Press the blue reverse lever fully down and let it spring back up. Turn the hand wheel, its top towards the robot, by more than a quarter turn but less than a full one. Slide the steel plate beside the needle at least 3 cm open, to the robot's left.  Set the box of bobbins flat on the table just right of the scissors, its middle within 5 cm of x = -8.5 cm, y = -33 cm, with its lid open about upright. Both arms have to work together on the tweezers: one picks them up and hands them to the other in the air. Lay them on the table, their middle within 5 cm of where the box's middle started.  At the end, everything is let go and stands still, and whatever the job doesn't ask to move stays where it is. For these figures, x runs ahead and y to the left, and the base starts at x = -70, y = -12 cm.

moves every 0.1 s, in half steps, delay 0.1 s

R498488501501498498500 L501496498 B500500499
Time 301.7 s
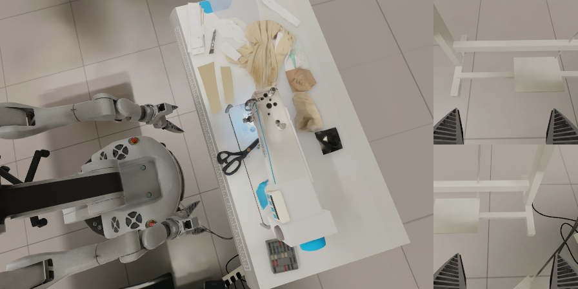C580 R486777216550586510524497403119e367672199 L457776331549586515527501404119e338672312 E500544

R497474503501494496500 L499492498
R490446506504488493500 L495482495501500496495
R484424506507484489500 L492476492502500494495
R477398510508478486500 L490464489502500492491
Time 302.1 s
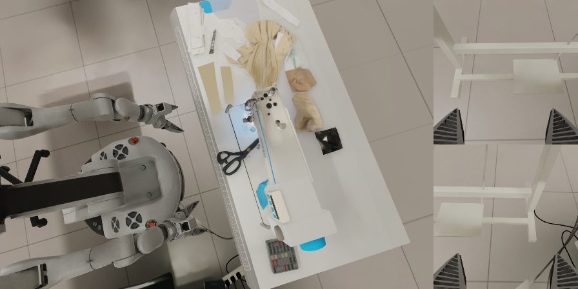C580 R486768217554583514529497404119e363671194 L457773331550585515527501404115e336671311 E500544

R471382509508474484500 L491456487502500492494
R471376507509472482494 L490446485503500490488
R471376509509472482494 L486438482503500488491
R479380515506466479500 L482432481506500487485
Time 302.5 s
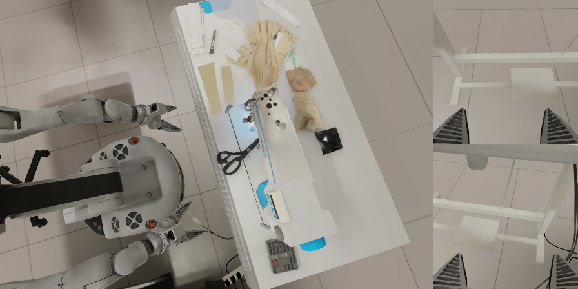C580 R482744219559575530546499411114e352667179 L456763328556581516527500404100e329670308 E500544

R485386519500462477500 L482430481506500487491
R492396523496458476500 L484428481504500486486
R497402526494454476500 L486428482504500486491
R501406527490452475500 L489428480506500487485
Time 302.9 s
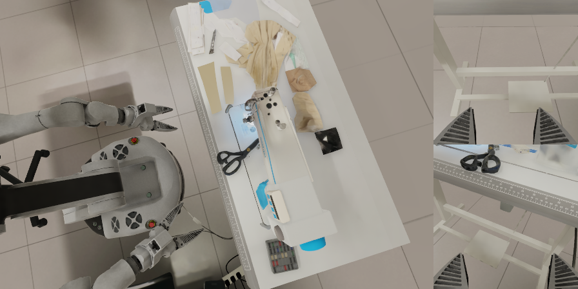C580 R481719223560564548569488429113e350660161 L454746323565574518527500404077e317666303 E500544

R503406528488452474500 L491428479506500487491
R503406528488450474500 L493428480504502486486
R505406526488450474500 L495428478504502486491
R510412532490450475500 L500428477505502489485
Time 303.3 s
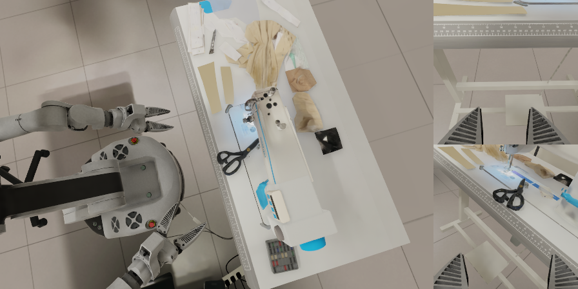C580 R481702228554559561584472454113e357655149 L453733319571568519526500403060e310663301 E500544

R516414540491452473500 L502430478505502489490
R528418551491452473500 L501430480504502486486
R536422561491452473500 L502430478504500486491
R548424569491452473500 L500430475506500487484
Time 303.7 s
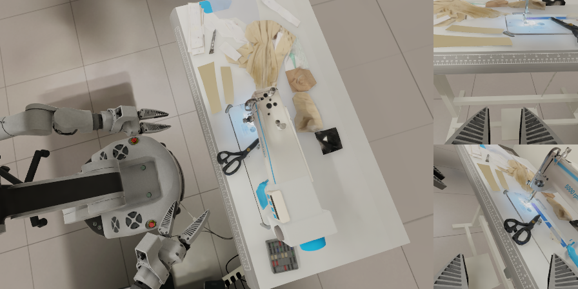C580 R484687237540555573588455486113e373651141 L454719314577561519524499403040e304659299 E500544

R555426573491454471500 L501430473506502487490
R561424568491456471495 L499434473503502488485
R560422563491458473495 L498438475503500488490
R563418560493462471500 L498446477505500489488
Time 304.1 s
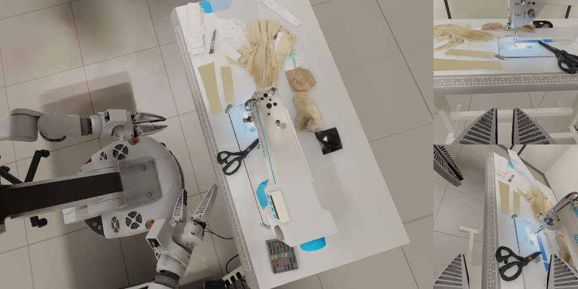C580 R491677251523555580579442517109e399648142 L455705307583553519523499403018e300656298 E500544

R564414562493462471500 L495454478505500489494
R557424557495466474500 L494464482503500490495
R555424552496470474500e604462552 L494470484502500494500
R539444539499478481500e574458532 L496480491503500497495
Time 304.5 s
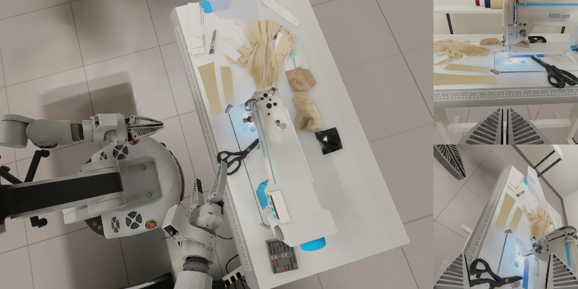C580 R499667263510557582562432539108e422644152 L454696303586547520523499403004e296653297 E500544

R533452523499486487500 L497486495
R518470511500494494500 L498492499
R504484507e510490501
R499496502
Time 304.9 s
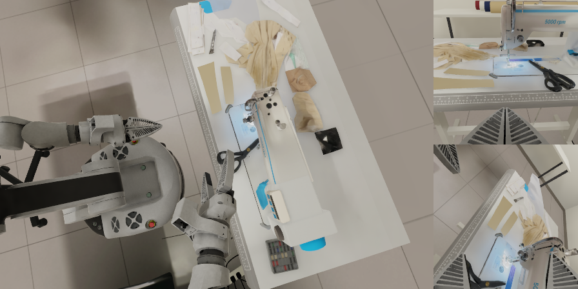C580 R504661267507557582554429545108e431639157 L454694301587545521523500403000e296652297 E500544

R500496500
R499494502
R499496502
R499496502
hold
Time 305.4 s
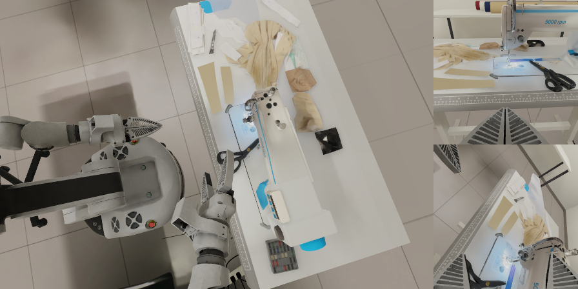C580 R504660267507557582554429545108e431639156 L454694302587545521523500403000e296652297 E500544

hold
B505499495
B510498490
B514497486
B519496484
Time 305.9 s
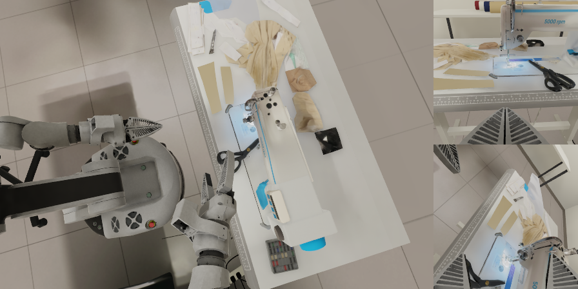C580 R505660266508557582554429545108e431638156 L455694301587545520523500403000e297652298 E500544

B521495483
B522494483
B522494483
B522494483
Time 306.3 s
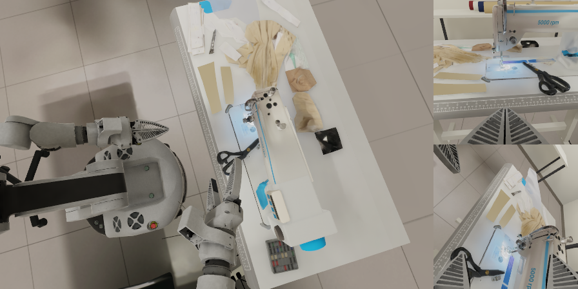C580 R510660262510557582555429543108e433638154 L461694298587545517519500402000e302652300 E500544

B522494483
B522494483
B522494483
B522494483
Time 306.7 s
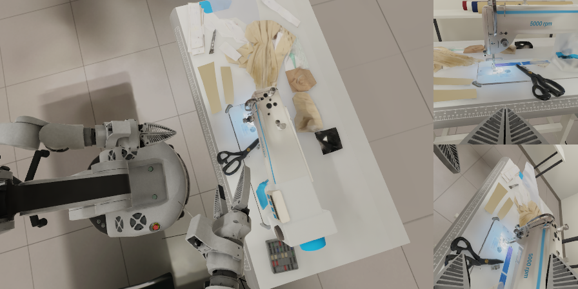C580 R515660257513557581557429541108e434638151 L468694295588545514516500401000e309652302 E500544

B522494483
B522494483
B522495483
B522495483
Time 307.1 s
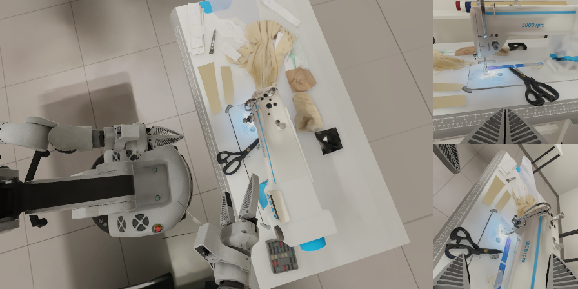C580 R520660252516557581558429539108e436638149 L474694291588545511513500401000e316652304 E500544

B522495483
B523494483
B523494483
B523494483
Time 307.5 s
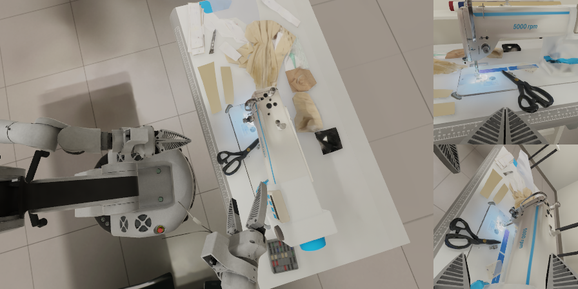C580 R525660246519557580559429537108e438638147 L481694288589545508509500400000e323652306 E500544

B523494483
B522495483
B522495483
B522495483
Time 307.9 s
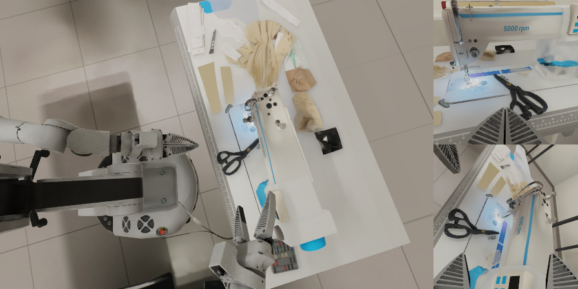C580 R530660241521557579561429535108e439638144 L487694283589545505506500400000e330652307 E500544

B522495483
B522494483
B522494483
B522494483
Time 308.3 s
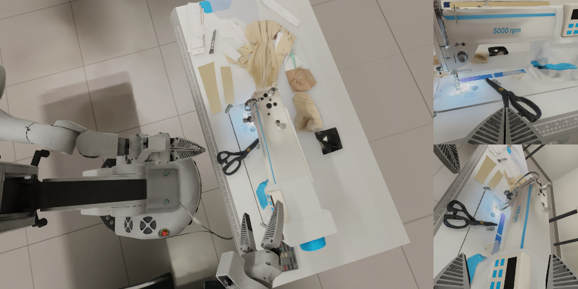C580 R536660234524557579562429533108e441638141 L494694279589545502502500400000e338652308 E500544

B522494483
B522495483
B522495483
B523495483
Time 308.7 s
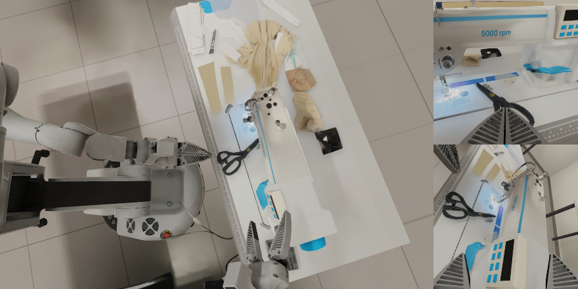C580 R539660229527557578563429531108e442638139 L499694275589545499499500400000e344652309 E500544

B523495482
B523495482
B523495483
B522495483
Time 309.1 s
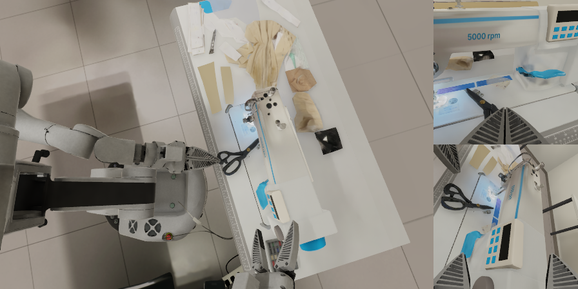C580 R544660223529557577564429529108e443638136 L505694270589545496496500400000e352652309 E500544

B522495483
B522494483
B522494483
B522494483
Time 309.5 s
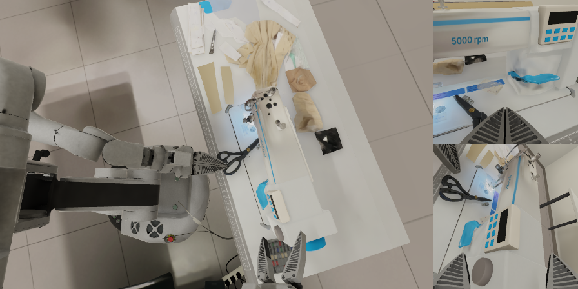C580 R548660217532557576565429526108e445638134 L511694265589545493492500400000e359652310 E500544

B522495483
B523495483
B523495483
B523495483
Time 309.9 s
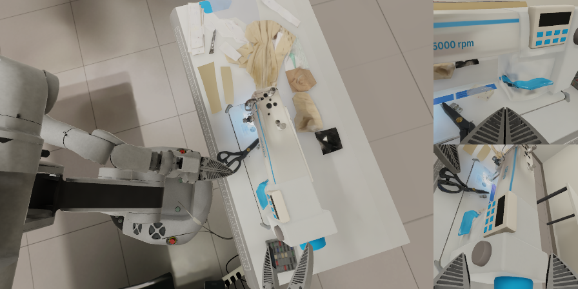C580 R552660211534557575566429524108e446638131 L516694260589545490489500401000e366652310 E500544

B523495483
B522495483
B522495483
B522495483
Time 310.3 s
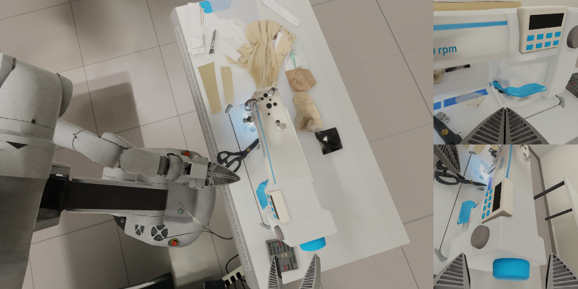C580 R556660204537557574567429522108e447638128 L522694255588545487485500401000e373652310 E500544

B522495483
B522495483
B522495483
B522495483
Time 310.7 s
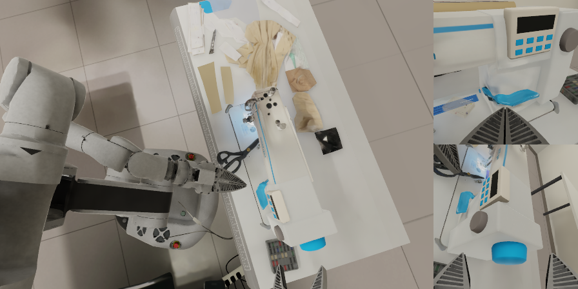C580 R559660198539557572567429520108e448638125 L527694249588545484482500402000e380652309 E500544

B522495483
B518497487
B513498492
B509499496
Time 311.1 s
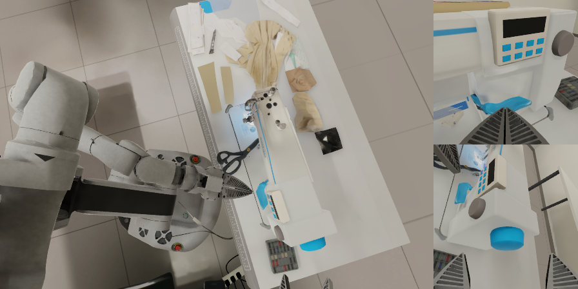C580 R562660192542557571568429518108e449638123 L532694244587545482479500402000e386652309 E500544

B505499499
hold
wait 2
R503506507 L509502494
R507512515 L519502490499500504500
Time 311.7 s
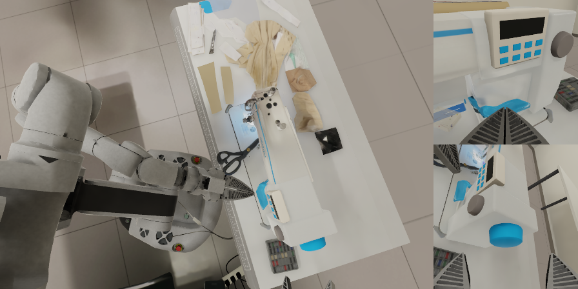C580 R563660191542557571568429517108e450639122 L533694243587546481479500402000e389653308 E500544

R518526529 L532506488499500506500
R526536542e516502509 L541506482499500506500
R531546555500500500495e521506516 L541510482
R540544551498502498495 L537516483501500504500
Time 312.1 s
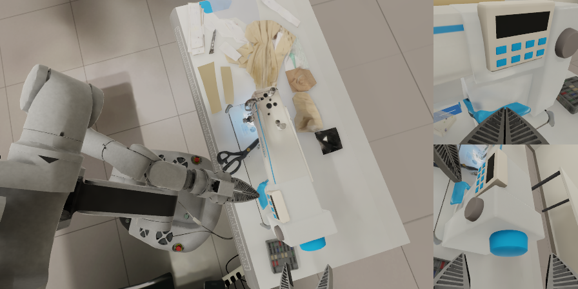C580 R565666199541557572568429518107e452640125 L538696241585549481479500402000e395659303 E500544

R537540554 L523522492
R533538553 L513522495
R526530538 L506522499
R519520525 L504520497
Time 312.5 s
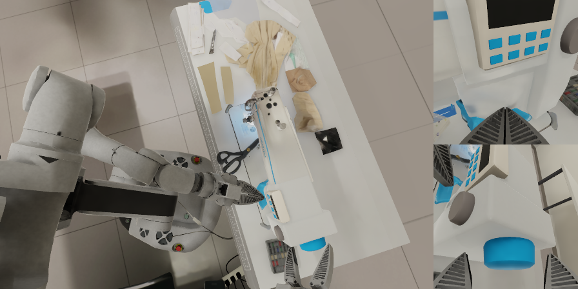C580 R572675209541557571568429518103e456643130 L542700240584551482479500402000e399662300 E500544

R515512513 L504514497
R510510508 L502510498
R507506503 L500504498
R506504499
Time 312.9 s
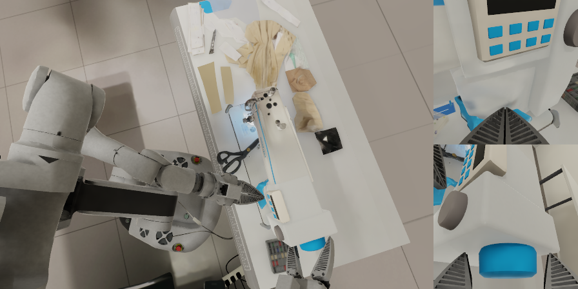C580 R573677212541557571568428518103e458644133 L542702240584551482479500402000e399662301 E500544

R506504497
R504504497
R504504497
R503504495
R502504498
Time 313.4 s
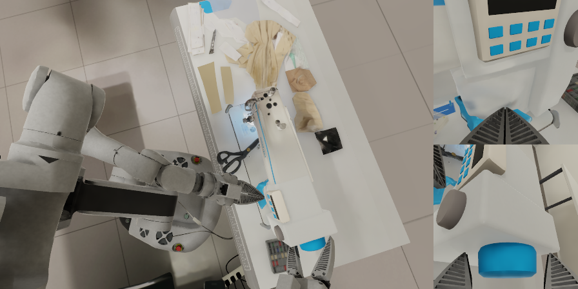C580 R574677212542557571568429518103e459644133 L542702240584550482479500402000e399662301 E500544

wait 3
L500504498
L500506498
L500508498
L500508498
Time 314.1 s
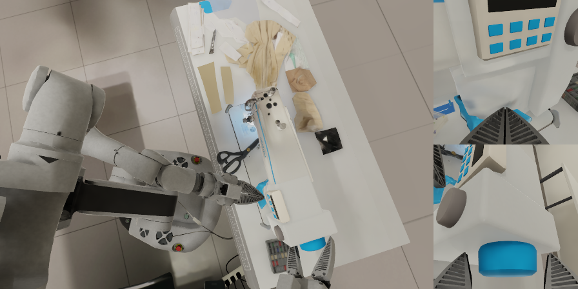C580 R574677212542557571568429518103e459645133 L543703240584550482479500402000e399662301 E500544

L500506498
L500506498
L500508498
L500508498
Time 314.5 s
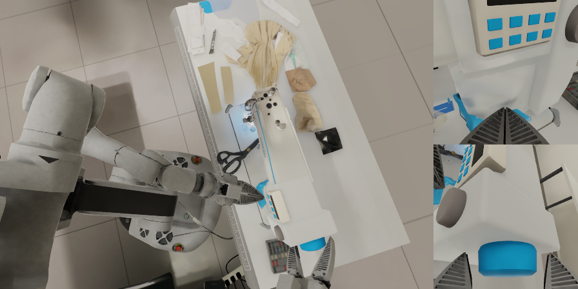C580 R574677212542557571568429518103e459645133 L543704239584550482479500402000e399662301 E500544

L500506500
L500506500
L498506498
L498508500
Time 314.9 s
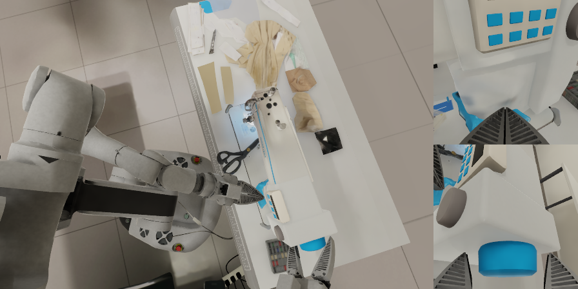C580 R574677212542557571568429518103e459645133 L543705239585550482479500402000e399662301 E500544

L498510500
L498512500
L500500500
L500500500500500500500
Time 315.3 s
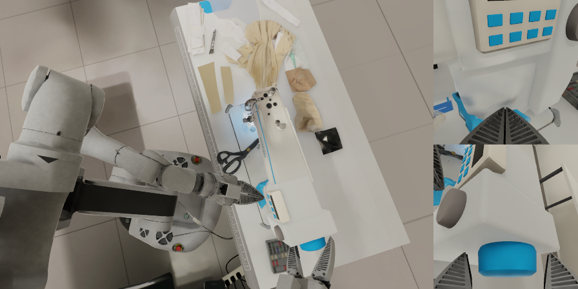C580 R574677212542557571568428518103e458644133 L543704239585550482479499402000e399662301 E500544

hold
hold
L500482500
L500462500
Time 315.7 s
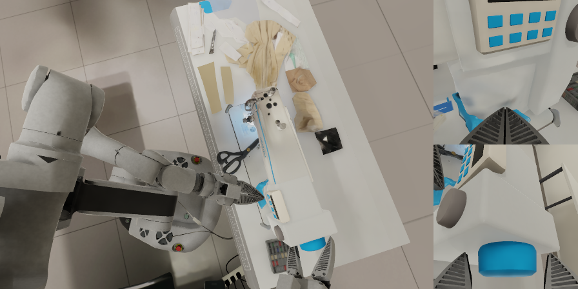C580 R574677212542557571568428518103e458644133 L543704239585550481479499402000e399662301 E500544

L502446502
L505440503
L505460503
L505482505
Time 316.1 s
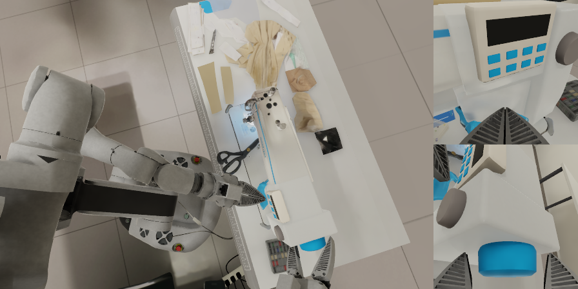C580 R574677212542557571568428518103e458644133 L542695239584550481478499402000e400662300 E500544

L503496506
L503496506
L503496506
L503498504
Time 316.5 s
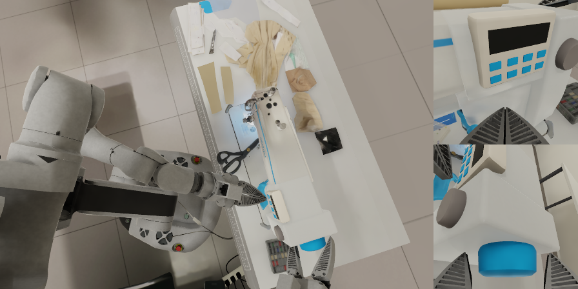C580 R574677212542557571568428518103e458644133 L542694239585550481479499402000e400663300 E500544

hold
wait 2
R500500500500500500495
R500500500500500500495
R500500500500500500489
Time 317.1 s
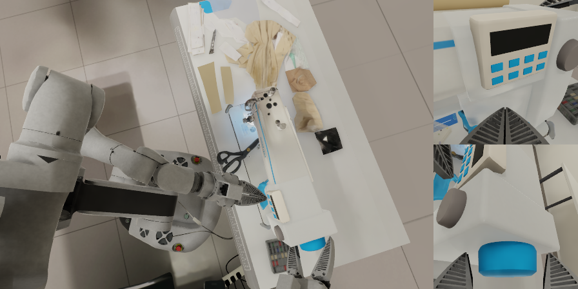C580 R574677212542557571568428518099e458644133 L543694239585550481479499402000e400663299 E500544

R500500500500500500489
R500500500500500500489
R502500500500500500489
R502500500500500500489
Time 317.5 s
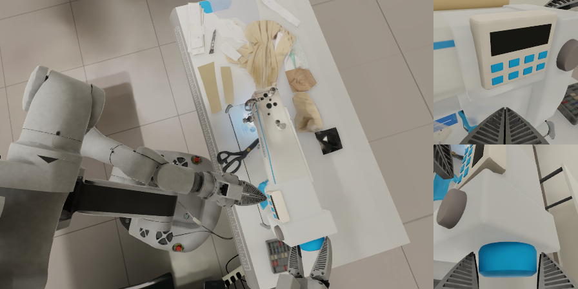C580 R574677212542557571568428518081e458644133 L543694239585550481479499402000e400663299 E500544

R500502500500500500489
R500502500500500500495
R500502500500500500495
R500502500500500500495
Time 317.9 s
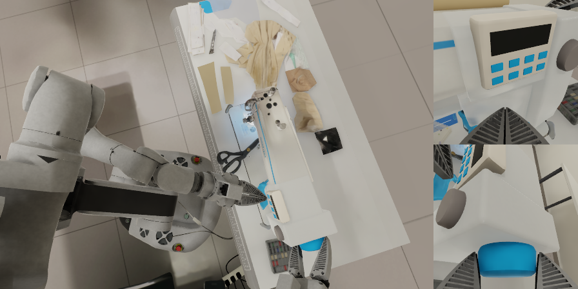C580 R574677212542557571568428517079e458645133 L543694239585550481479499402000e400663299 E500544

R500502500500500500505
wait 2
R500502500503500493500
R502500500504500487500
R502502500505500483500
R500502498506500478500
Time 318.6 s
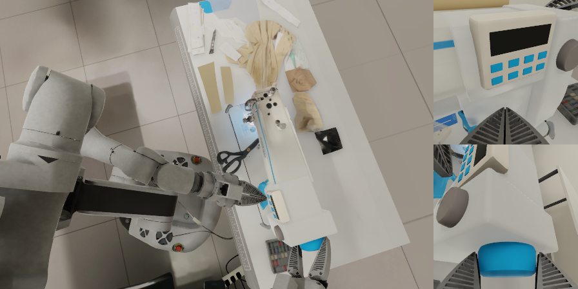C580 R574677212545553572563424516079e455646132 L543694239585550481479499402000e400663299 E500544

R500502498508500476500
R500502498507500474500
R500500498507500472500
R500500498507500472500
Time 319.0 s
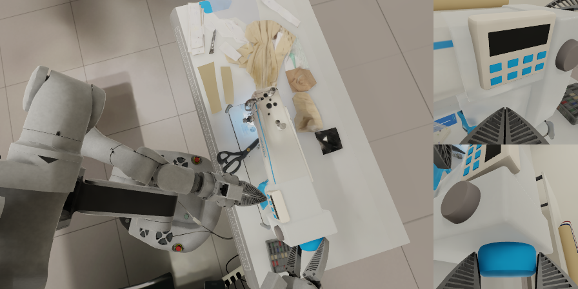C580 R574676212554541574549413512079e448649131 L543694239585550481479499402000e401663300 E500544

R500500498508500470500
R500500498510500469500
R500500498510500469500
R500500498510500467500
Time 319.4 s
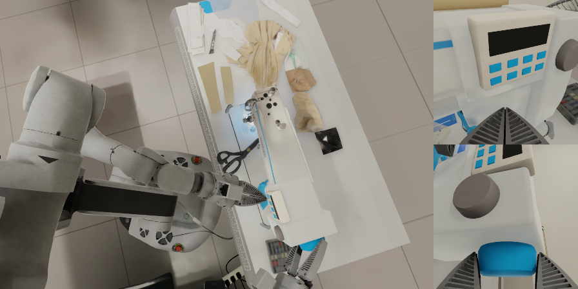C580 R575676212561524576528404507078e442653133 L543694239585550481479499402000e401663300 E500544

R500500498510500467500
R502500498510500469500
R502500498511500471500
R502498500511500471500
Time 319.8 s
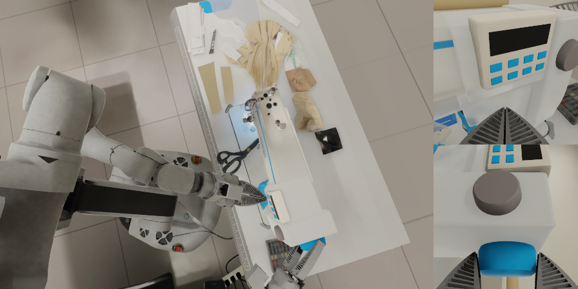C580 R575675212564504577504400502078e441657137 L543694239585550481479499402000e401663300 E500544

R502498500509500474500
R502498500510500476500
R502498500508500478500
R502498500508500478500
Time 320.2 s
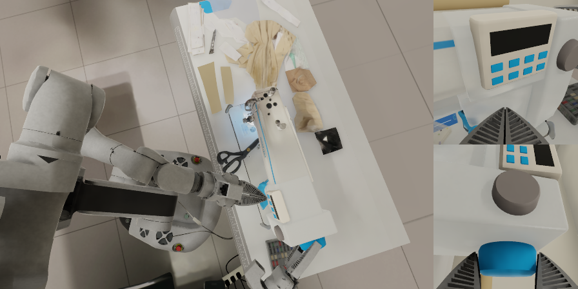C580 R575675212563487577485401496078e444659142 L543694239585550481479499402000e400663299 E500544

R502498502506500480500
R504500501505500485500
R504500501502500491500
hold
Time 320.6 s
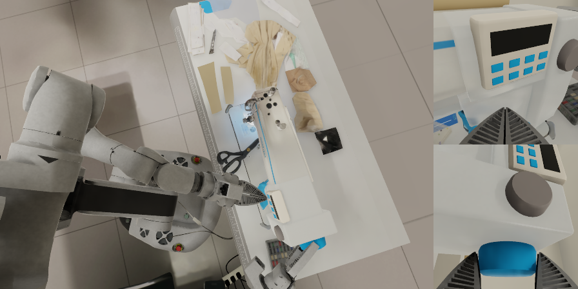C580 R575674212560476576473404492078e448660146 L543694239585550481479499402000e401663299 E500544

hold
hold
R502500500500500500521
R502500500500500500521
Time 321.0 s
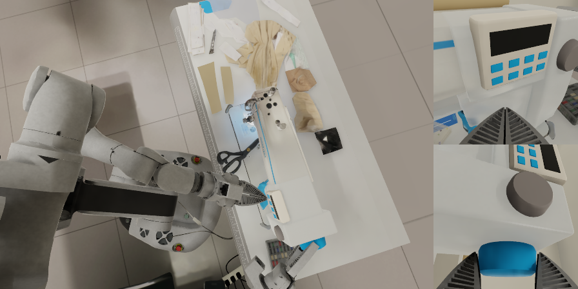C580 R575674212560476576472404492081e448660147 L543694239585550481479499402000e401663299 E500544

R502500502500500500513
hold
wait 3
R502502500498500513500
R502502500494500523500
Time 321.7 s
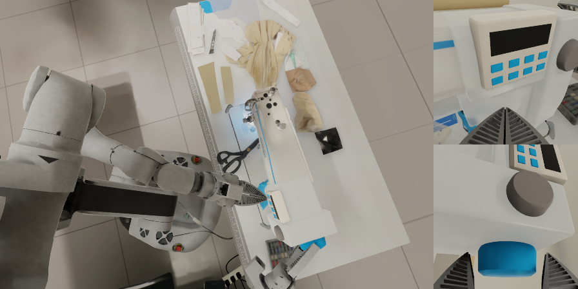C580 R576675212561479576475403493096e447660145 L543694239585550481479499402000e401663299 E500544

R494500499492500532500
R490504500491498538500
R488504502488498543500
R490504502486498545500
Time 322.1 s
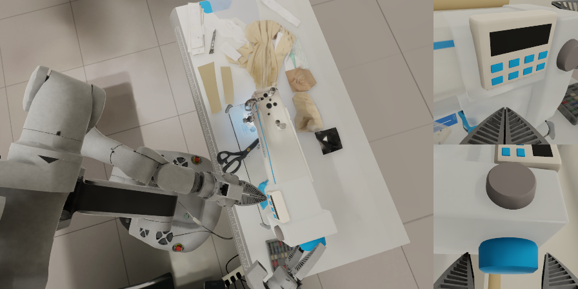C580 R576675212565497576498400498096e443658140 L543694239585550481479499402000e401663299 E500544

R488502502487498549500
R496500499487498549500
R500492498487500547500
R502492498484500546500
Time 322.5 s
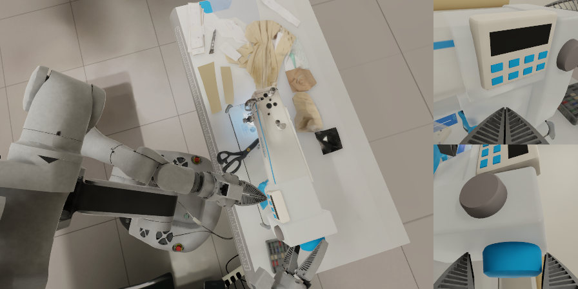C580 R574678212559527576534406507096e444654134 L543694239585550481479499402000e401663299 E500544

R502492500486500543500
R506490497489500539500
R504488501492500532500
R504488501493500528500
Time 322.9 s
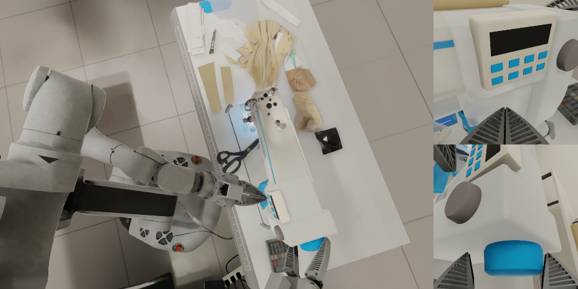C580 R574679212547551572561422516097e453648133 L543694239585550481479499402000e401663299 E500544

R504488501497500515495
R507488503500500502495
R501496504502500500489
R498500502500500502489
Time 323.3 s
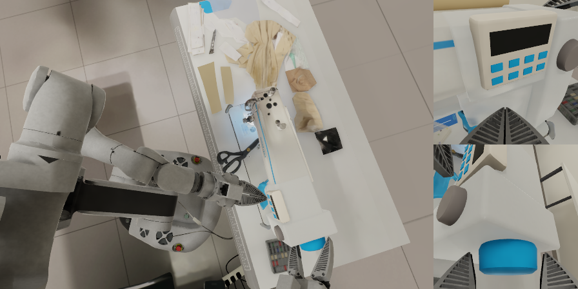C580 R574677211542557571567428518090e458646134 L543694239585550481479499402000e401663299 E500544

R498498502500498502489
R497498505502498500489
R496500503502500500489
R498500502500500500495
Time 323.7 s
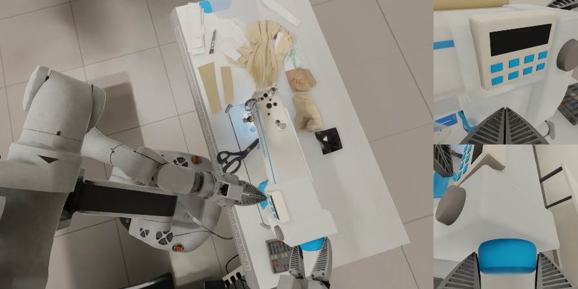C580 R575677211542557571567428517078e459645134 L543694239585550481479499402000e401663299 E500544

R498500502500498500495
R498500502500498500495
R496500503500498500505
hold
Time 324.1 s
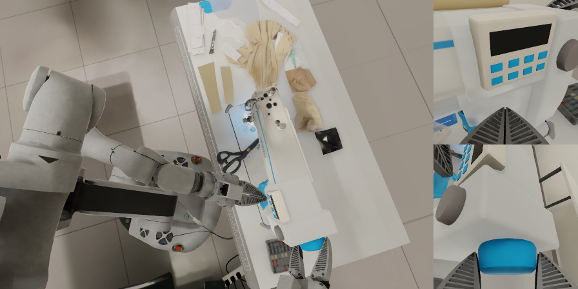C580 R575677211542556571567428517078e458646134 L543694239585550481479499402000e401663299 E500544

hold
R498500502501500494500
R498500502504500487500
R498500502504498481500
R498500502506498478500
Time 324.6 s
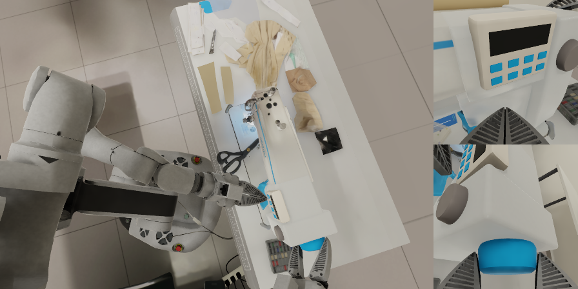C580 R575677211546553571563424516078e455647133 L543694239585550481479499402000e401663299 E500544

R498500500506498476500
R498500500507500474500
R498500498507500472500
R498500498508500470500
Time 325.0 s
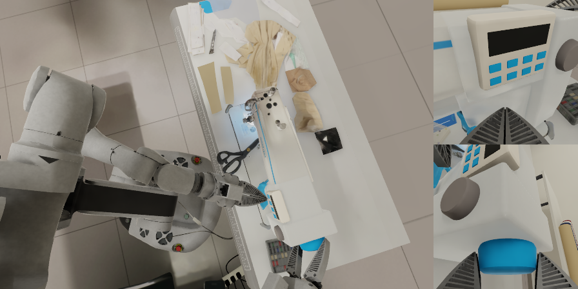C580 R575677211554541574549414512078e449650132 L543694239585550481479499402000e401663300 E500544

R498500500508498470500
R498500500508498468500
R498500500510500467500
R498500500510500467500
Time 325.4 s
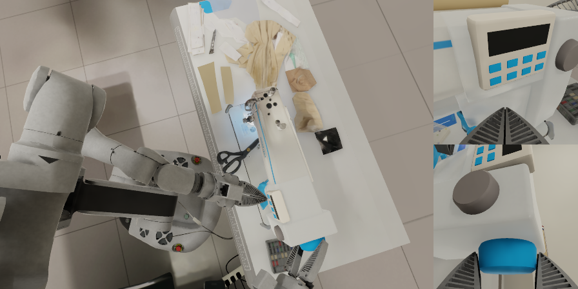C580 R575676211561524576528404507078e443654134 L543694239585550481479499402000e401663300 E500544

R498500500510500467500
R498500500510500469500
R498500500510500469500
R498500500509500472500
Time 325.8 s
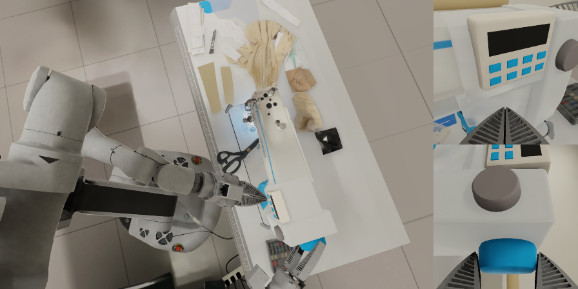C580 R575675211564504576505400501078e441658138 L543694239585550481479499402000e401663300 E500544

R498500500509500474500
R498500502507498474500
R498500502508498476500
R500500502506500478500
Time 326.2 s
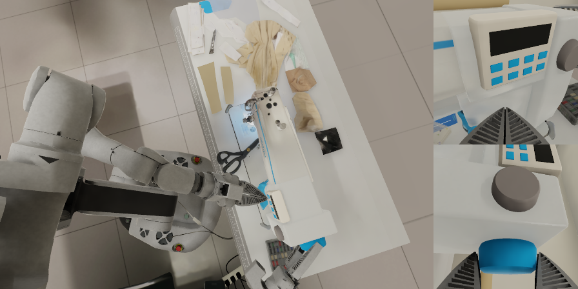C580 R575675211563487576485401495077e444660143 L543694239585550481479499402000e401663299 E500544

R500500502504500481500
R500500502505498483500
R501500504502498491500
hold
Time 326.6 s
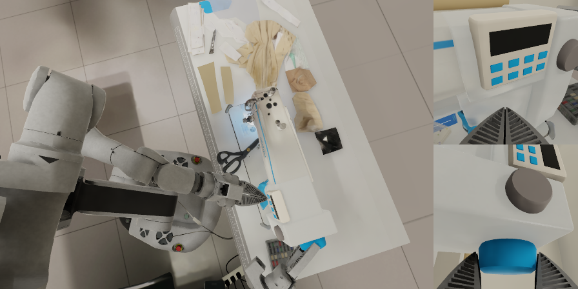C580 R575674211561476576473404491077e448660147 L543694239585550481479499402000e401663299 E500544

hold
hold
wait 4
R500502502498500500527
R500502502498500500527
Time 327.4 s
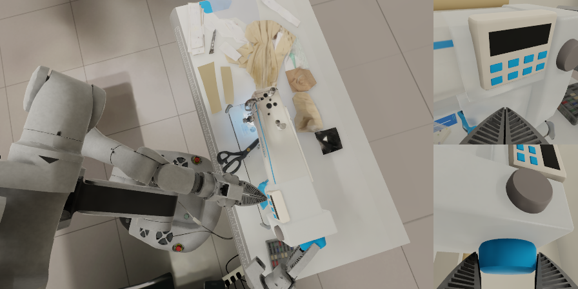C580 R575674212560476576472404491082e448660148 L543694239585550481479499402000e401663299 E500544

R500502500500500500517
R501502496
hold
hold
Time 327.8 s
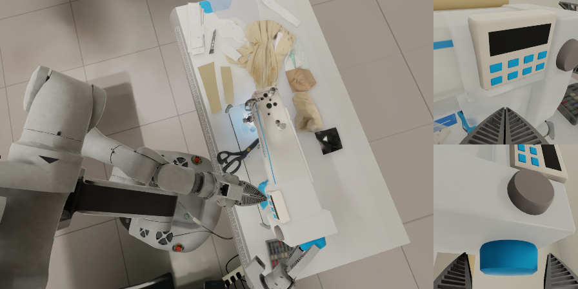C580 R575675212561476576473404492103e448660148 L543694239585550481479499402000e401663299 E500544

hold
hold
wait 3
R492504491 L488498502
R484506483 L477496507
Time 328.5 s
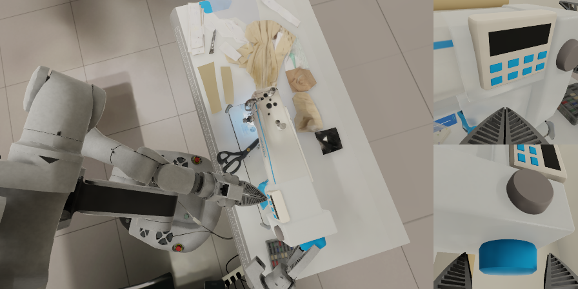C580 R575674211560476576472404491103e448660147 L543694239585550481479499402000e400662300 E500544

R473514467501502504506 L458494523
R465516454503502507506 L442494536
R465516448512504520507 L432500560
R469512447516506528505 L425504576501502504500
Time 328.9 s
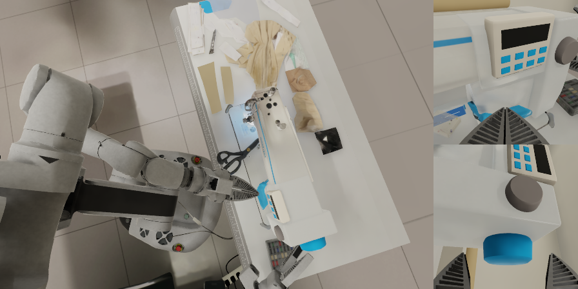C580 R570676204562476575476404490108e443660143 L535692245585549482479500402000e391654306 E500544

R476512460520506539500 L432510591501504506500
R486512470523508546500 L440516599499504506500
R488510480526506548500 L445518604499504506500
R486512482526506550500 L445518606501502506500
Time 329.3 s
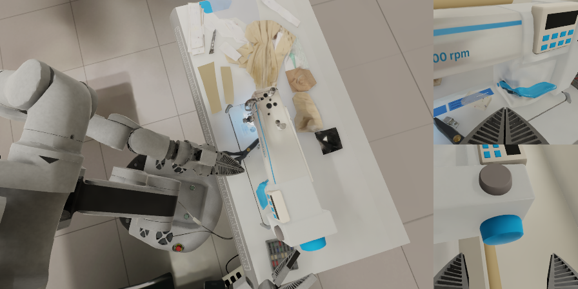C580 R569676196572484567501403475111e432660138 L524694265584551481478500403000e376634317 E500544

R488510480526508550500e434496484 L448518608501502506500
R491512477524510550500e437492482 L450520610499502506500
R490514482526508550505 L463522611
R490512482526508550505 L476522609499500504500
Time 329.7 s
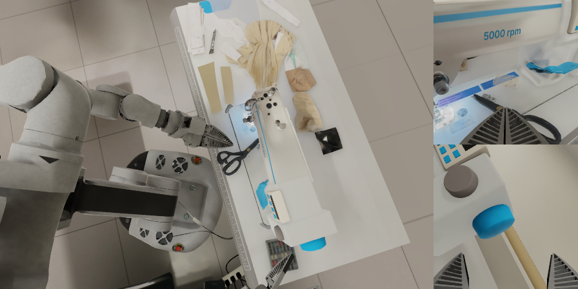C580 R568676190580499560534418453113e419658134 L514697291582554480476501403000e368616321 E500544

R493510477524508550500 L499524608
R492512479524508550500 L515524609
R492512479524508550500 L532524602
R492512481524508552500 L541524598
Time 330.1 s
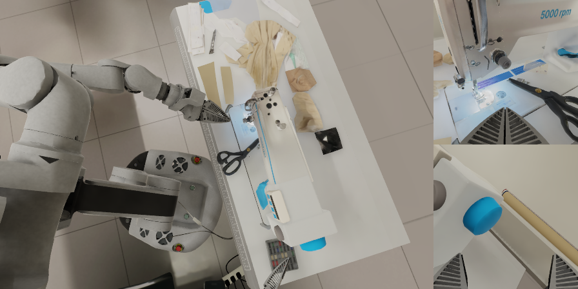C580 R568676186581514556553441439115e415654128 L514702311581556480476500403000e369615323 E500544

R492510479524508550500 L549526576
R492508481524508550500 L554530557
R495506483524510548500 L561530531
R495504485521510547500 L566530514
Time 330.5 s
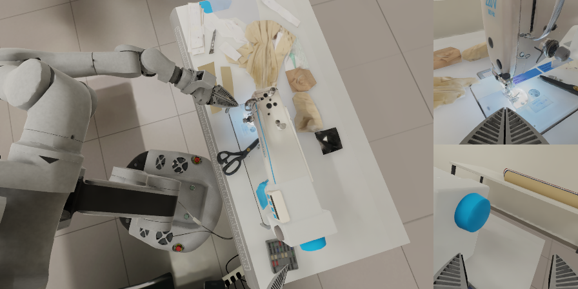C580 R567678181577532555563475427115e417648123 L524708326581556480476500403000e378624330 E500544

R491510494511514547505 L559526501
R492512502503516544505 L553524502
R490514512494516540500e571506511 L537516503
R489518518489518537500e587516528 L523510504
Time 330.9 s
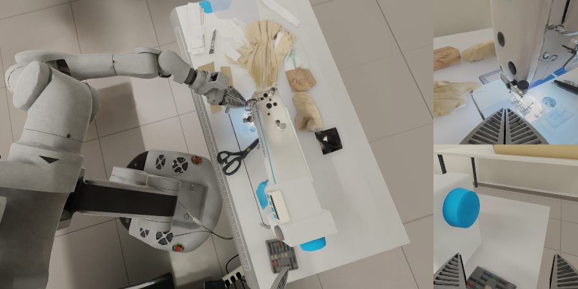C580 R566681179570552549558500418119e427646121 L534713327581555480476499403000e386633334 E500544

R489514529490516531500 L511506502
R491510528488512525500 L504504501
R493510526490510522500
R491510528492510522500e577482520
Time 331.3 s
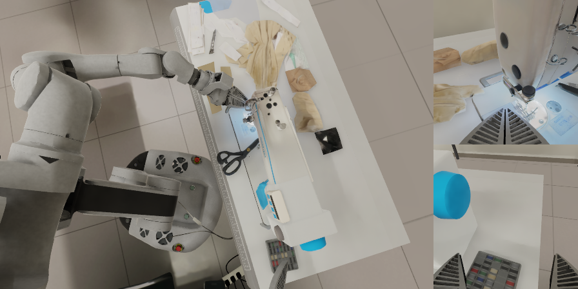C580 R564686181562570535546503411119e443649128 L536714327581555479476499403000e388634335 E500544

R492512524492510522500e566458495
R500508502490514520500
R509502496489514518500
R500510510489510518500e558458503
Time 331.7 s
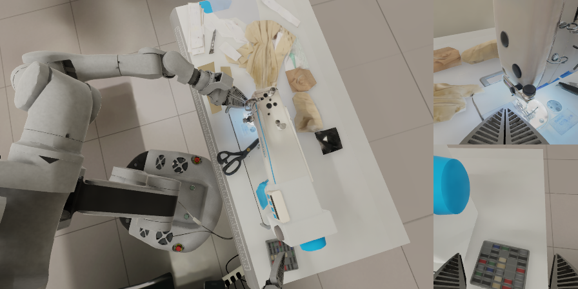C580 R561690185552581526538505408119e457644131 L536714327581555480476500403000e388634335 E500544

R500514512490512520500e555450498
R509510502490516520500
R511514504488516521500
R511514506488516521500e564394485
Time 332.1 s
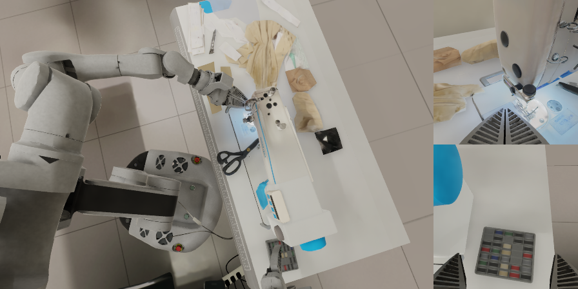C580 R558699188538591515530503405119e467635132 L536714327581555480476500403000e389634335 E500544

R526504497489518514500
R527502505492516512500
R514508511494510511500
R512508510496506509500
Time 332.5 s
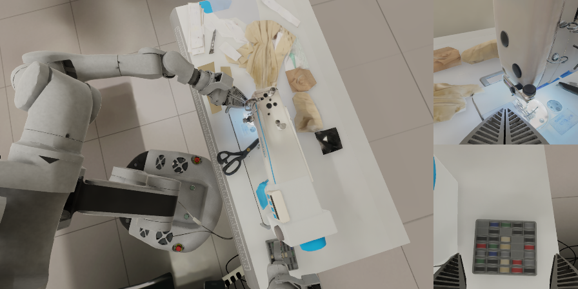C580 R558705188526597504520499402119e478620132 L536714327581555480476500403000e389634335 E500544

R506502509499504506500
R500500508e509486502
R497498507
R498496509
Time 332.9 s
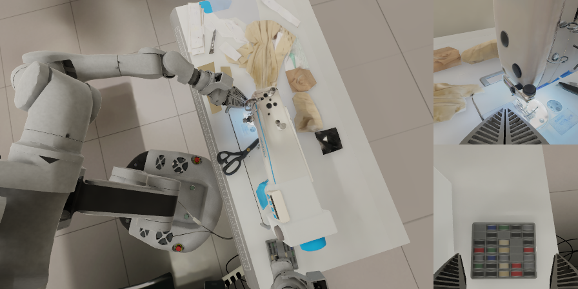C580 R560706188523597501517497402119e482617135 L536714327581555480476500403000e389634335 E500544

R496500509
R494502509
R495502507
R497502505
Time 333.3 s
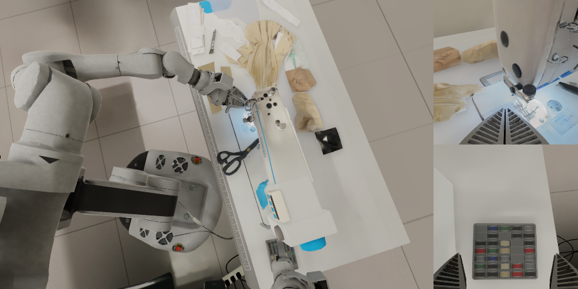C580 R560705188523597502517498401119e482616135 L536714327581555480476500403000e389634335 E500544

R498502502
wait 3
L494502501
L486510503
L488510502
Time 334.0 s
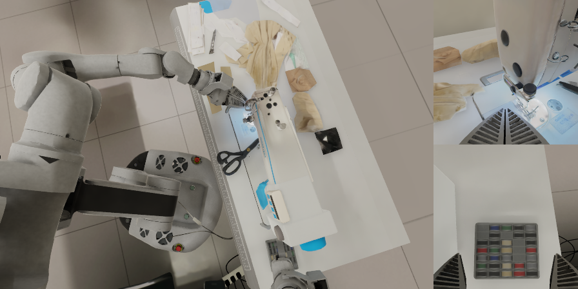C580 R560705189523597502517498402119e482616135 L536715328581555480476500403000e388634335 E500544

L494508499
L500506498
L500504498
L501502496
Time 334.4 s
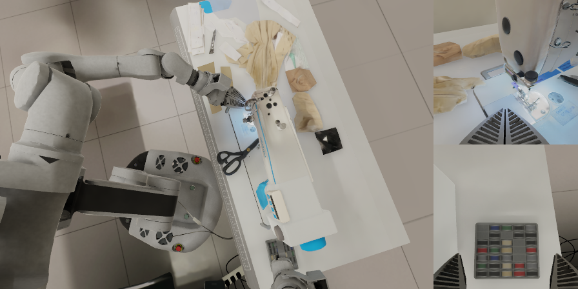C580 R560705189522597502517498402119e482616135 L535717328581556480476500403000e388634335 E500544

L501502496
L497502507
L495502515
L494502513
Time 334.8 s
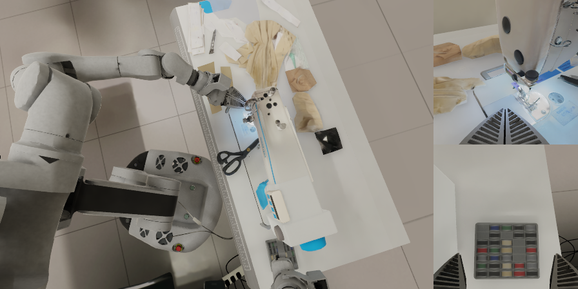C580 R560705189522597502517498402119e482616135 L535717329581555480476500403000e388635335 E500544

L494502513
L493502516
L493502518
L495502515
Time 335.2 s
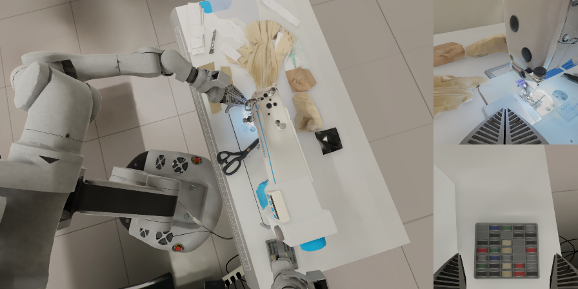C580 R560705189522597502517498402119e482616135 L534717331581555479475500403000e388634335 E500544

L495502515
L495502515
L493502516
L494502513
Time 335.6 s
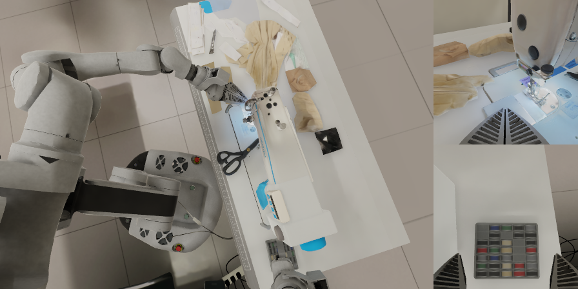C580 R560705189522597502517498402119e482616135 L534717333581555479475500403000e388634335 E500544

L494502513
L494500511
L494500511
L496502509
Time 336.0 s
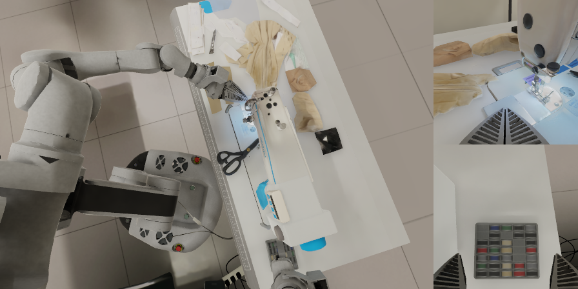C580 R560705189522597502517498402119e482616135 L533717335581555480476500403000e388634336 E500544

L495502507
L495502507
L496502509
L496502509
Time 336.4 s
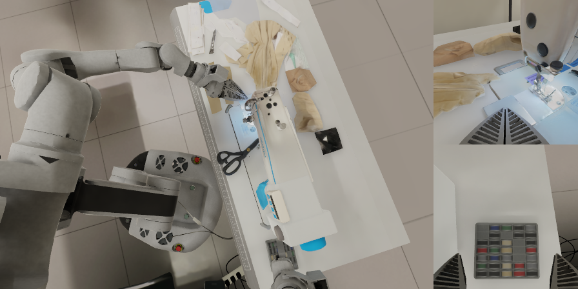C580 R560705189522597502517498402119e482616135 L533717336581555480475500403000e388633336 E500544

L495502507
L495500507
L496500509
L496502509
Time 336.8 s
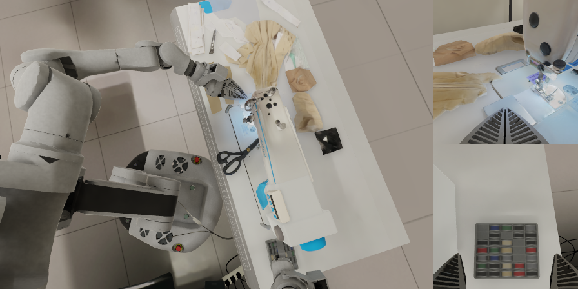C580 R560705189522597502517498402119e482616135 L532717337581555480476500403000e388633336 E500544

L495502507
L495502507
L497502507
L497502505
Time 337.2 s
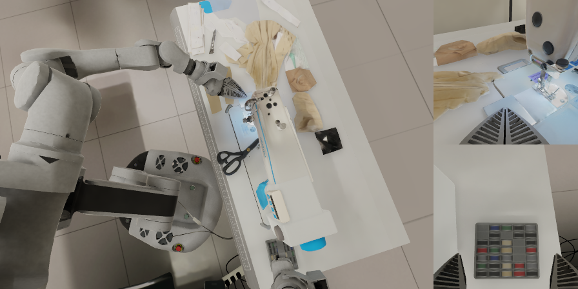C580 R560705189522597502517498402119e482616135 L532717338581555480475500403000e388633336 E500544

L496502503
L496500503
L496500503
L500500500
hold
hold
L498498500
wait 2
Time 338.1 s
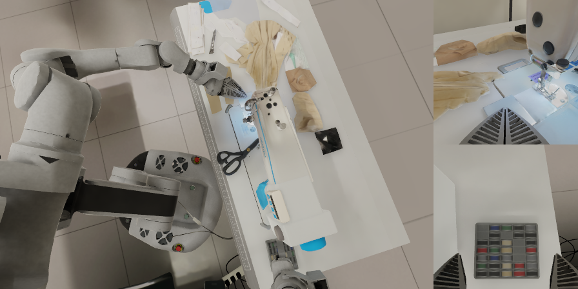C580 R560705189522597502517498402119e482616135 L532717338581555480476500403000e388633336 E500544

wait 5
R500504502 L500496500
R502508502 L500492500
R509520502 L496486501
R514530499e509484502 L492480502
R513538502e509480504 L482474503
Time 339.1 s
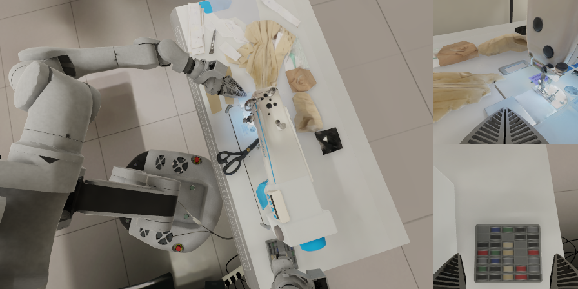C580 R559709190521598503517499402119e482617136 L531715339581555480476500403000e387632336 E500544

R531522500 L475470507
R523522502 L467470510
R510528500 L464470513
R504526499e502494500 L467474510
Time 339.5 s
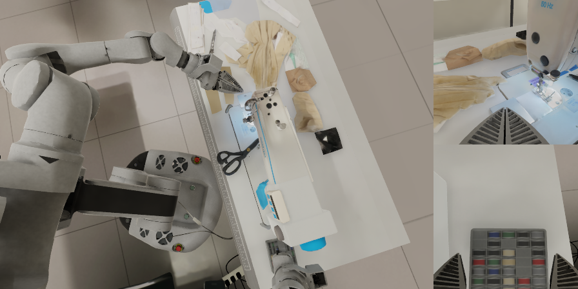C580 R562715190522597503517499402119e484616138 L527709341581555480476500403000e383627335 E500544

R504520499e504488497 L473478507
R512502500 L483484505
R510498500 L488488502
R508500498 L496492499
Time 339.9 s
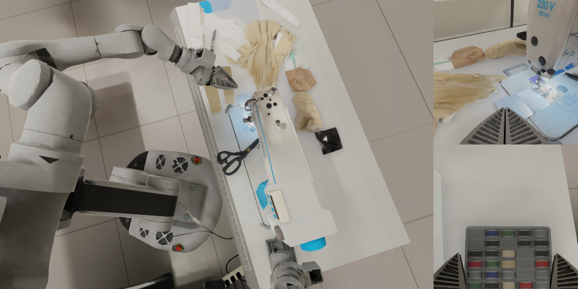C580 R562719190522598503517499402119e484615139 L522706344581556480476500403000e380623334 E500544

R506500497 L500494498
R506498497 L502496498
R506498497 L501496496
R506498497 L503496495
R504500497 L502496498
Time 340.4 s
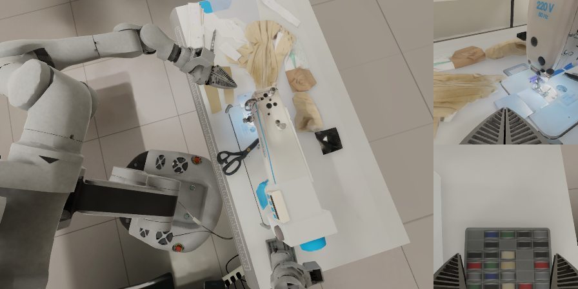C580 R562719190522598503517499402119e484615139 L521705344581556480476500403000e379623334 E500544

L502496498
hold
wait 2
R500500500500498498495
R500500500500498498495
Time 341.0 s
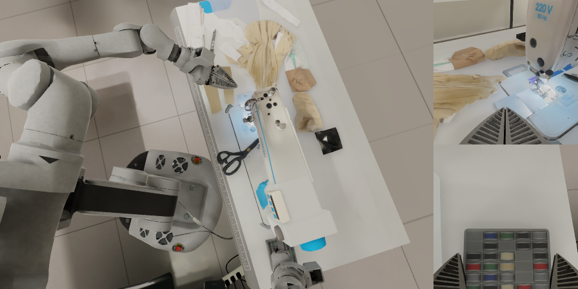C580 R563719190523597502517498402118e484615139 L521705343581555480476500403000e379622334 E500544

R498500500500500500492
R500500500500500500492
R500500500500500500495
R498500500500500500495
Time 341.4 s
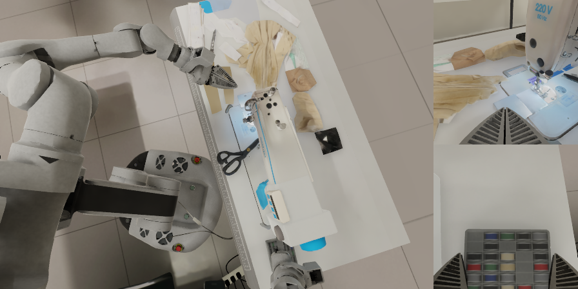C580 R563719190523597502518498402115e484615138 L521705343581555480476500403000e379622334 E500544

R498500500500500500506
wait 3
R496498499502500498500
R494496499501498496500
R485492495502498489500
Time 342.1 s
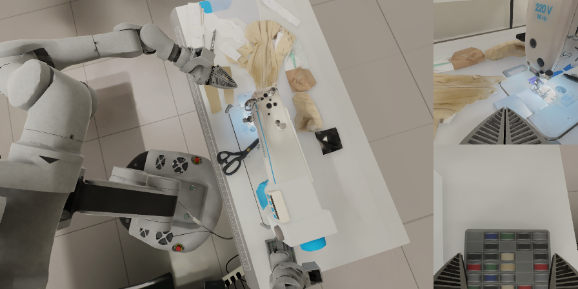C580 R562719190524597503518499402115e482615136 L521705343581555480476500403000e379622334 E500544

R480488492503498483500
R469486490506496476500e434494425
R463484489505496475500e422496424
R462478491507496472500
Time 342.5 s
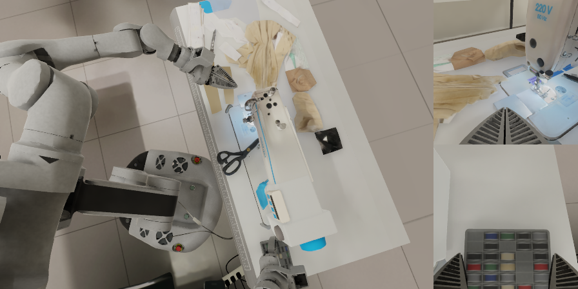C580 R557717189536593506521498402115e473616125 L521705343581555480476500403000e379622334 E500544

R461482487507496472500
R451490489507496474500
R450490493510496476500
R447492502510496476500
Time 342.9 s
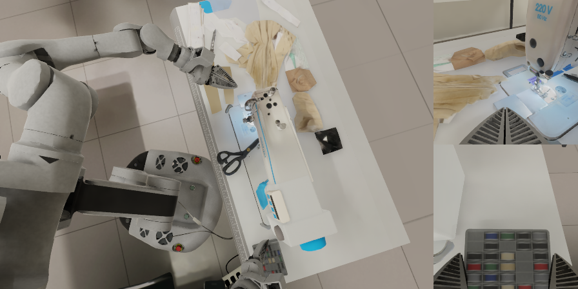C580 R549712187556582512525498403115e452618113 L521705343581555480476500403000e379622334 E500544

R448492506508496476500
R447494521510496476500
R450494526510496476500
R452496538510496478500
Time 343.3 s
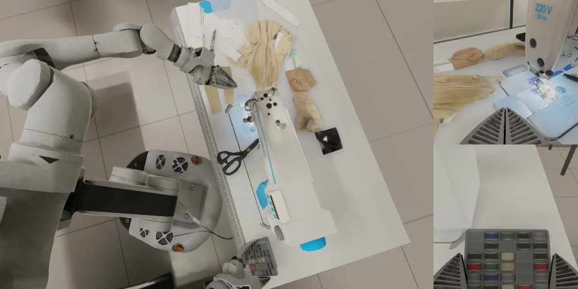C580 R542710189569571517527497404115e436620109 L521705343581555480476500403000e379622334 E500544

R458494545510496478500
R463494550510496476500
R465496552510498476500
R466498557510498478500
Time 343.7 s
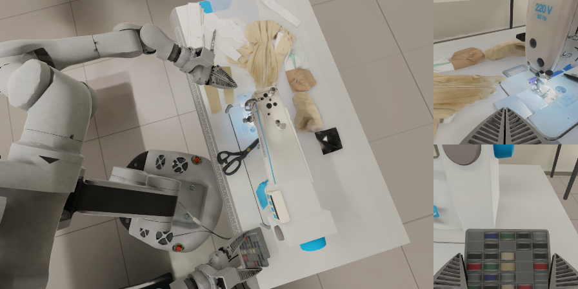C580 R535707198580556523529498404115e427624110 L521705343581555480476500403000e379622334 E500544

R467500561510500478500
R466500564510500476500
R464502568512498475500
R464502566510498476500e473572542
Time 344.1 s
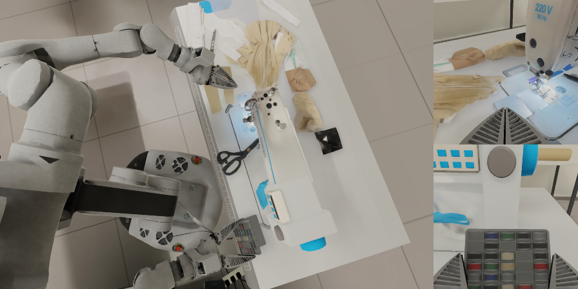C580 R530705209589538526529498404115e425634114 L521705343581555480476500403000e379622334 E500544

R466502564510498478500e462576548
R455512562510500480500
R461510561510500478500
R471502561510500476500
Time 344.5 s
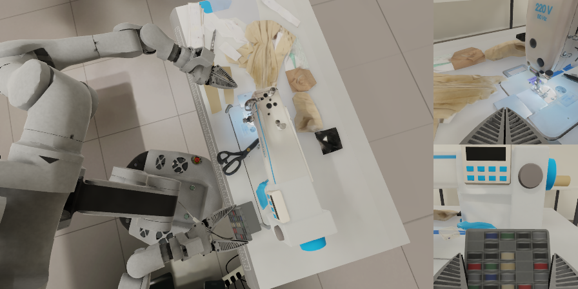C580 R525704220594520528529498404115e420648123 L521705343581555480476500403000e379622334 E500544

R476498556510500476500e455564570
R471504550510500478500e447560575
R465514550510498478500
R472512542510498476500
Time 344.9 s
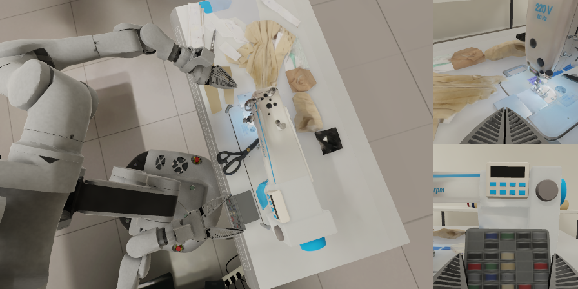C580 R521702230596500528528499404115e414660137 L521705343581555480476500403000e379622334 E500544

R481508530510500476500
R483510520508500480500
R485510515509500484500
R490506510506500489500
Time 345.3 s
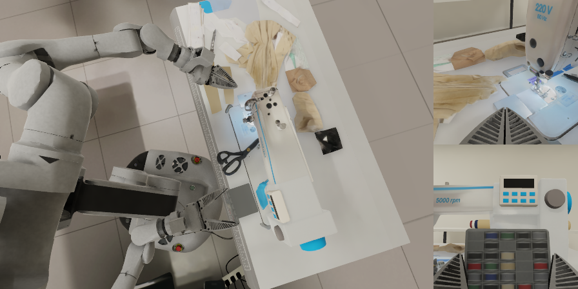C580 R519703234594482528529499404115e409668152 L521705343581555480476500403000e379622334 E500544

R492506510503498493500
R495504505e485506529
R498502502e485502519
R491504508
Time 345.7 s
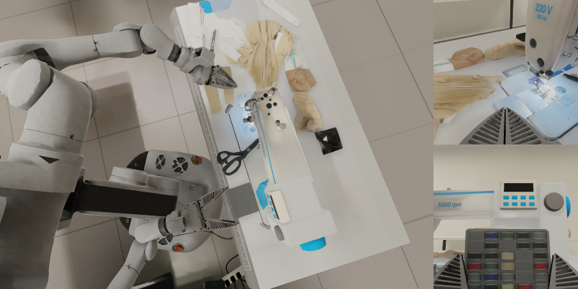C580 R518703234593477528529500404115e407670160 L521705343581555480476500403000e379622334 E500544

R494502509
R497502507
R499502504
hold
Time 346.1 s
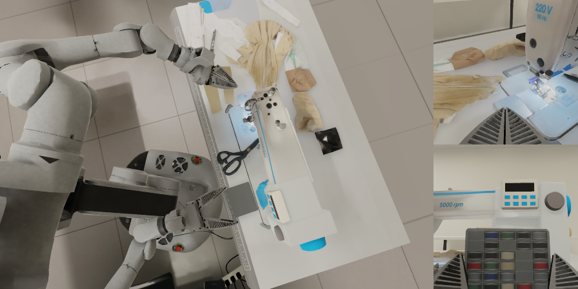C580 R517703235593477528529501404114e406670161 L521705343581555480476500403000e379622334 E500544

hold
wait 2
R500500500500502500514
R500500500500502500506
R500500498500500500505
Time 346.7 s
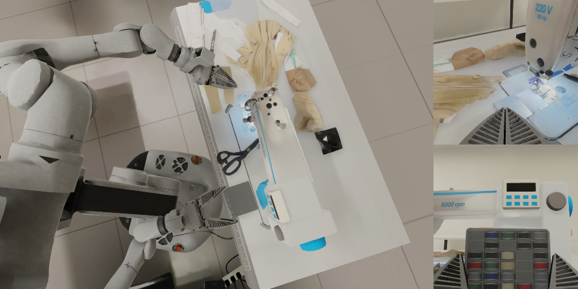C580 R517703236593477529529500404117e406670161 L521705343581555480476500403000e379622334 E500544

R501498496
R501498496
hold
hold
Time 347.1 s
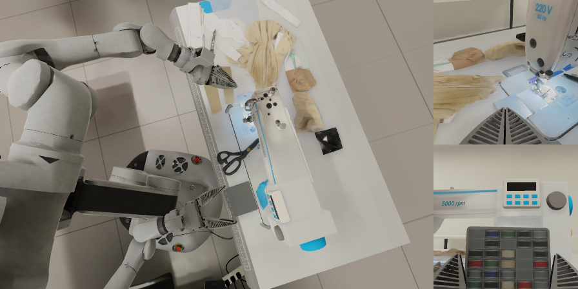C580 R517704235593477529529500404119e406670161 L521705343581555480476500403000e379622334 E500544

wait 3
R498500498 L494500503504506501500
R496500499 L489498508507510503500
R489498496499498504500 L474498523514520508500
R483496495499496506500e454488484 L463496532520528510500
R474496493496494509500e438480475 L451494540527538513500
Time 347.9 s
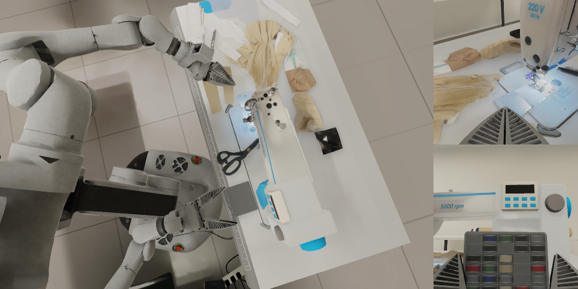C580 R517702234593477529530500405119e404669158 L518703346577559475466505406000e380618338 E500544

R462502493496492513500 L444492546529544515500
R458492494495490515492 L442492550532546516514
R466482490493490518492 L442494548532546516505
R466478494491488518485e455444423 L442496548530546517506
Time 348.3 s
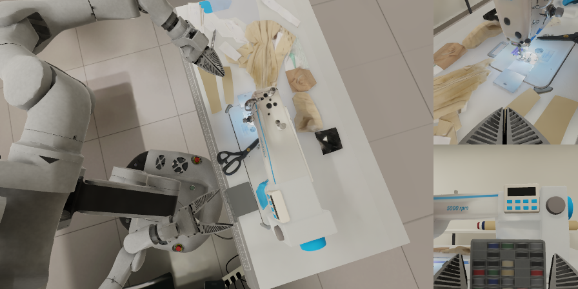C580 R511698233593487535536501407110e394662147 L506700356560573467435519426006e387605347 E500544

R469476496489486518490e461440426 L440498548530546517500
R471476497490488522480 L440504550532546516513e546430538
R478472500490488522486 L442506550532544516512e550424535
R485472499490490520481 L439510551532546516517
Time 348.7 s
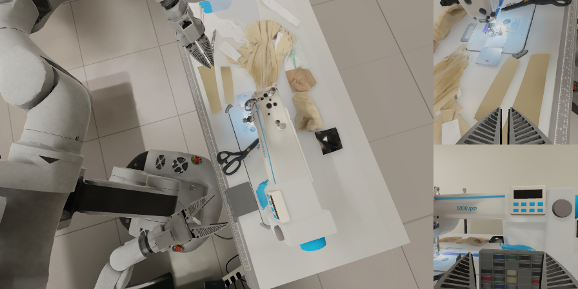C580 R507692232591500542542501409087e389652134 L496700365543584467416524451011e393596353 E500544

R488476500491490516488 L436510549530546517512
R490484502492492514486 L447508543527540515514e544442518
R494490501492494512493 L456506537523534514509e543436514
R498494502495496507494 L463508528516526511508
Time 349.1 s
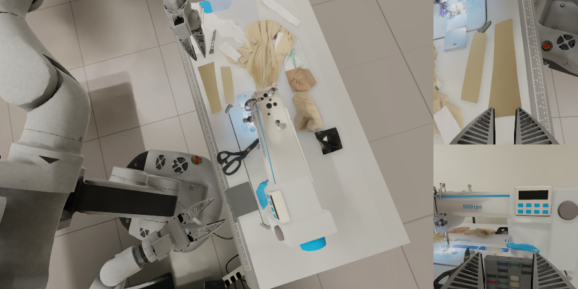C580 R505687232588512547547502412065e390643125 L485700374526593474404522482029e401586357 E500544

R498496502497498505500 L473506519511516506505
L490502512507506503500e515476501
L497502507e515478501
R500506498 L496502501
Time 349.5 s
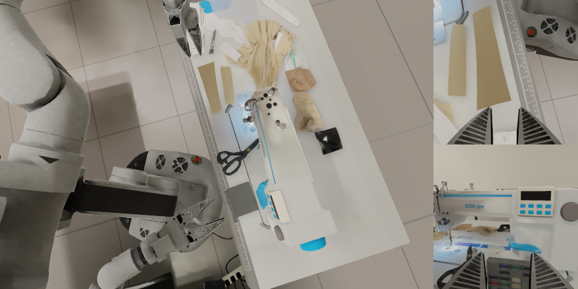C580 R505686233587515548548501412061e391640123 L481701378520596479402519493035e405580358 E500544

R500506498
R500504498
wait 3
B499505497
B497509495
B494513493
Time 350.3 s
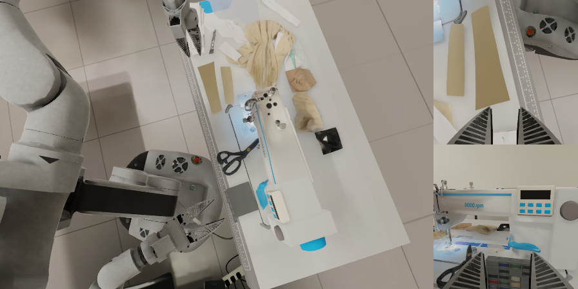C580 R505686232587515547548501412061e390640123 L481701378519596479402518494035e406579359 E500544

B492517492
B491518491
B490519491
B490519491
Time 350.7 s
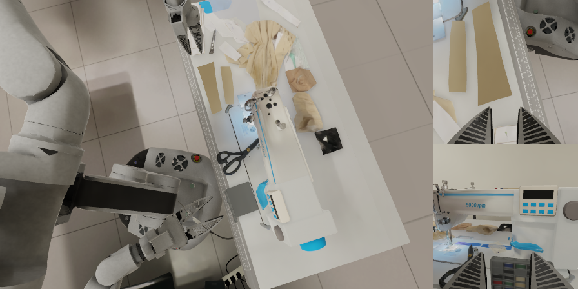C580 R504686235587515546547501412061e388640127 L482701381519596479402518495035e407579362 E500544

B490519491
B489519491
B489519491
B489519491
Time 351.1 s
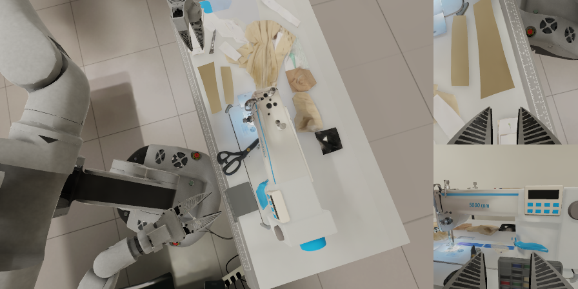C580 R502686238588515545545501411061e385640133 L483701385518596478402518497035e408579368 E500544

B489519491
B489519491
B489518491
B489518491
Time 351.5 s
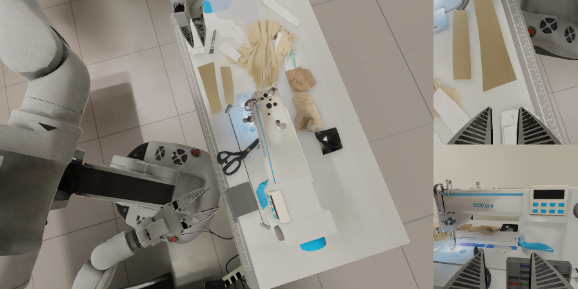C580 R501686242589515543543501410061e381640138 L485701388518596478402518498035e408579373 E500544

B489518491
B488518491
B488519491
B488519491
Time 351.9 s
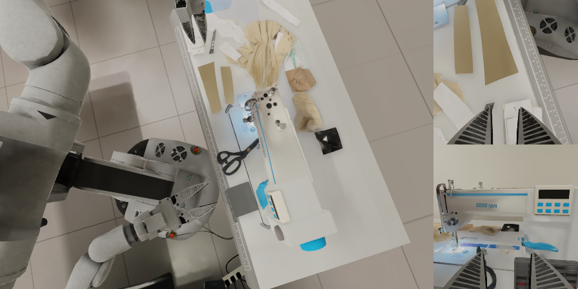C580 R500686245590515541542501409061e378640144 L486701392518596478402518500035e409579378 E500544

B488519491
B488518491
B488518491
B488518491
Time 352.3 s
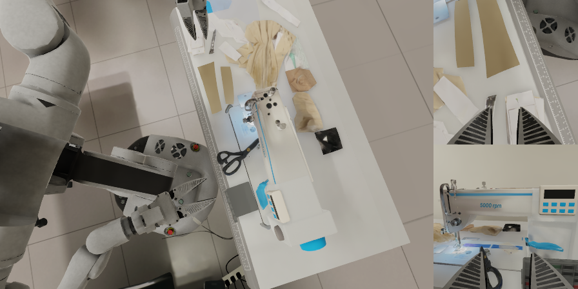C580 R498686249590515540540501408061e375640150 L487701396517596477402518502035e410579383 E500544

B488518492
B488518492
B489518491
B489519491
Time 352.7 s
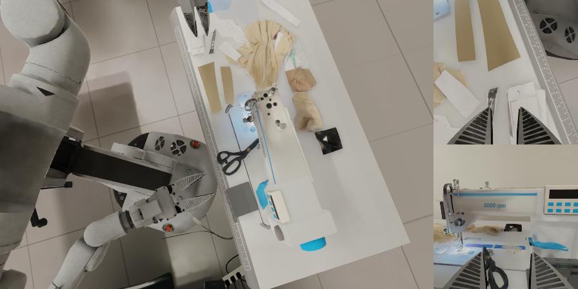C580 R497686253591515538539501408061e372640155 L488701400517596477402518504035e411579388 E500544

B489519491
B489519491
B489519491
B489519491
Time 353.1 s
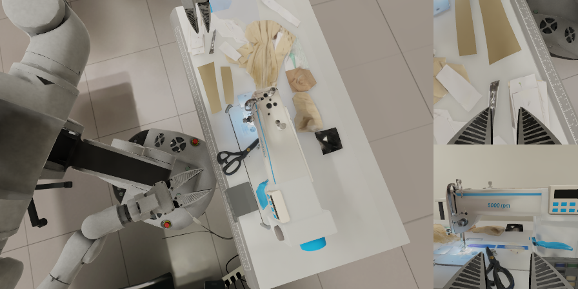C580 R495686256592515537537501407061e368640161 L489701404516596477402518505035e412579393 E500544

B489519491
B490519491
B490519491
B490520491
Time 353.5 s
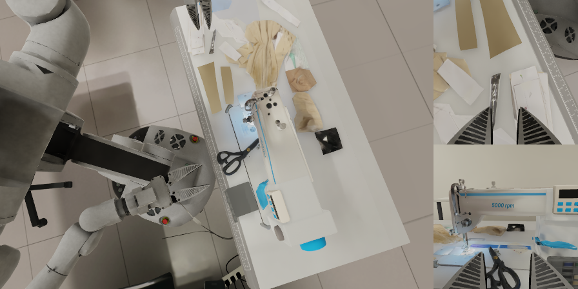C580 R494686260592515535535501406061e365640167 L490701407516596476402518507035e413579399 E500544

B490520491
B491520491
B491520491
B491520491
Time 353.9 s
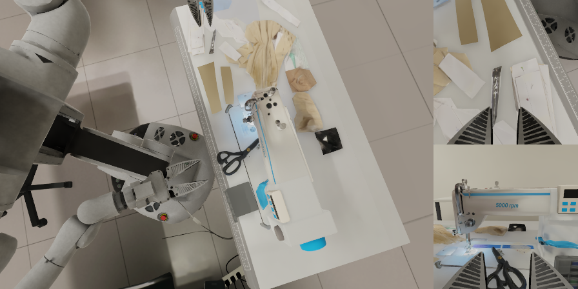C580 R492686264593515533534501406061e362640173 L492701411516596476402518509035e414579404 E500544

B491520491
B491520491
B491520491
B491520492
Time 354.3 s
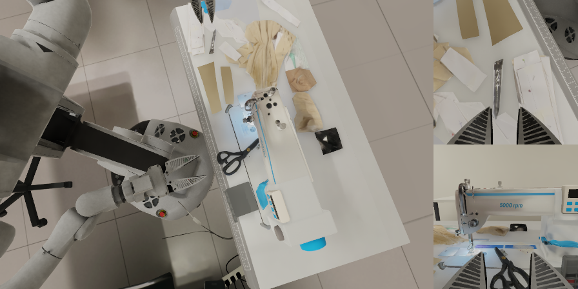C580 R491686267594515532532501405061e360640179 L493701415515596476402518511035e415579409 E500544

B493516494
B496512496
B498508498
hold
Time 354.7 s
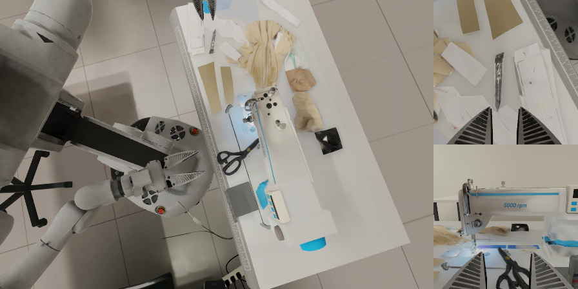C580 R490686271594515531531501405061e358640184 L494701418515596476402518512035e416579413 E500544

hold
hold
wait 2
L504506494499502503500
L507510486500502506500
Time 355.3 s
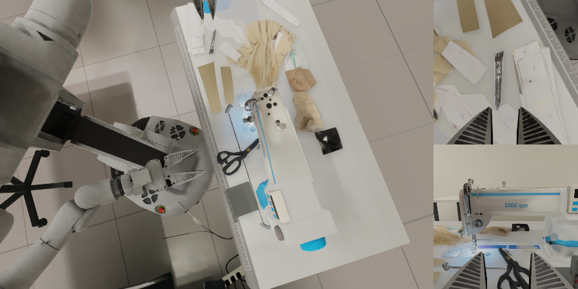C580 R490686271594515531531501405061e358640185 L494701418515596476402518512035e417579413 E500544

L512522471501504513494
L517532461501504519494e581482502
L520540458502506521492e594486499
L515546462504506520500
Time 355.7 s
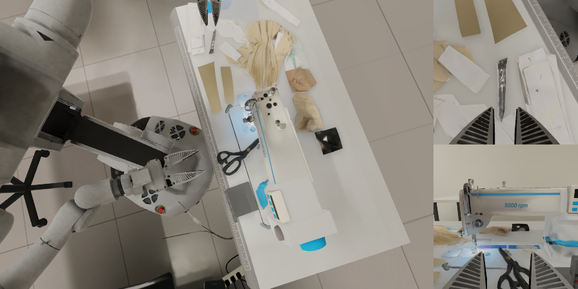C580 R490686271594515530531501405061e358640185 L498707412504597476401508514027e428578414 E500544

L510542472501504514500
L506538483501502508500
L501528493
L503522497
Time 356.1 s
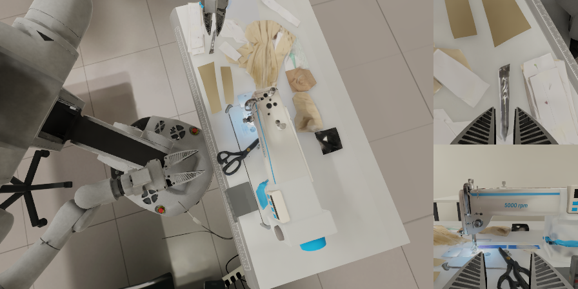C580 R490686271594515530531501405061e358640185 L500714408498597477401501516025e438580414 E500544

L501516502
L501510502
L499506503
L500504504
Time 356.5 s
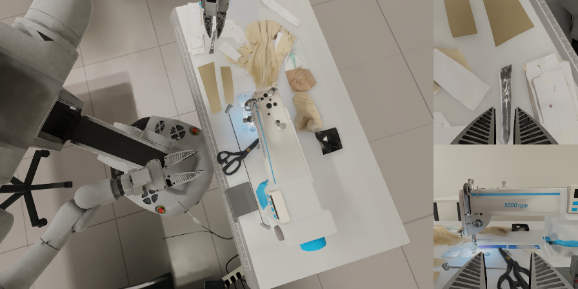C580 R490686271594515530531501405061e358640185 L500715407498597476401501515025e440580413 E500544

L500504504e510496498
L499502503
hold
hold
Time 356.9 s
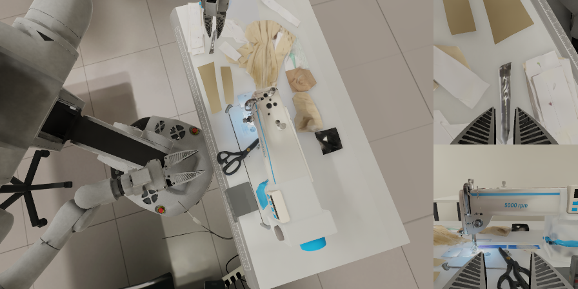C580 R490686271594515530531501405061e358640185 L500716408498597477401501515025e441580413 E500544

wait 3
L500502500
L500508500
L500512500
L498512501
L501508502
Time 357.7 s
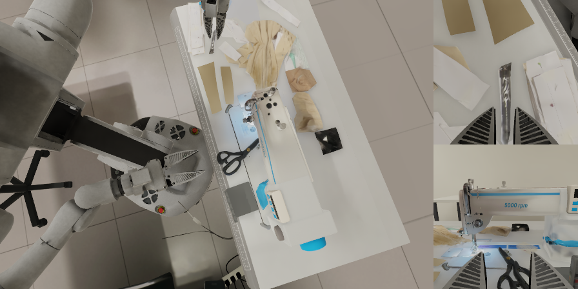C580 R490686271594515530531501405061e358640185 L500717408497597477401501516025e441580413 E500544

L501508502
L501508502
L501510502
L501506502
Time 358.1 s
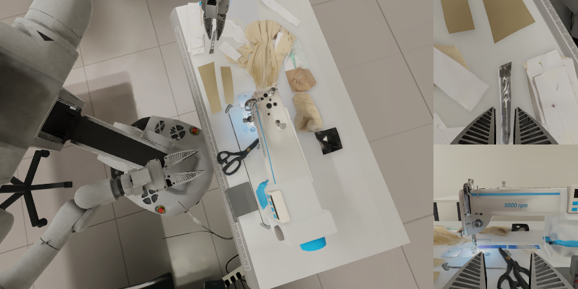C580 R490686271594515530531501405061e358640185 L500718408497597477401501516025e442581413 E500544

L501502502
L499500503
L499498503
hold
L500504504500500500495
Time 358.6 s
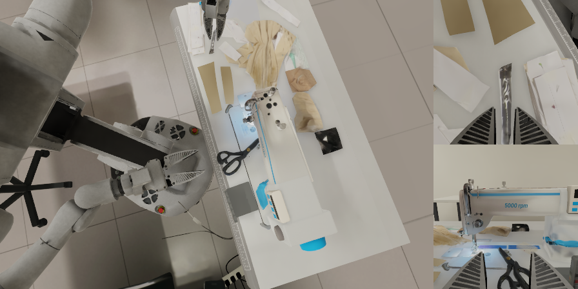C580 R490686271594515530531501405061e357640185 L500718407498597476401502516026e442581413 E500544

L498508505501500502495
L499506503501500502491
L501500502500500500491
L501500502500498500492
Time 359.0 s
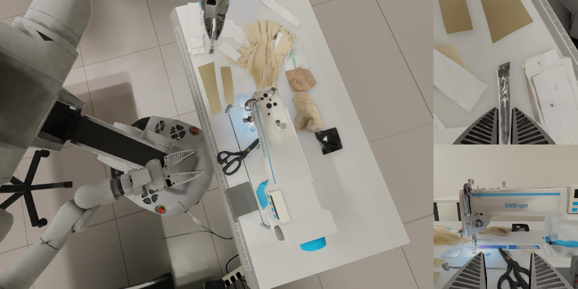C580 R490686271594515530531501405061e357640185 L499718408497597477401501516016e442581413 E500544

L501500502500498500494
L501500502500498500495
L501500502500498500495
L501500502500500500506
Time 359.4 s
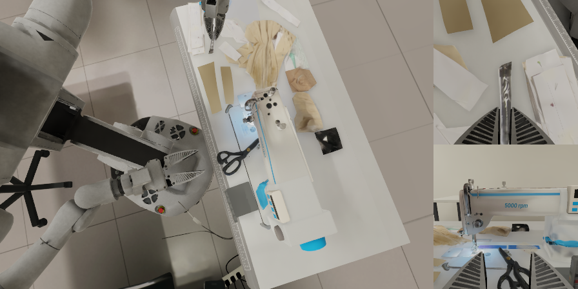C580 R490686271594515530531501405061e357640185 L499718408497597477401501516014e442581413 E500544

L500502500
L500506500
L502508499
L500500500
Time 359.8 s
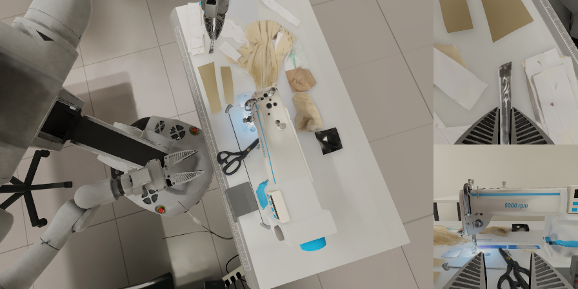C580 R490686271594515530531501405061e358640185 L500718408497597476401501516014e442581413 E500544

hold
L500500500
hold
hold
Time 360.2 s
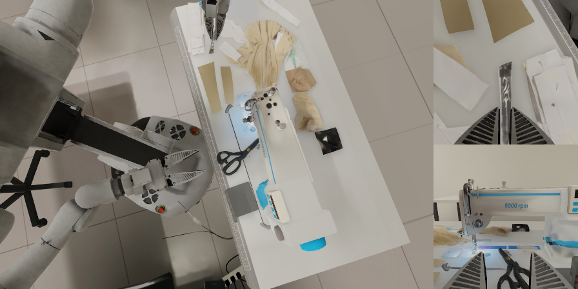C580 R491686271594515531531501405061e358640185 L500718408497597476401501516014e443581413 E500544

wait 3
R500500506500498500500 L499496503
R501498513497496499500 L499492503
R498496529496494500500 L498482501
R499490541493492499500 L496474501
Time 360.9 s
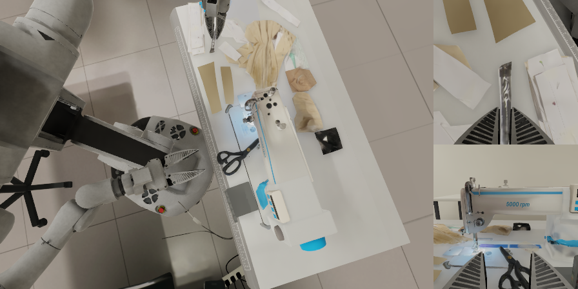C580 R491687272594516532532500405061e358640185 L501717408498597476401502516014e442580413 E500544

R498486561492486497500 L496462495
R498484572490484496500 L498452490499502498500
R500482580488484496495 L499446477499504496500
R498480587488482496495 L499442470500506494500
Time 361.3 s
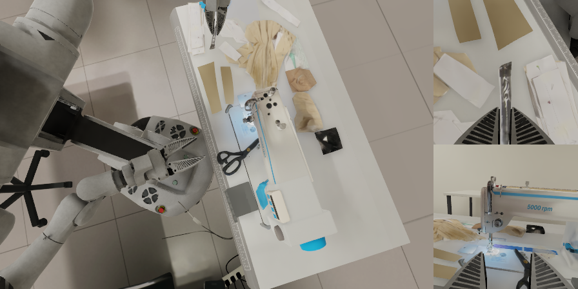C580 R490686284591517539540493409059e359644187 L501708407499597477402503518014e437577414 E500544

R499478589488480496500 L500440457498510490500
R501478590487480494500 L501440448499512487500
R501478590487482494500e514546546 L506450439501514487500
R501478590487482494500e516548550 L508460434501516487500
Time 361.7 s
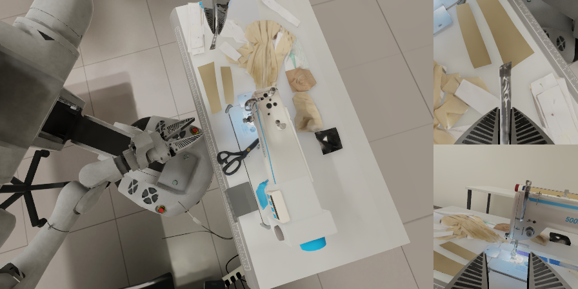C580 R488683302585520549552483416055e362651193 L503696397505597476404511526014e428572413 E500544

R503480587488482496495 L513470424500518483500
R506482586486480497495 L519478417501518480500
R520482578485480495500 L520480415501518480500
R528484575484480493500 L521480412501518480500
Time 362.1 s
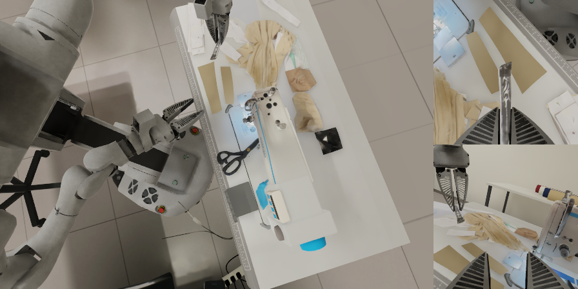C580 R488682320577525559563475427050e368660202 L506691382514596476410522537014e422570412 E500544

R535490566484480493500 L522480414499518481500
R540496557487480494500 L522480414499518481500
R541498544489484494500 L520484425500516485500
R533500534490486496500 L516486438501514487500
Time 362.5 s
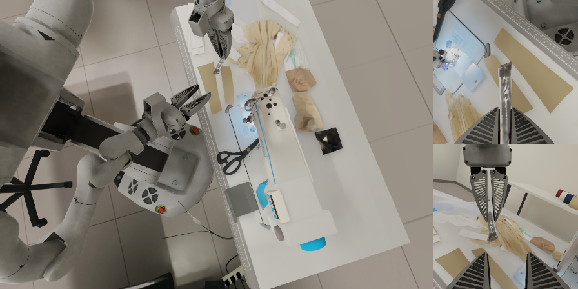C580 R494682332569529566572466439050e383667208 L510687365523594474419533548014e419571412 E500544

R523500525492490497495 L513490456500510489500
R517498517495494498495 L507494469500506494500
R506500510 L505498485
R501500504 L501500493
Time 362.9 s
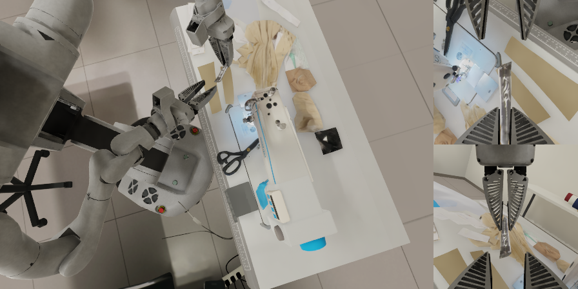C580 R498682336566531569575462445045e392669211 L512685358527592473424538553014e419572413 E500544

hold
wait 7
R505502507
R510506513
R520508524
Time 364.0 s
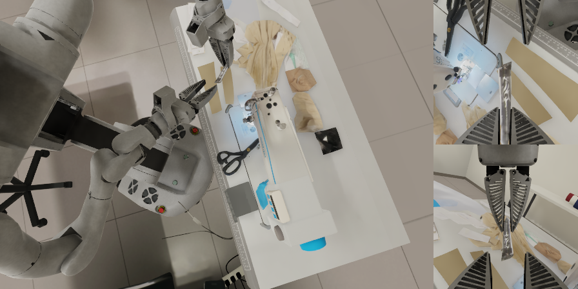C580 R498683337566531569575462446045e393670212 L513685357527592473424538553014e419572413 E500544

R527510530
R530510538502500499495
R532510541503498501495
R529506534
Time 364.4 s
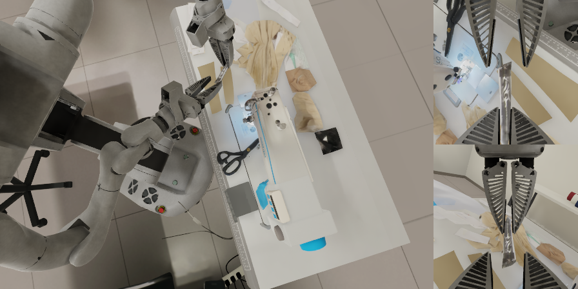C580 R503686343565532569575462446042e397671217 L513685357527592473424538553014e419572413 E500544

R524500523
R517498515
R512496508
R508494503
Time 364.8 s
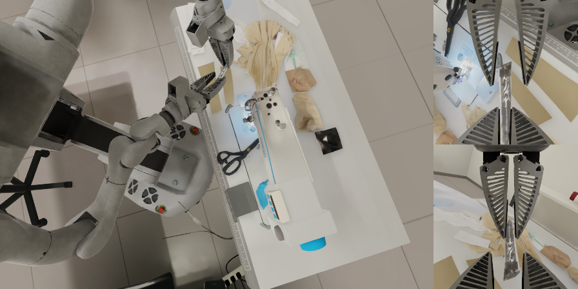C580 R506688347565532569576463446040e400672221 L513685357527592473424538553014e419572413 E500544

R505494502
R504496500
R504496500
R504494500
R504494499
R504496499
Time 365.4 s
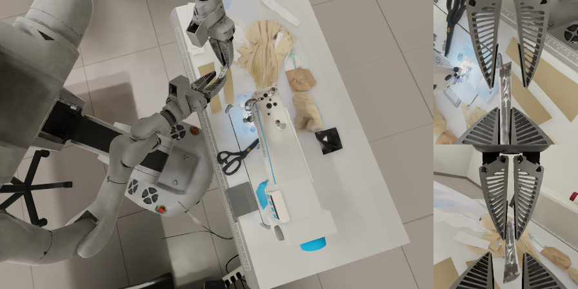C580 R507688348565532569576463446040e401672222 L513685357527592473424538553014e419572413 E500544

hold
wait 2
R500500500500500500494
R500500500500500500494
R500500500500500500488
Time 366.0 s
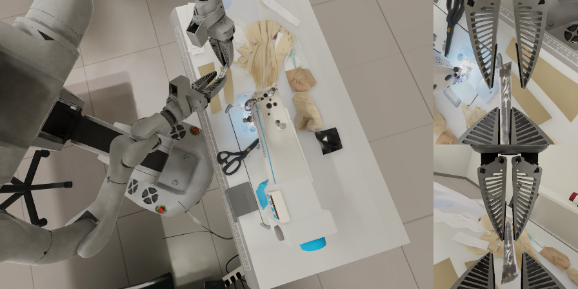C580 R507687348565531569576463446036e401672222 L513685357527592473424538553014e419572413 E500544

R500500500500500500488
R500500500500500500488
R498500501500500500488
R498500501500500500489
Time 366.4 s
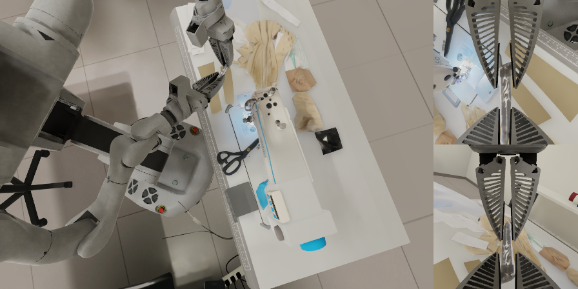C580 R507687348565531569576463446020e401672222 L512685357527592473424538553014e419572413 E500544

R498500501500500500490
R498500501500500500494
R500500500500500500494
R500500500500500500494
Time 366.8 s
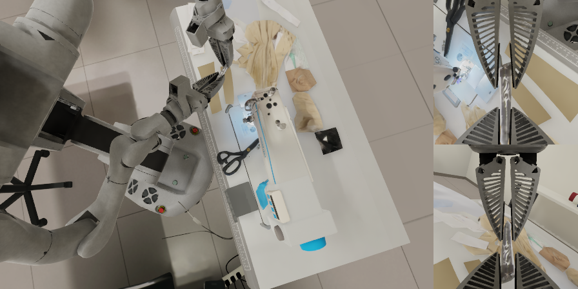C580 R507687348565531569576463446020e401672222 L512685357527592473424538553014e419572413 E500544

R498500501500500500504
R500500500
hold
L502500499500500500529
L502500499500500500529
L501500502500500500518
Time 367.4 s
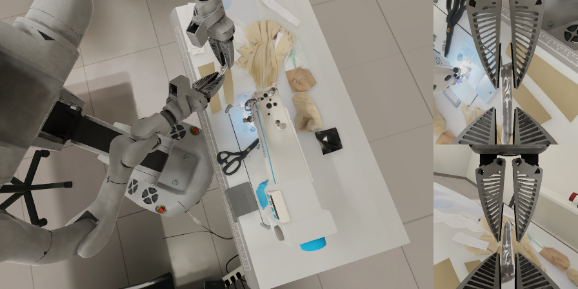C580 R507687348565531569576463446020e401672222 L512685357527592473424538553031e419572413 E500544

hold
hold
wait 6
R496500495500502500500 L498494501
R492498490 L497488503
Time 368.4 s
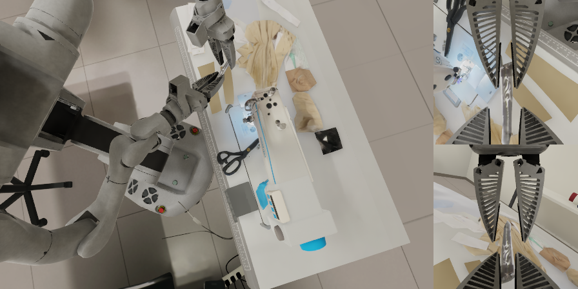C580 R507687348565531569576463446020e400672222 L513685357528592473425538553041e419572412 E500544

R482492477503508501500 L490476506
R476490462501512504500 L486464508
R467490444506520510500 L481454512
R467488427510528515500 L480446514
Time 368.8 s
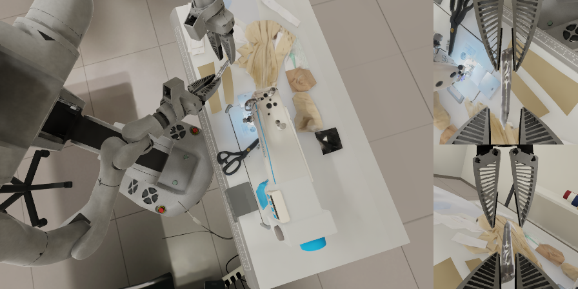C580 R504684343569531566573465441020e394672221 L512679360528592473425538553041e415570411 E500544

R465494413513536521500 L482454514
R463496407517538526500 L485464510
R462498405520542529500 L489478504e489476489
R463498403520544529500 L493488503e496476491
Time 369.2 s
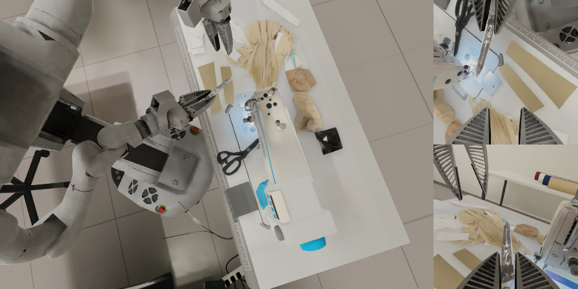C580 R499681324580534550558480421020e375669223 L509670362528592473425539554041e409568409 E500544

R471498402517544526500 L493500499
R481496398515544522500 L497502497
R494496393512544514500 L497500497
R505496388507544508500 L497500497
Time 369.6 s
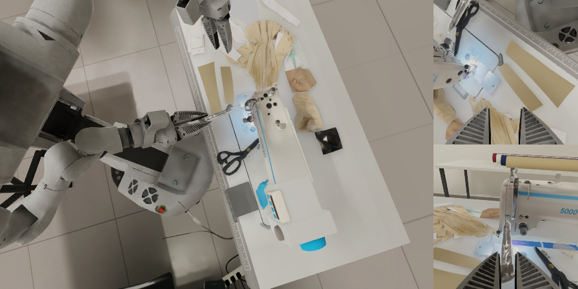C580 R497679302587542527532496405020e357664234 L508669363528592473425538554041e409565408 E500544

R515492382504546505500e454468562 L499500496
R522488377503546501500e469472568
R523492381503542501500
R525496378501540502500
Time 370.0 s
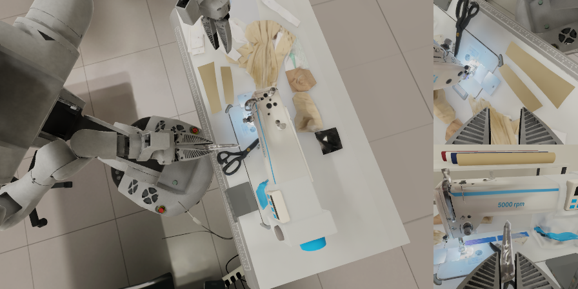C580 R500677278590543501501499400020e349658245 L508669362527592473425538553041e409565408 E500544

R529498379501534502500
R533502379501528502500
R533506383501524504500
R535504387503520503500
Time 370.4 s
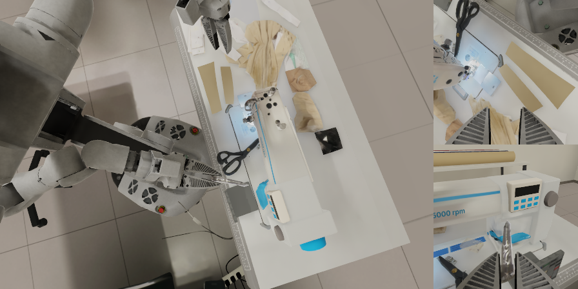C580 R507677252587544479478498402020e353659254 L508669362527592473425538553041e409565408 E500544

R537500388503518503500
R540500389503518501500
R544504394503514501500
R547514397503510503500
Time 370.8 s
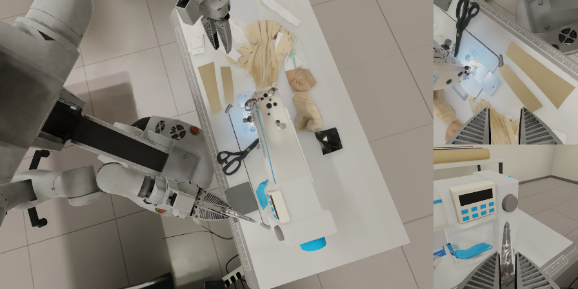C580 R514678228583546468465499406020e366663258 L508669362527592473425538553041e409565408 E500544

R556520402
R562526406501498502500
R565532409501494504500
R569534408501492504500
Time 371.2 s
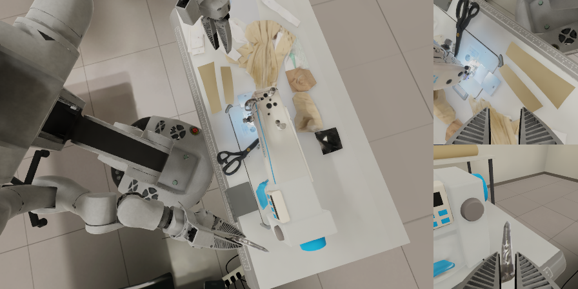C580 R525684207581548467462499407020e382669254 L508669362527592473425538553041e409565408 E500544

R569536419501490502500
R570540427501488502500
R569548447500486500500
R568552464498484501500
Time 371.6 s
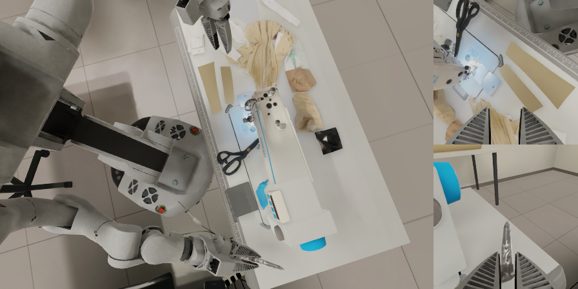C580 R538692191582550473469500405020e395673240 L508669362527592473425538553041e409565408 E500544

R559562485498484501500
R554562496500484500500
R543562506500488500500
R535556506500492500500
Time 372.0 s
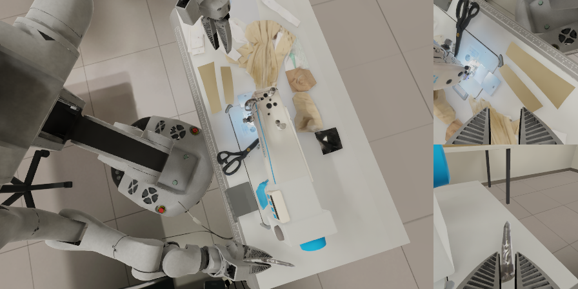C580 R549705188585550482479499402020e399673230 L508669362527592473425538553041e409565408 E500544

R519546505
R511538500
R505526502
R503518503
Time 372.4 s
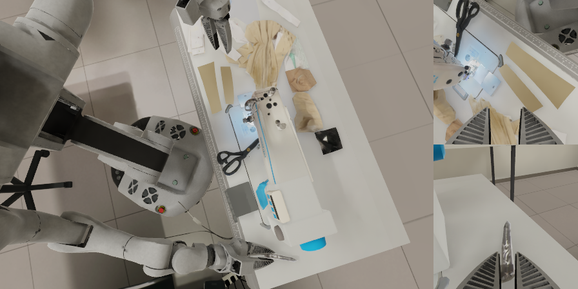C580 R553714189585550484482500402020e400673229 L508669362527592473425538553041e409565408 E500544

R503508501
R501504502
hold
hold
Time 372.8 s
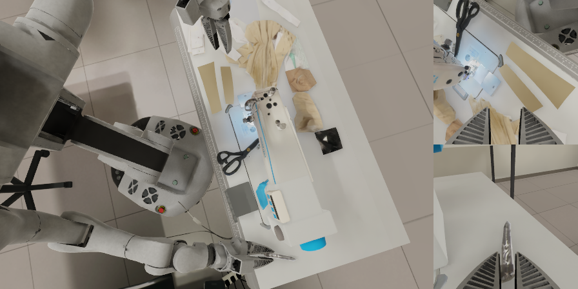C580 R553715189585550484482500402020e400673229 L508669362527592473425538553041e409565408 E500544

R501502502
R501504502
R501508502
R501508502
R501506502
R500506500
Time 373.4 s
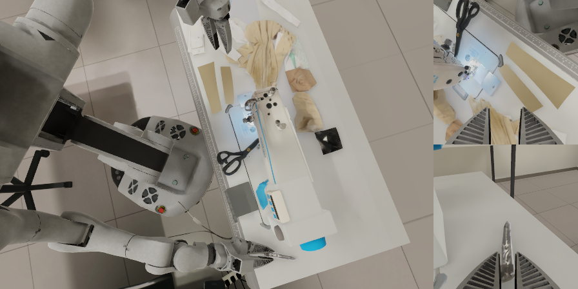C580 R553716189585550484482499402020e400673229 L508669362527592473425538553041e409565408 E500544

R500508500
R500508500
R500508500
R500506500
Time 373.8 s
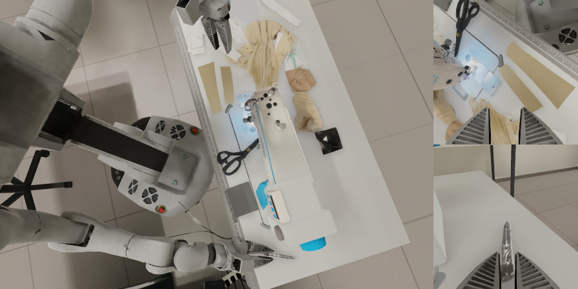C580 R553717189585550484482500402020e400673229 L508669362527592473425538553041e409565408 E500544

R499506503
R499506503
R500508500
R498510501
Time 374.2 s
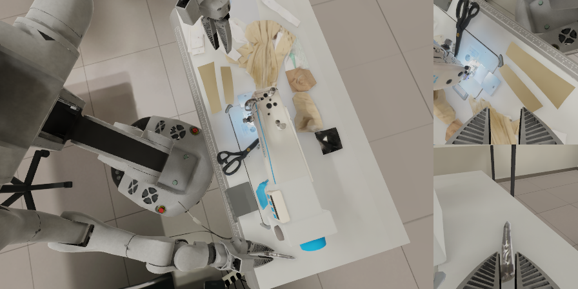C580 R553717189585549484482499402020e400673229 L508669362527592473425538553041e409565408 E500544

R500500500
hold
hold
hold
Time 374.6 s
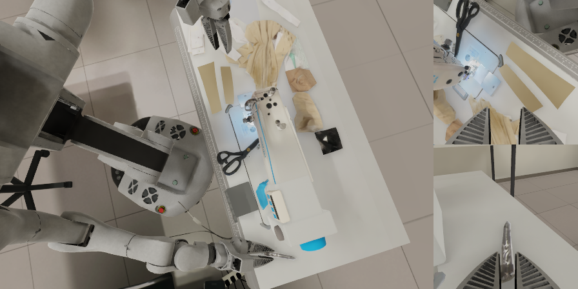C580 R553717189585550484482499402020e400673229 L508669362527592473425538553041e409565408 E500544

hold
hold
R500502500499500498523
R500502500499500498523
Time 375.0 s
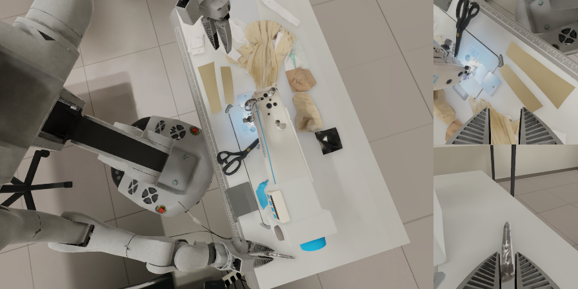C580 R553717189585550484482499402023e400673229 L508669362527592473425538553041e409565408 E500544

R500502500500500500515
hold
hold
hold
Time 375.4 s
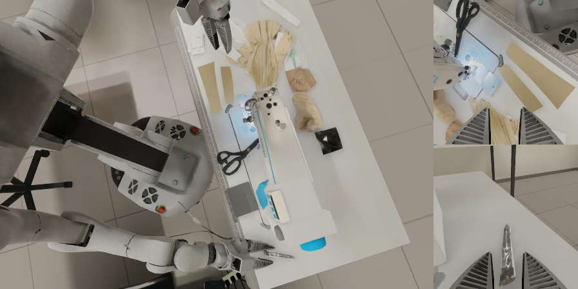C580 R553717189586549484482499402041e400673229 L508669362527592473425538553041e409565408 E500544

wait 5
R498498501
R496492500
R492478501
R486468501
R474446500
R467430503
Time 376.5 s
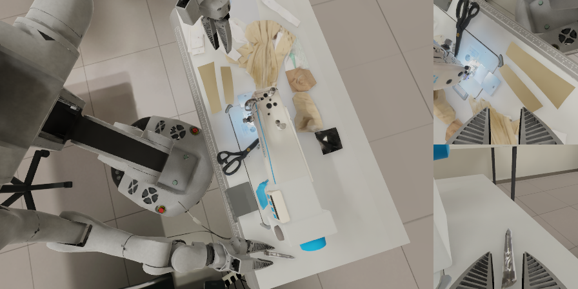C580 R552712190586549484483499402041e399673229 L508669362527592473425538553041e409565408 E500544

R465426503
R465428505
R474446504
R484464502
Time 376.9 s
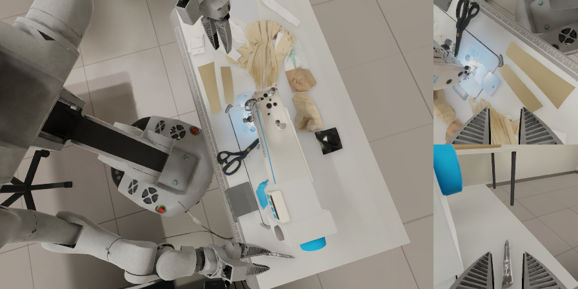C580 R545698191586549484482499402041e397673229 L508669362527592473425538553041e409565408 E500544

R491484499
R496494500
hold
hold
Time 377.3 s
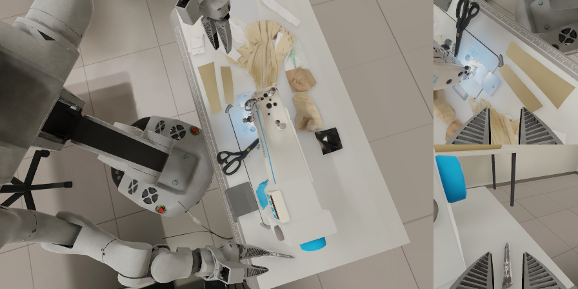C580 R544694191586549484483499402041e397673228 L508669362527592473425538553041e409565408 E500544

hold
hold
hold
hold
hold
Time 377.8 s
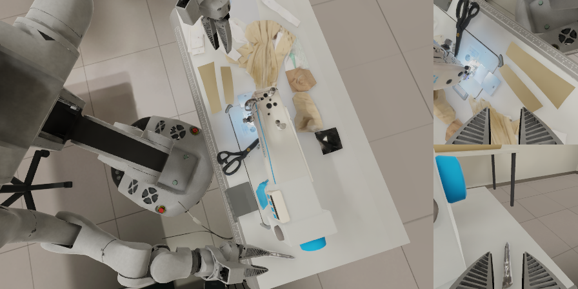C580 R544694191586549484482499402041e397673228 L508669362527592473425538553041e409565408 E500544

hold
hold
hold
hold
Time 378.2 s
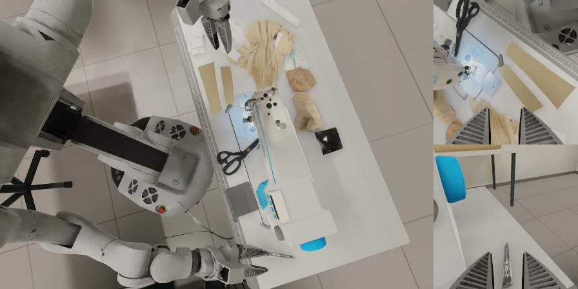C580 R544694191586549484482499402041e396673228 L508669362527592473425538553041e409565408 E500544

hold
hold
hold
hold
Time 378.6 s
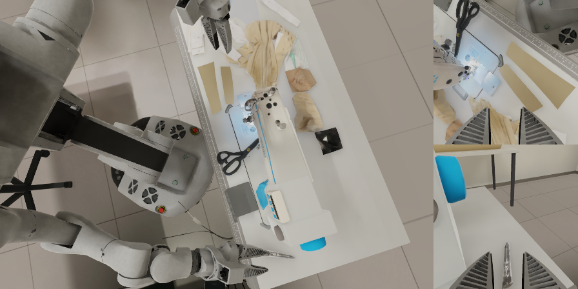C580 R544694191586549484482499402041e396673228 L508669362527592473425538553041e409565408 E500544

hold
hold
hold
hold
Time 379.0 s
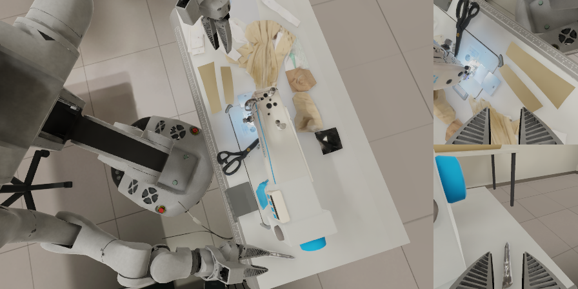C580 R544694191586549484482499402041e396673228 L508669362527592473425538553041e409565408 E500544

done
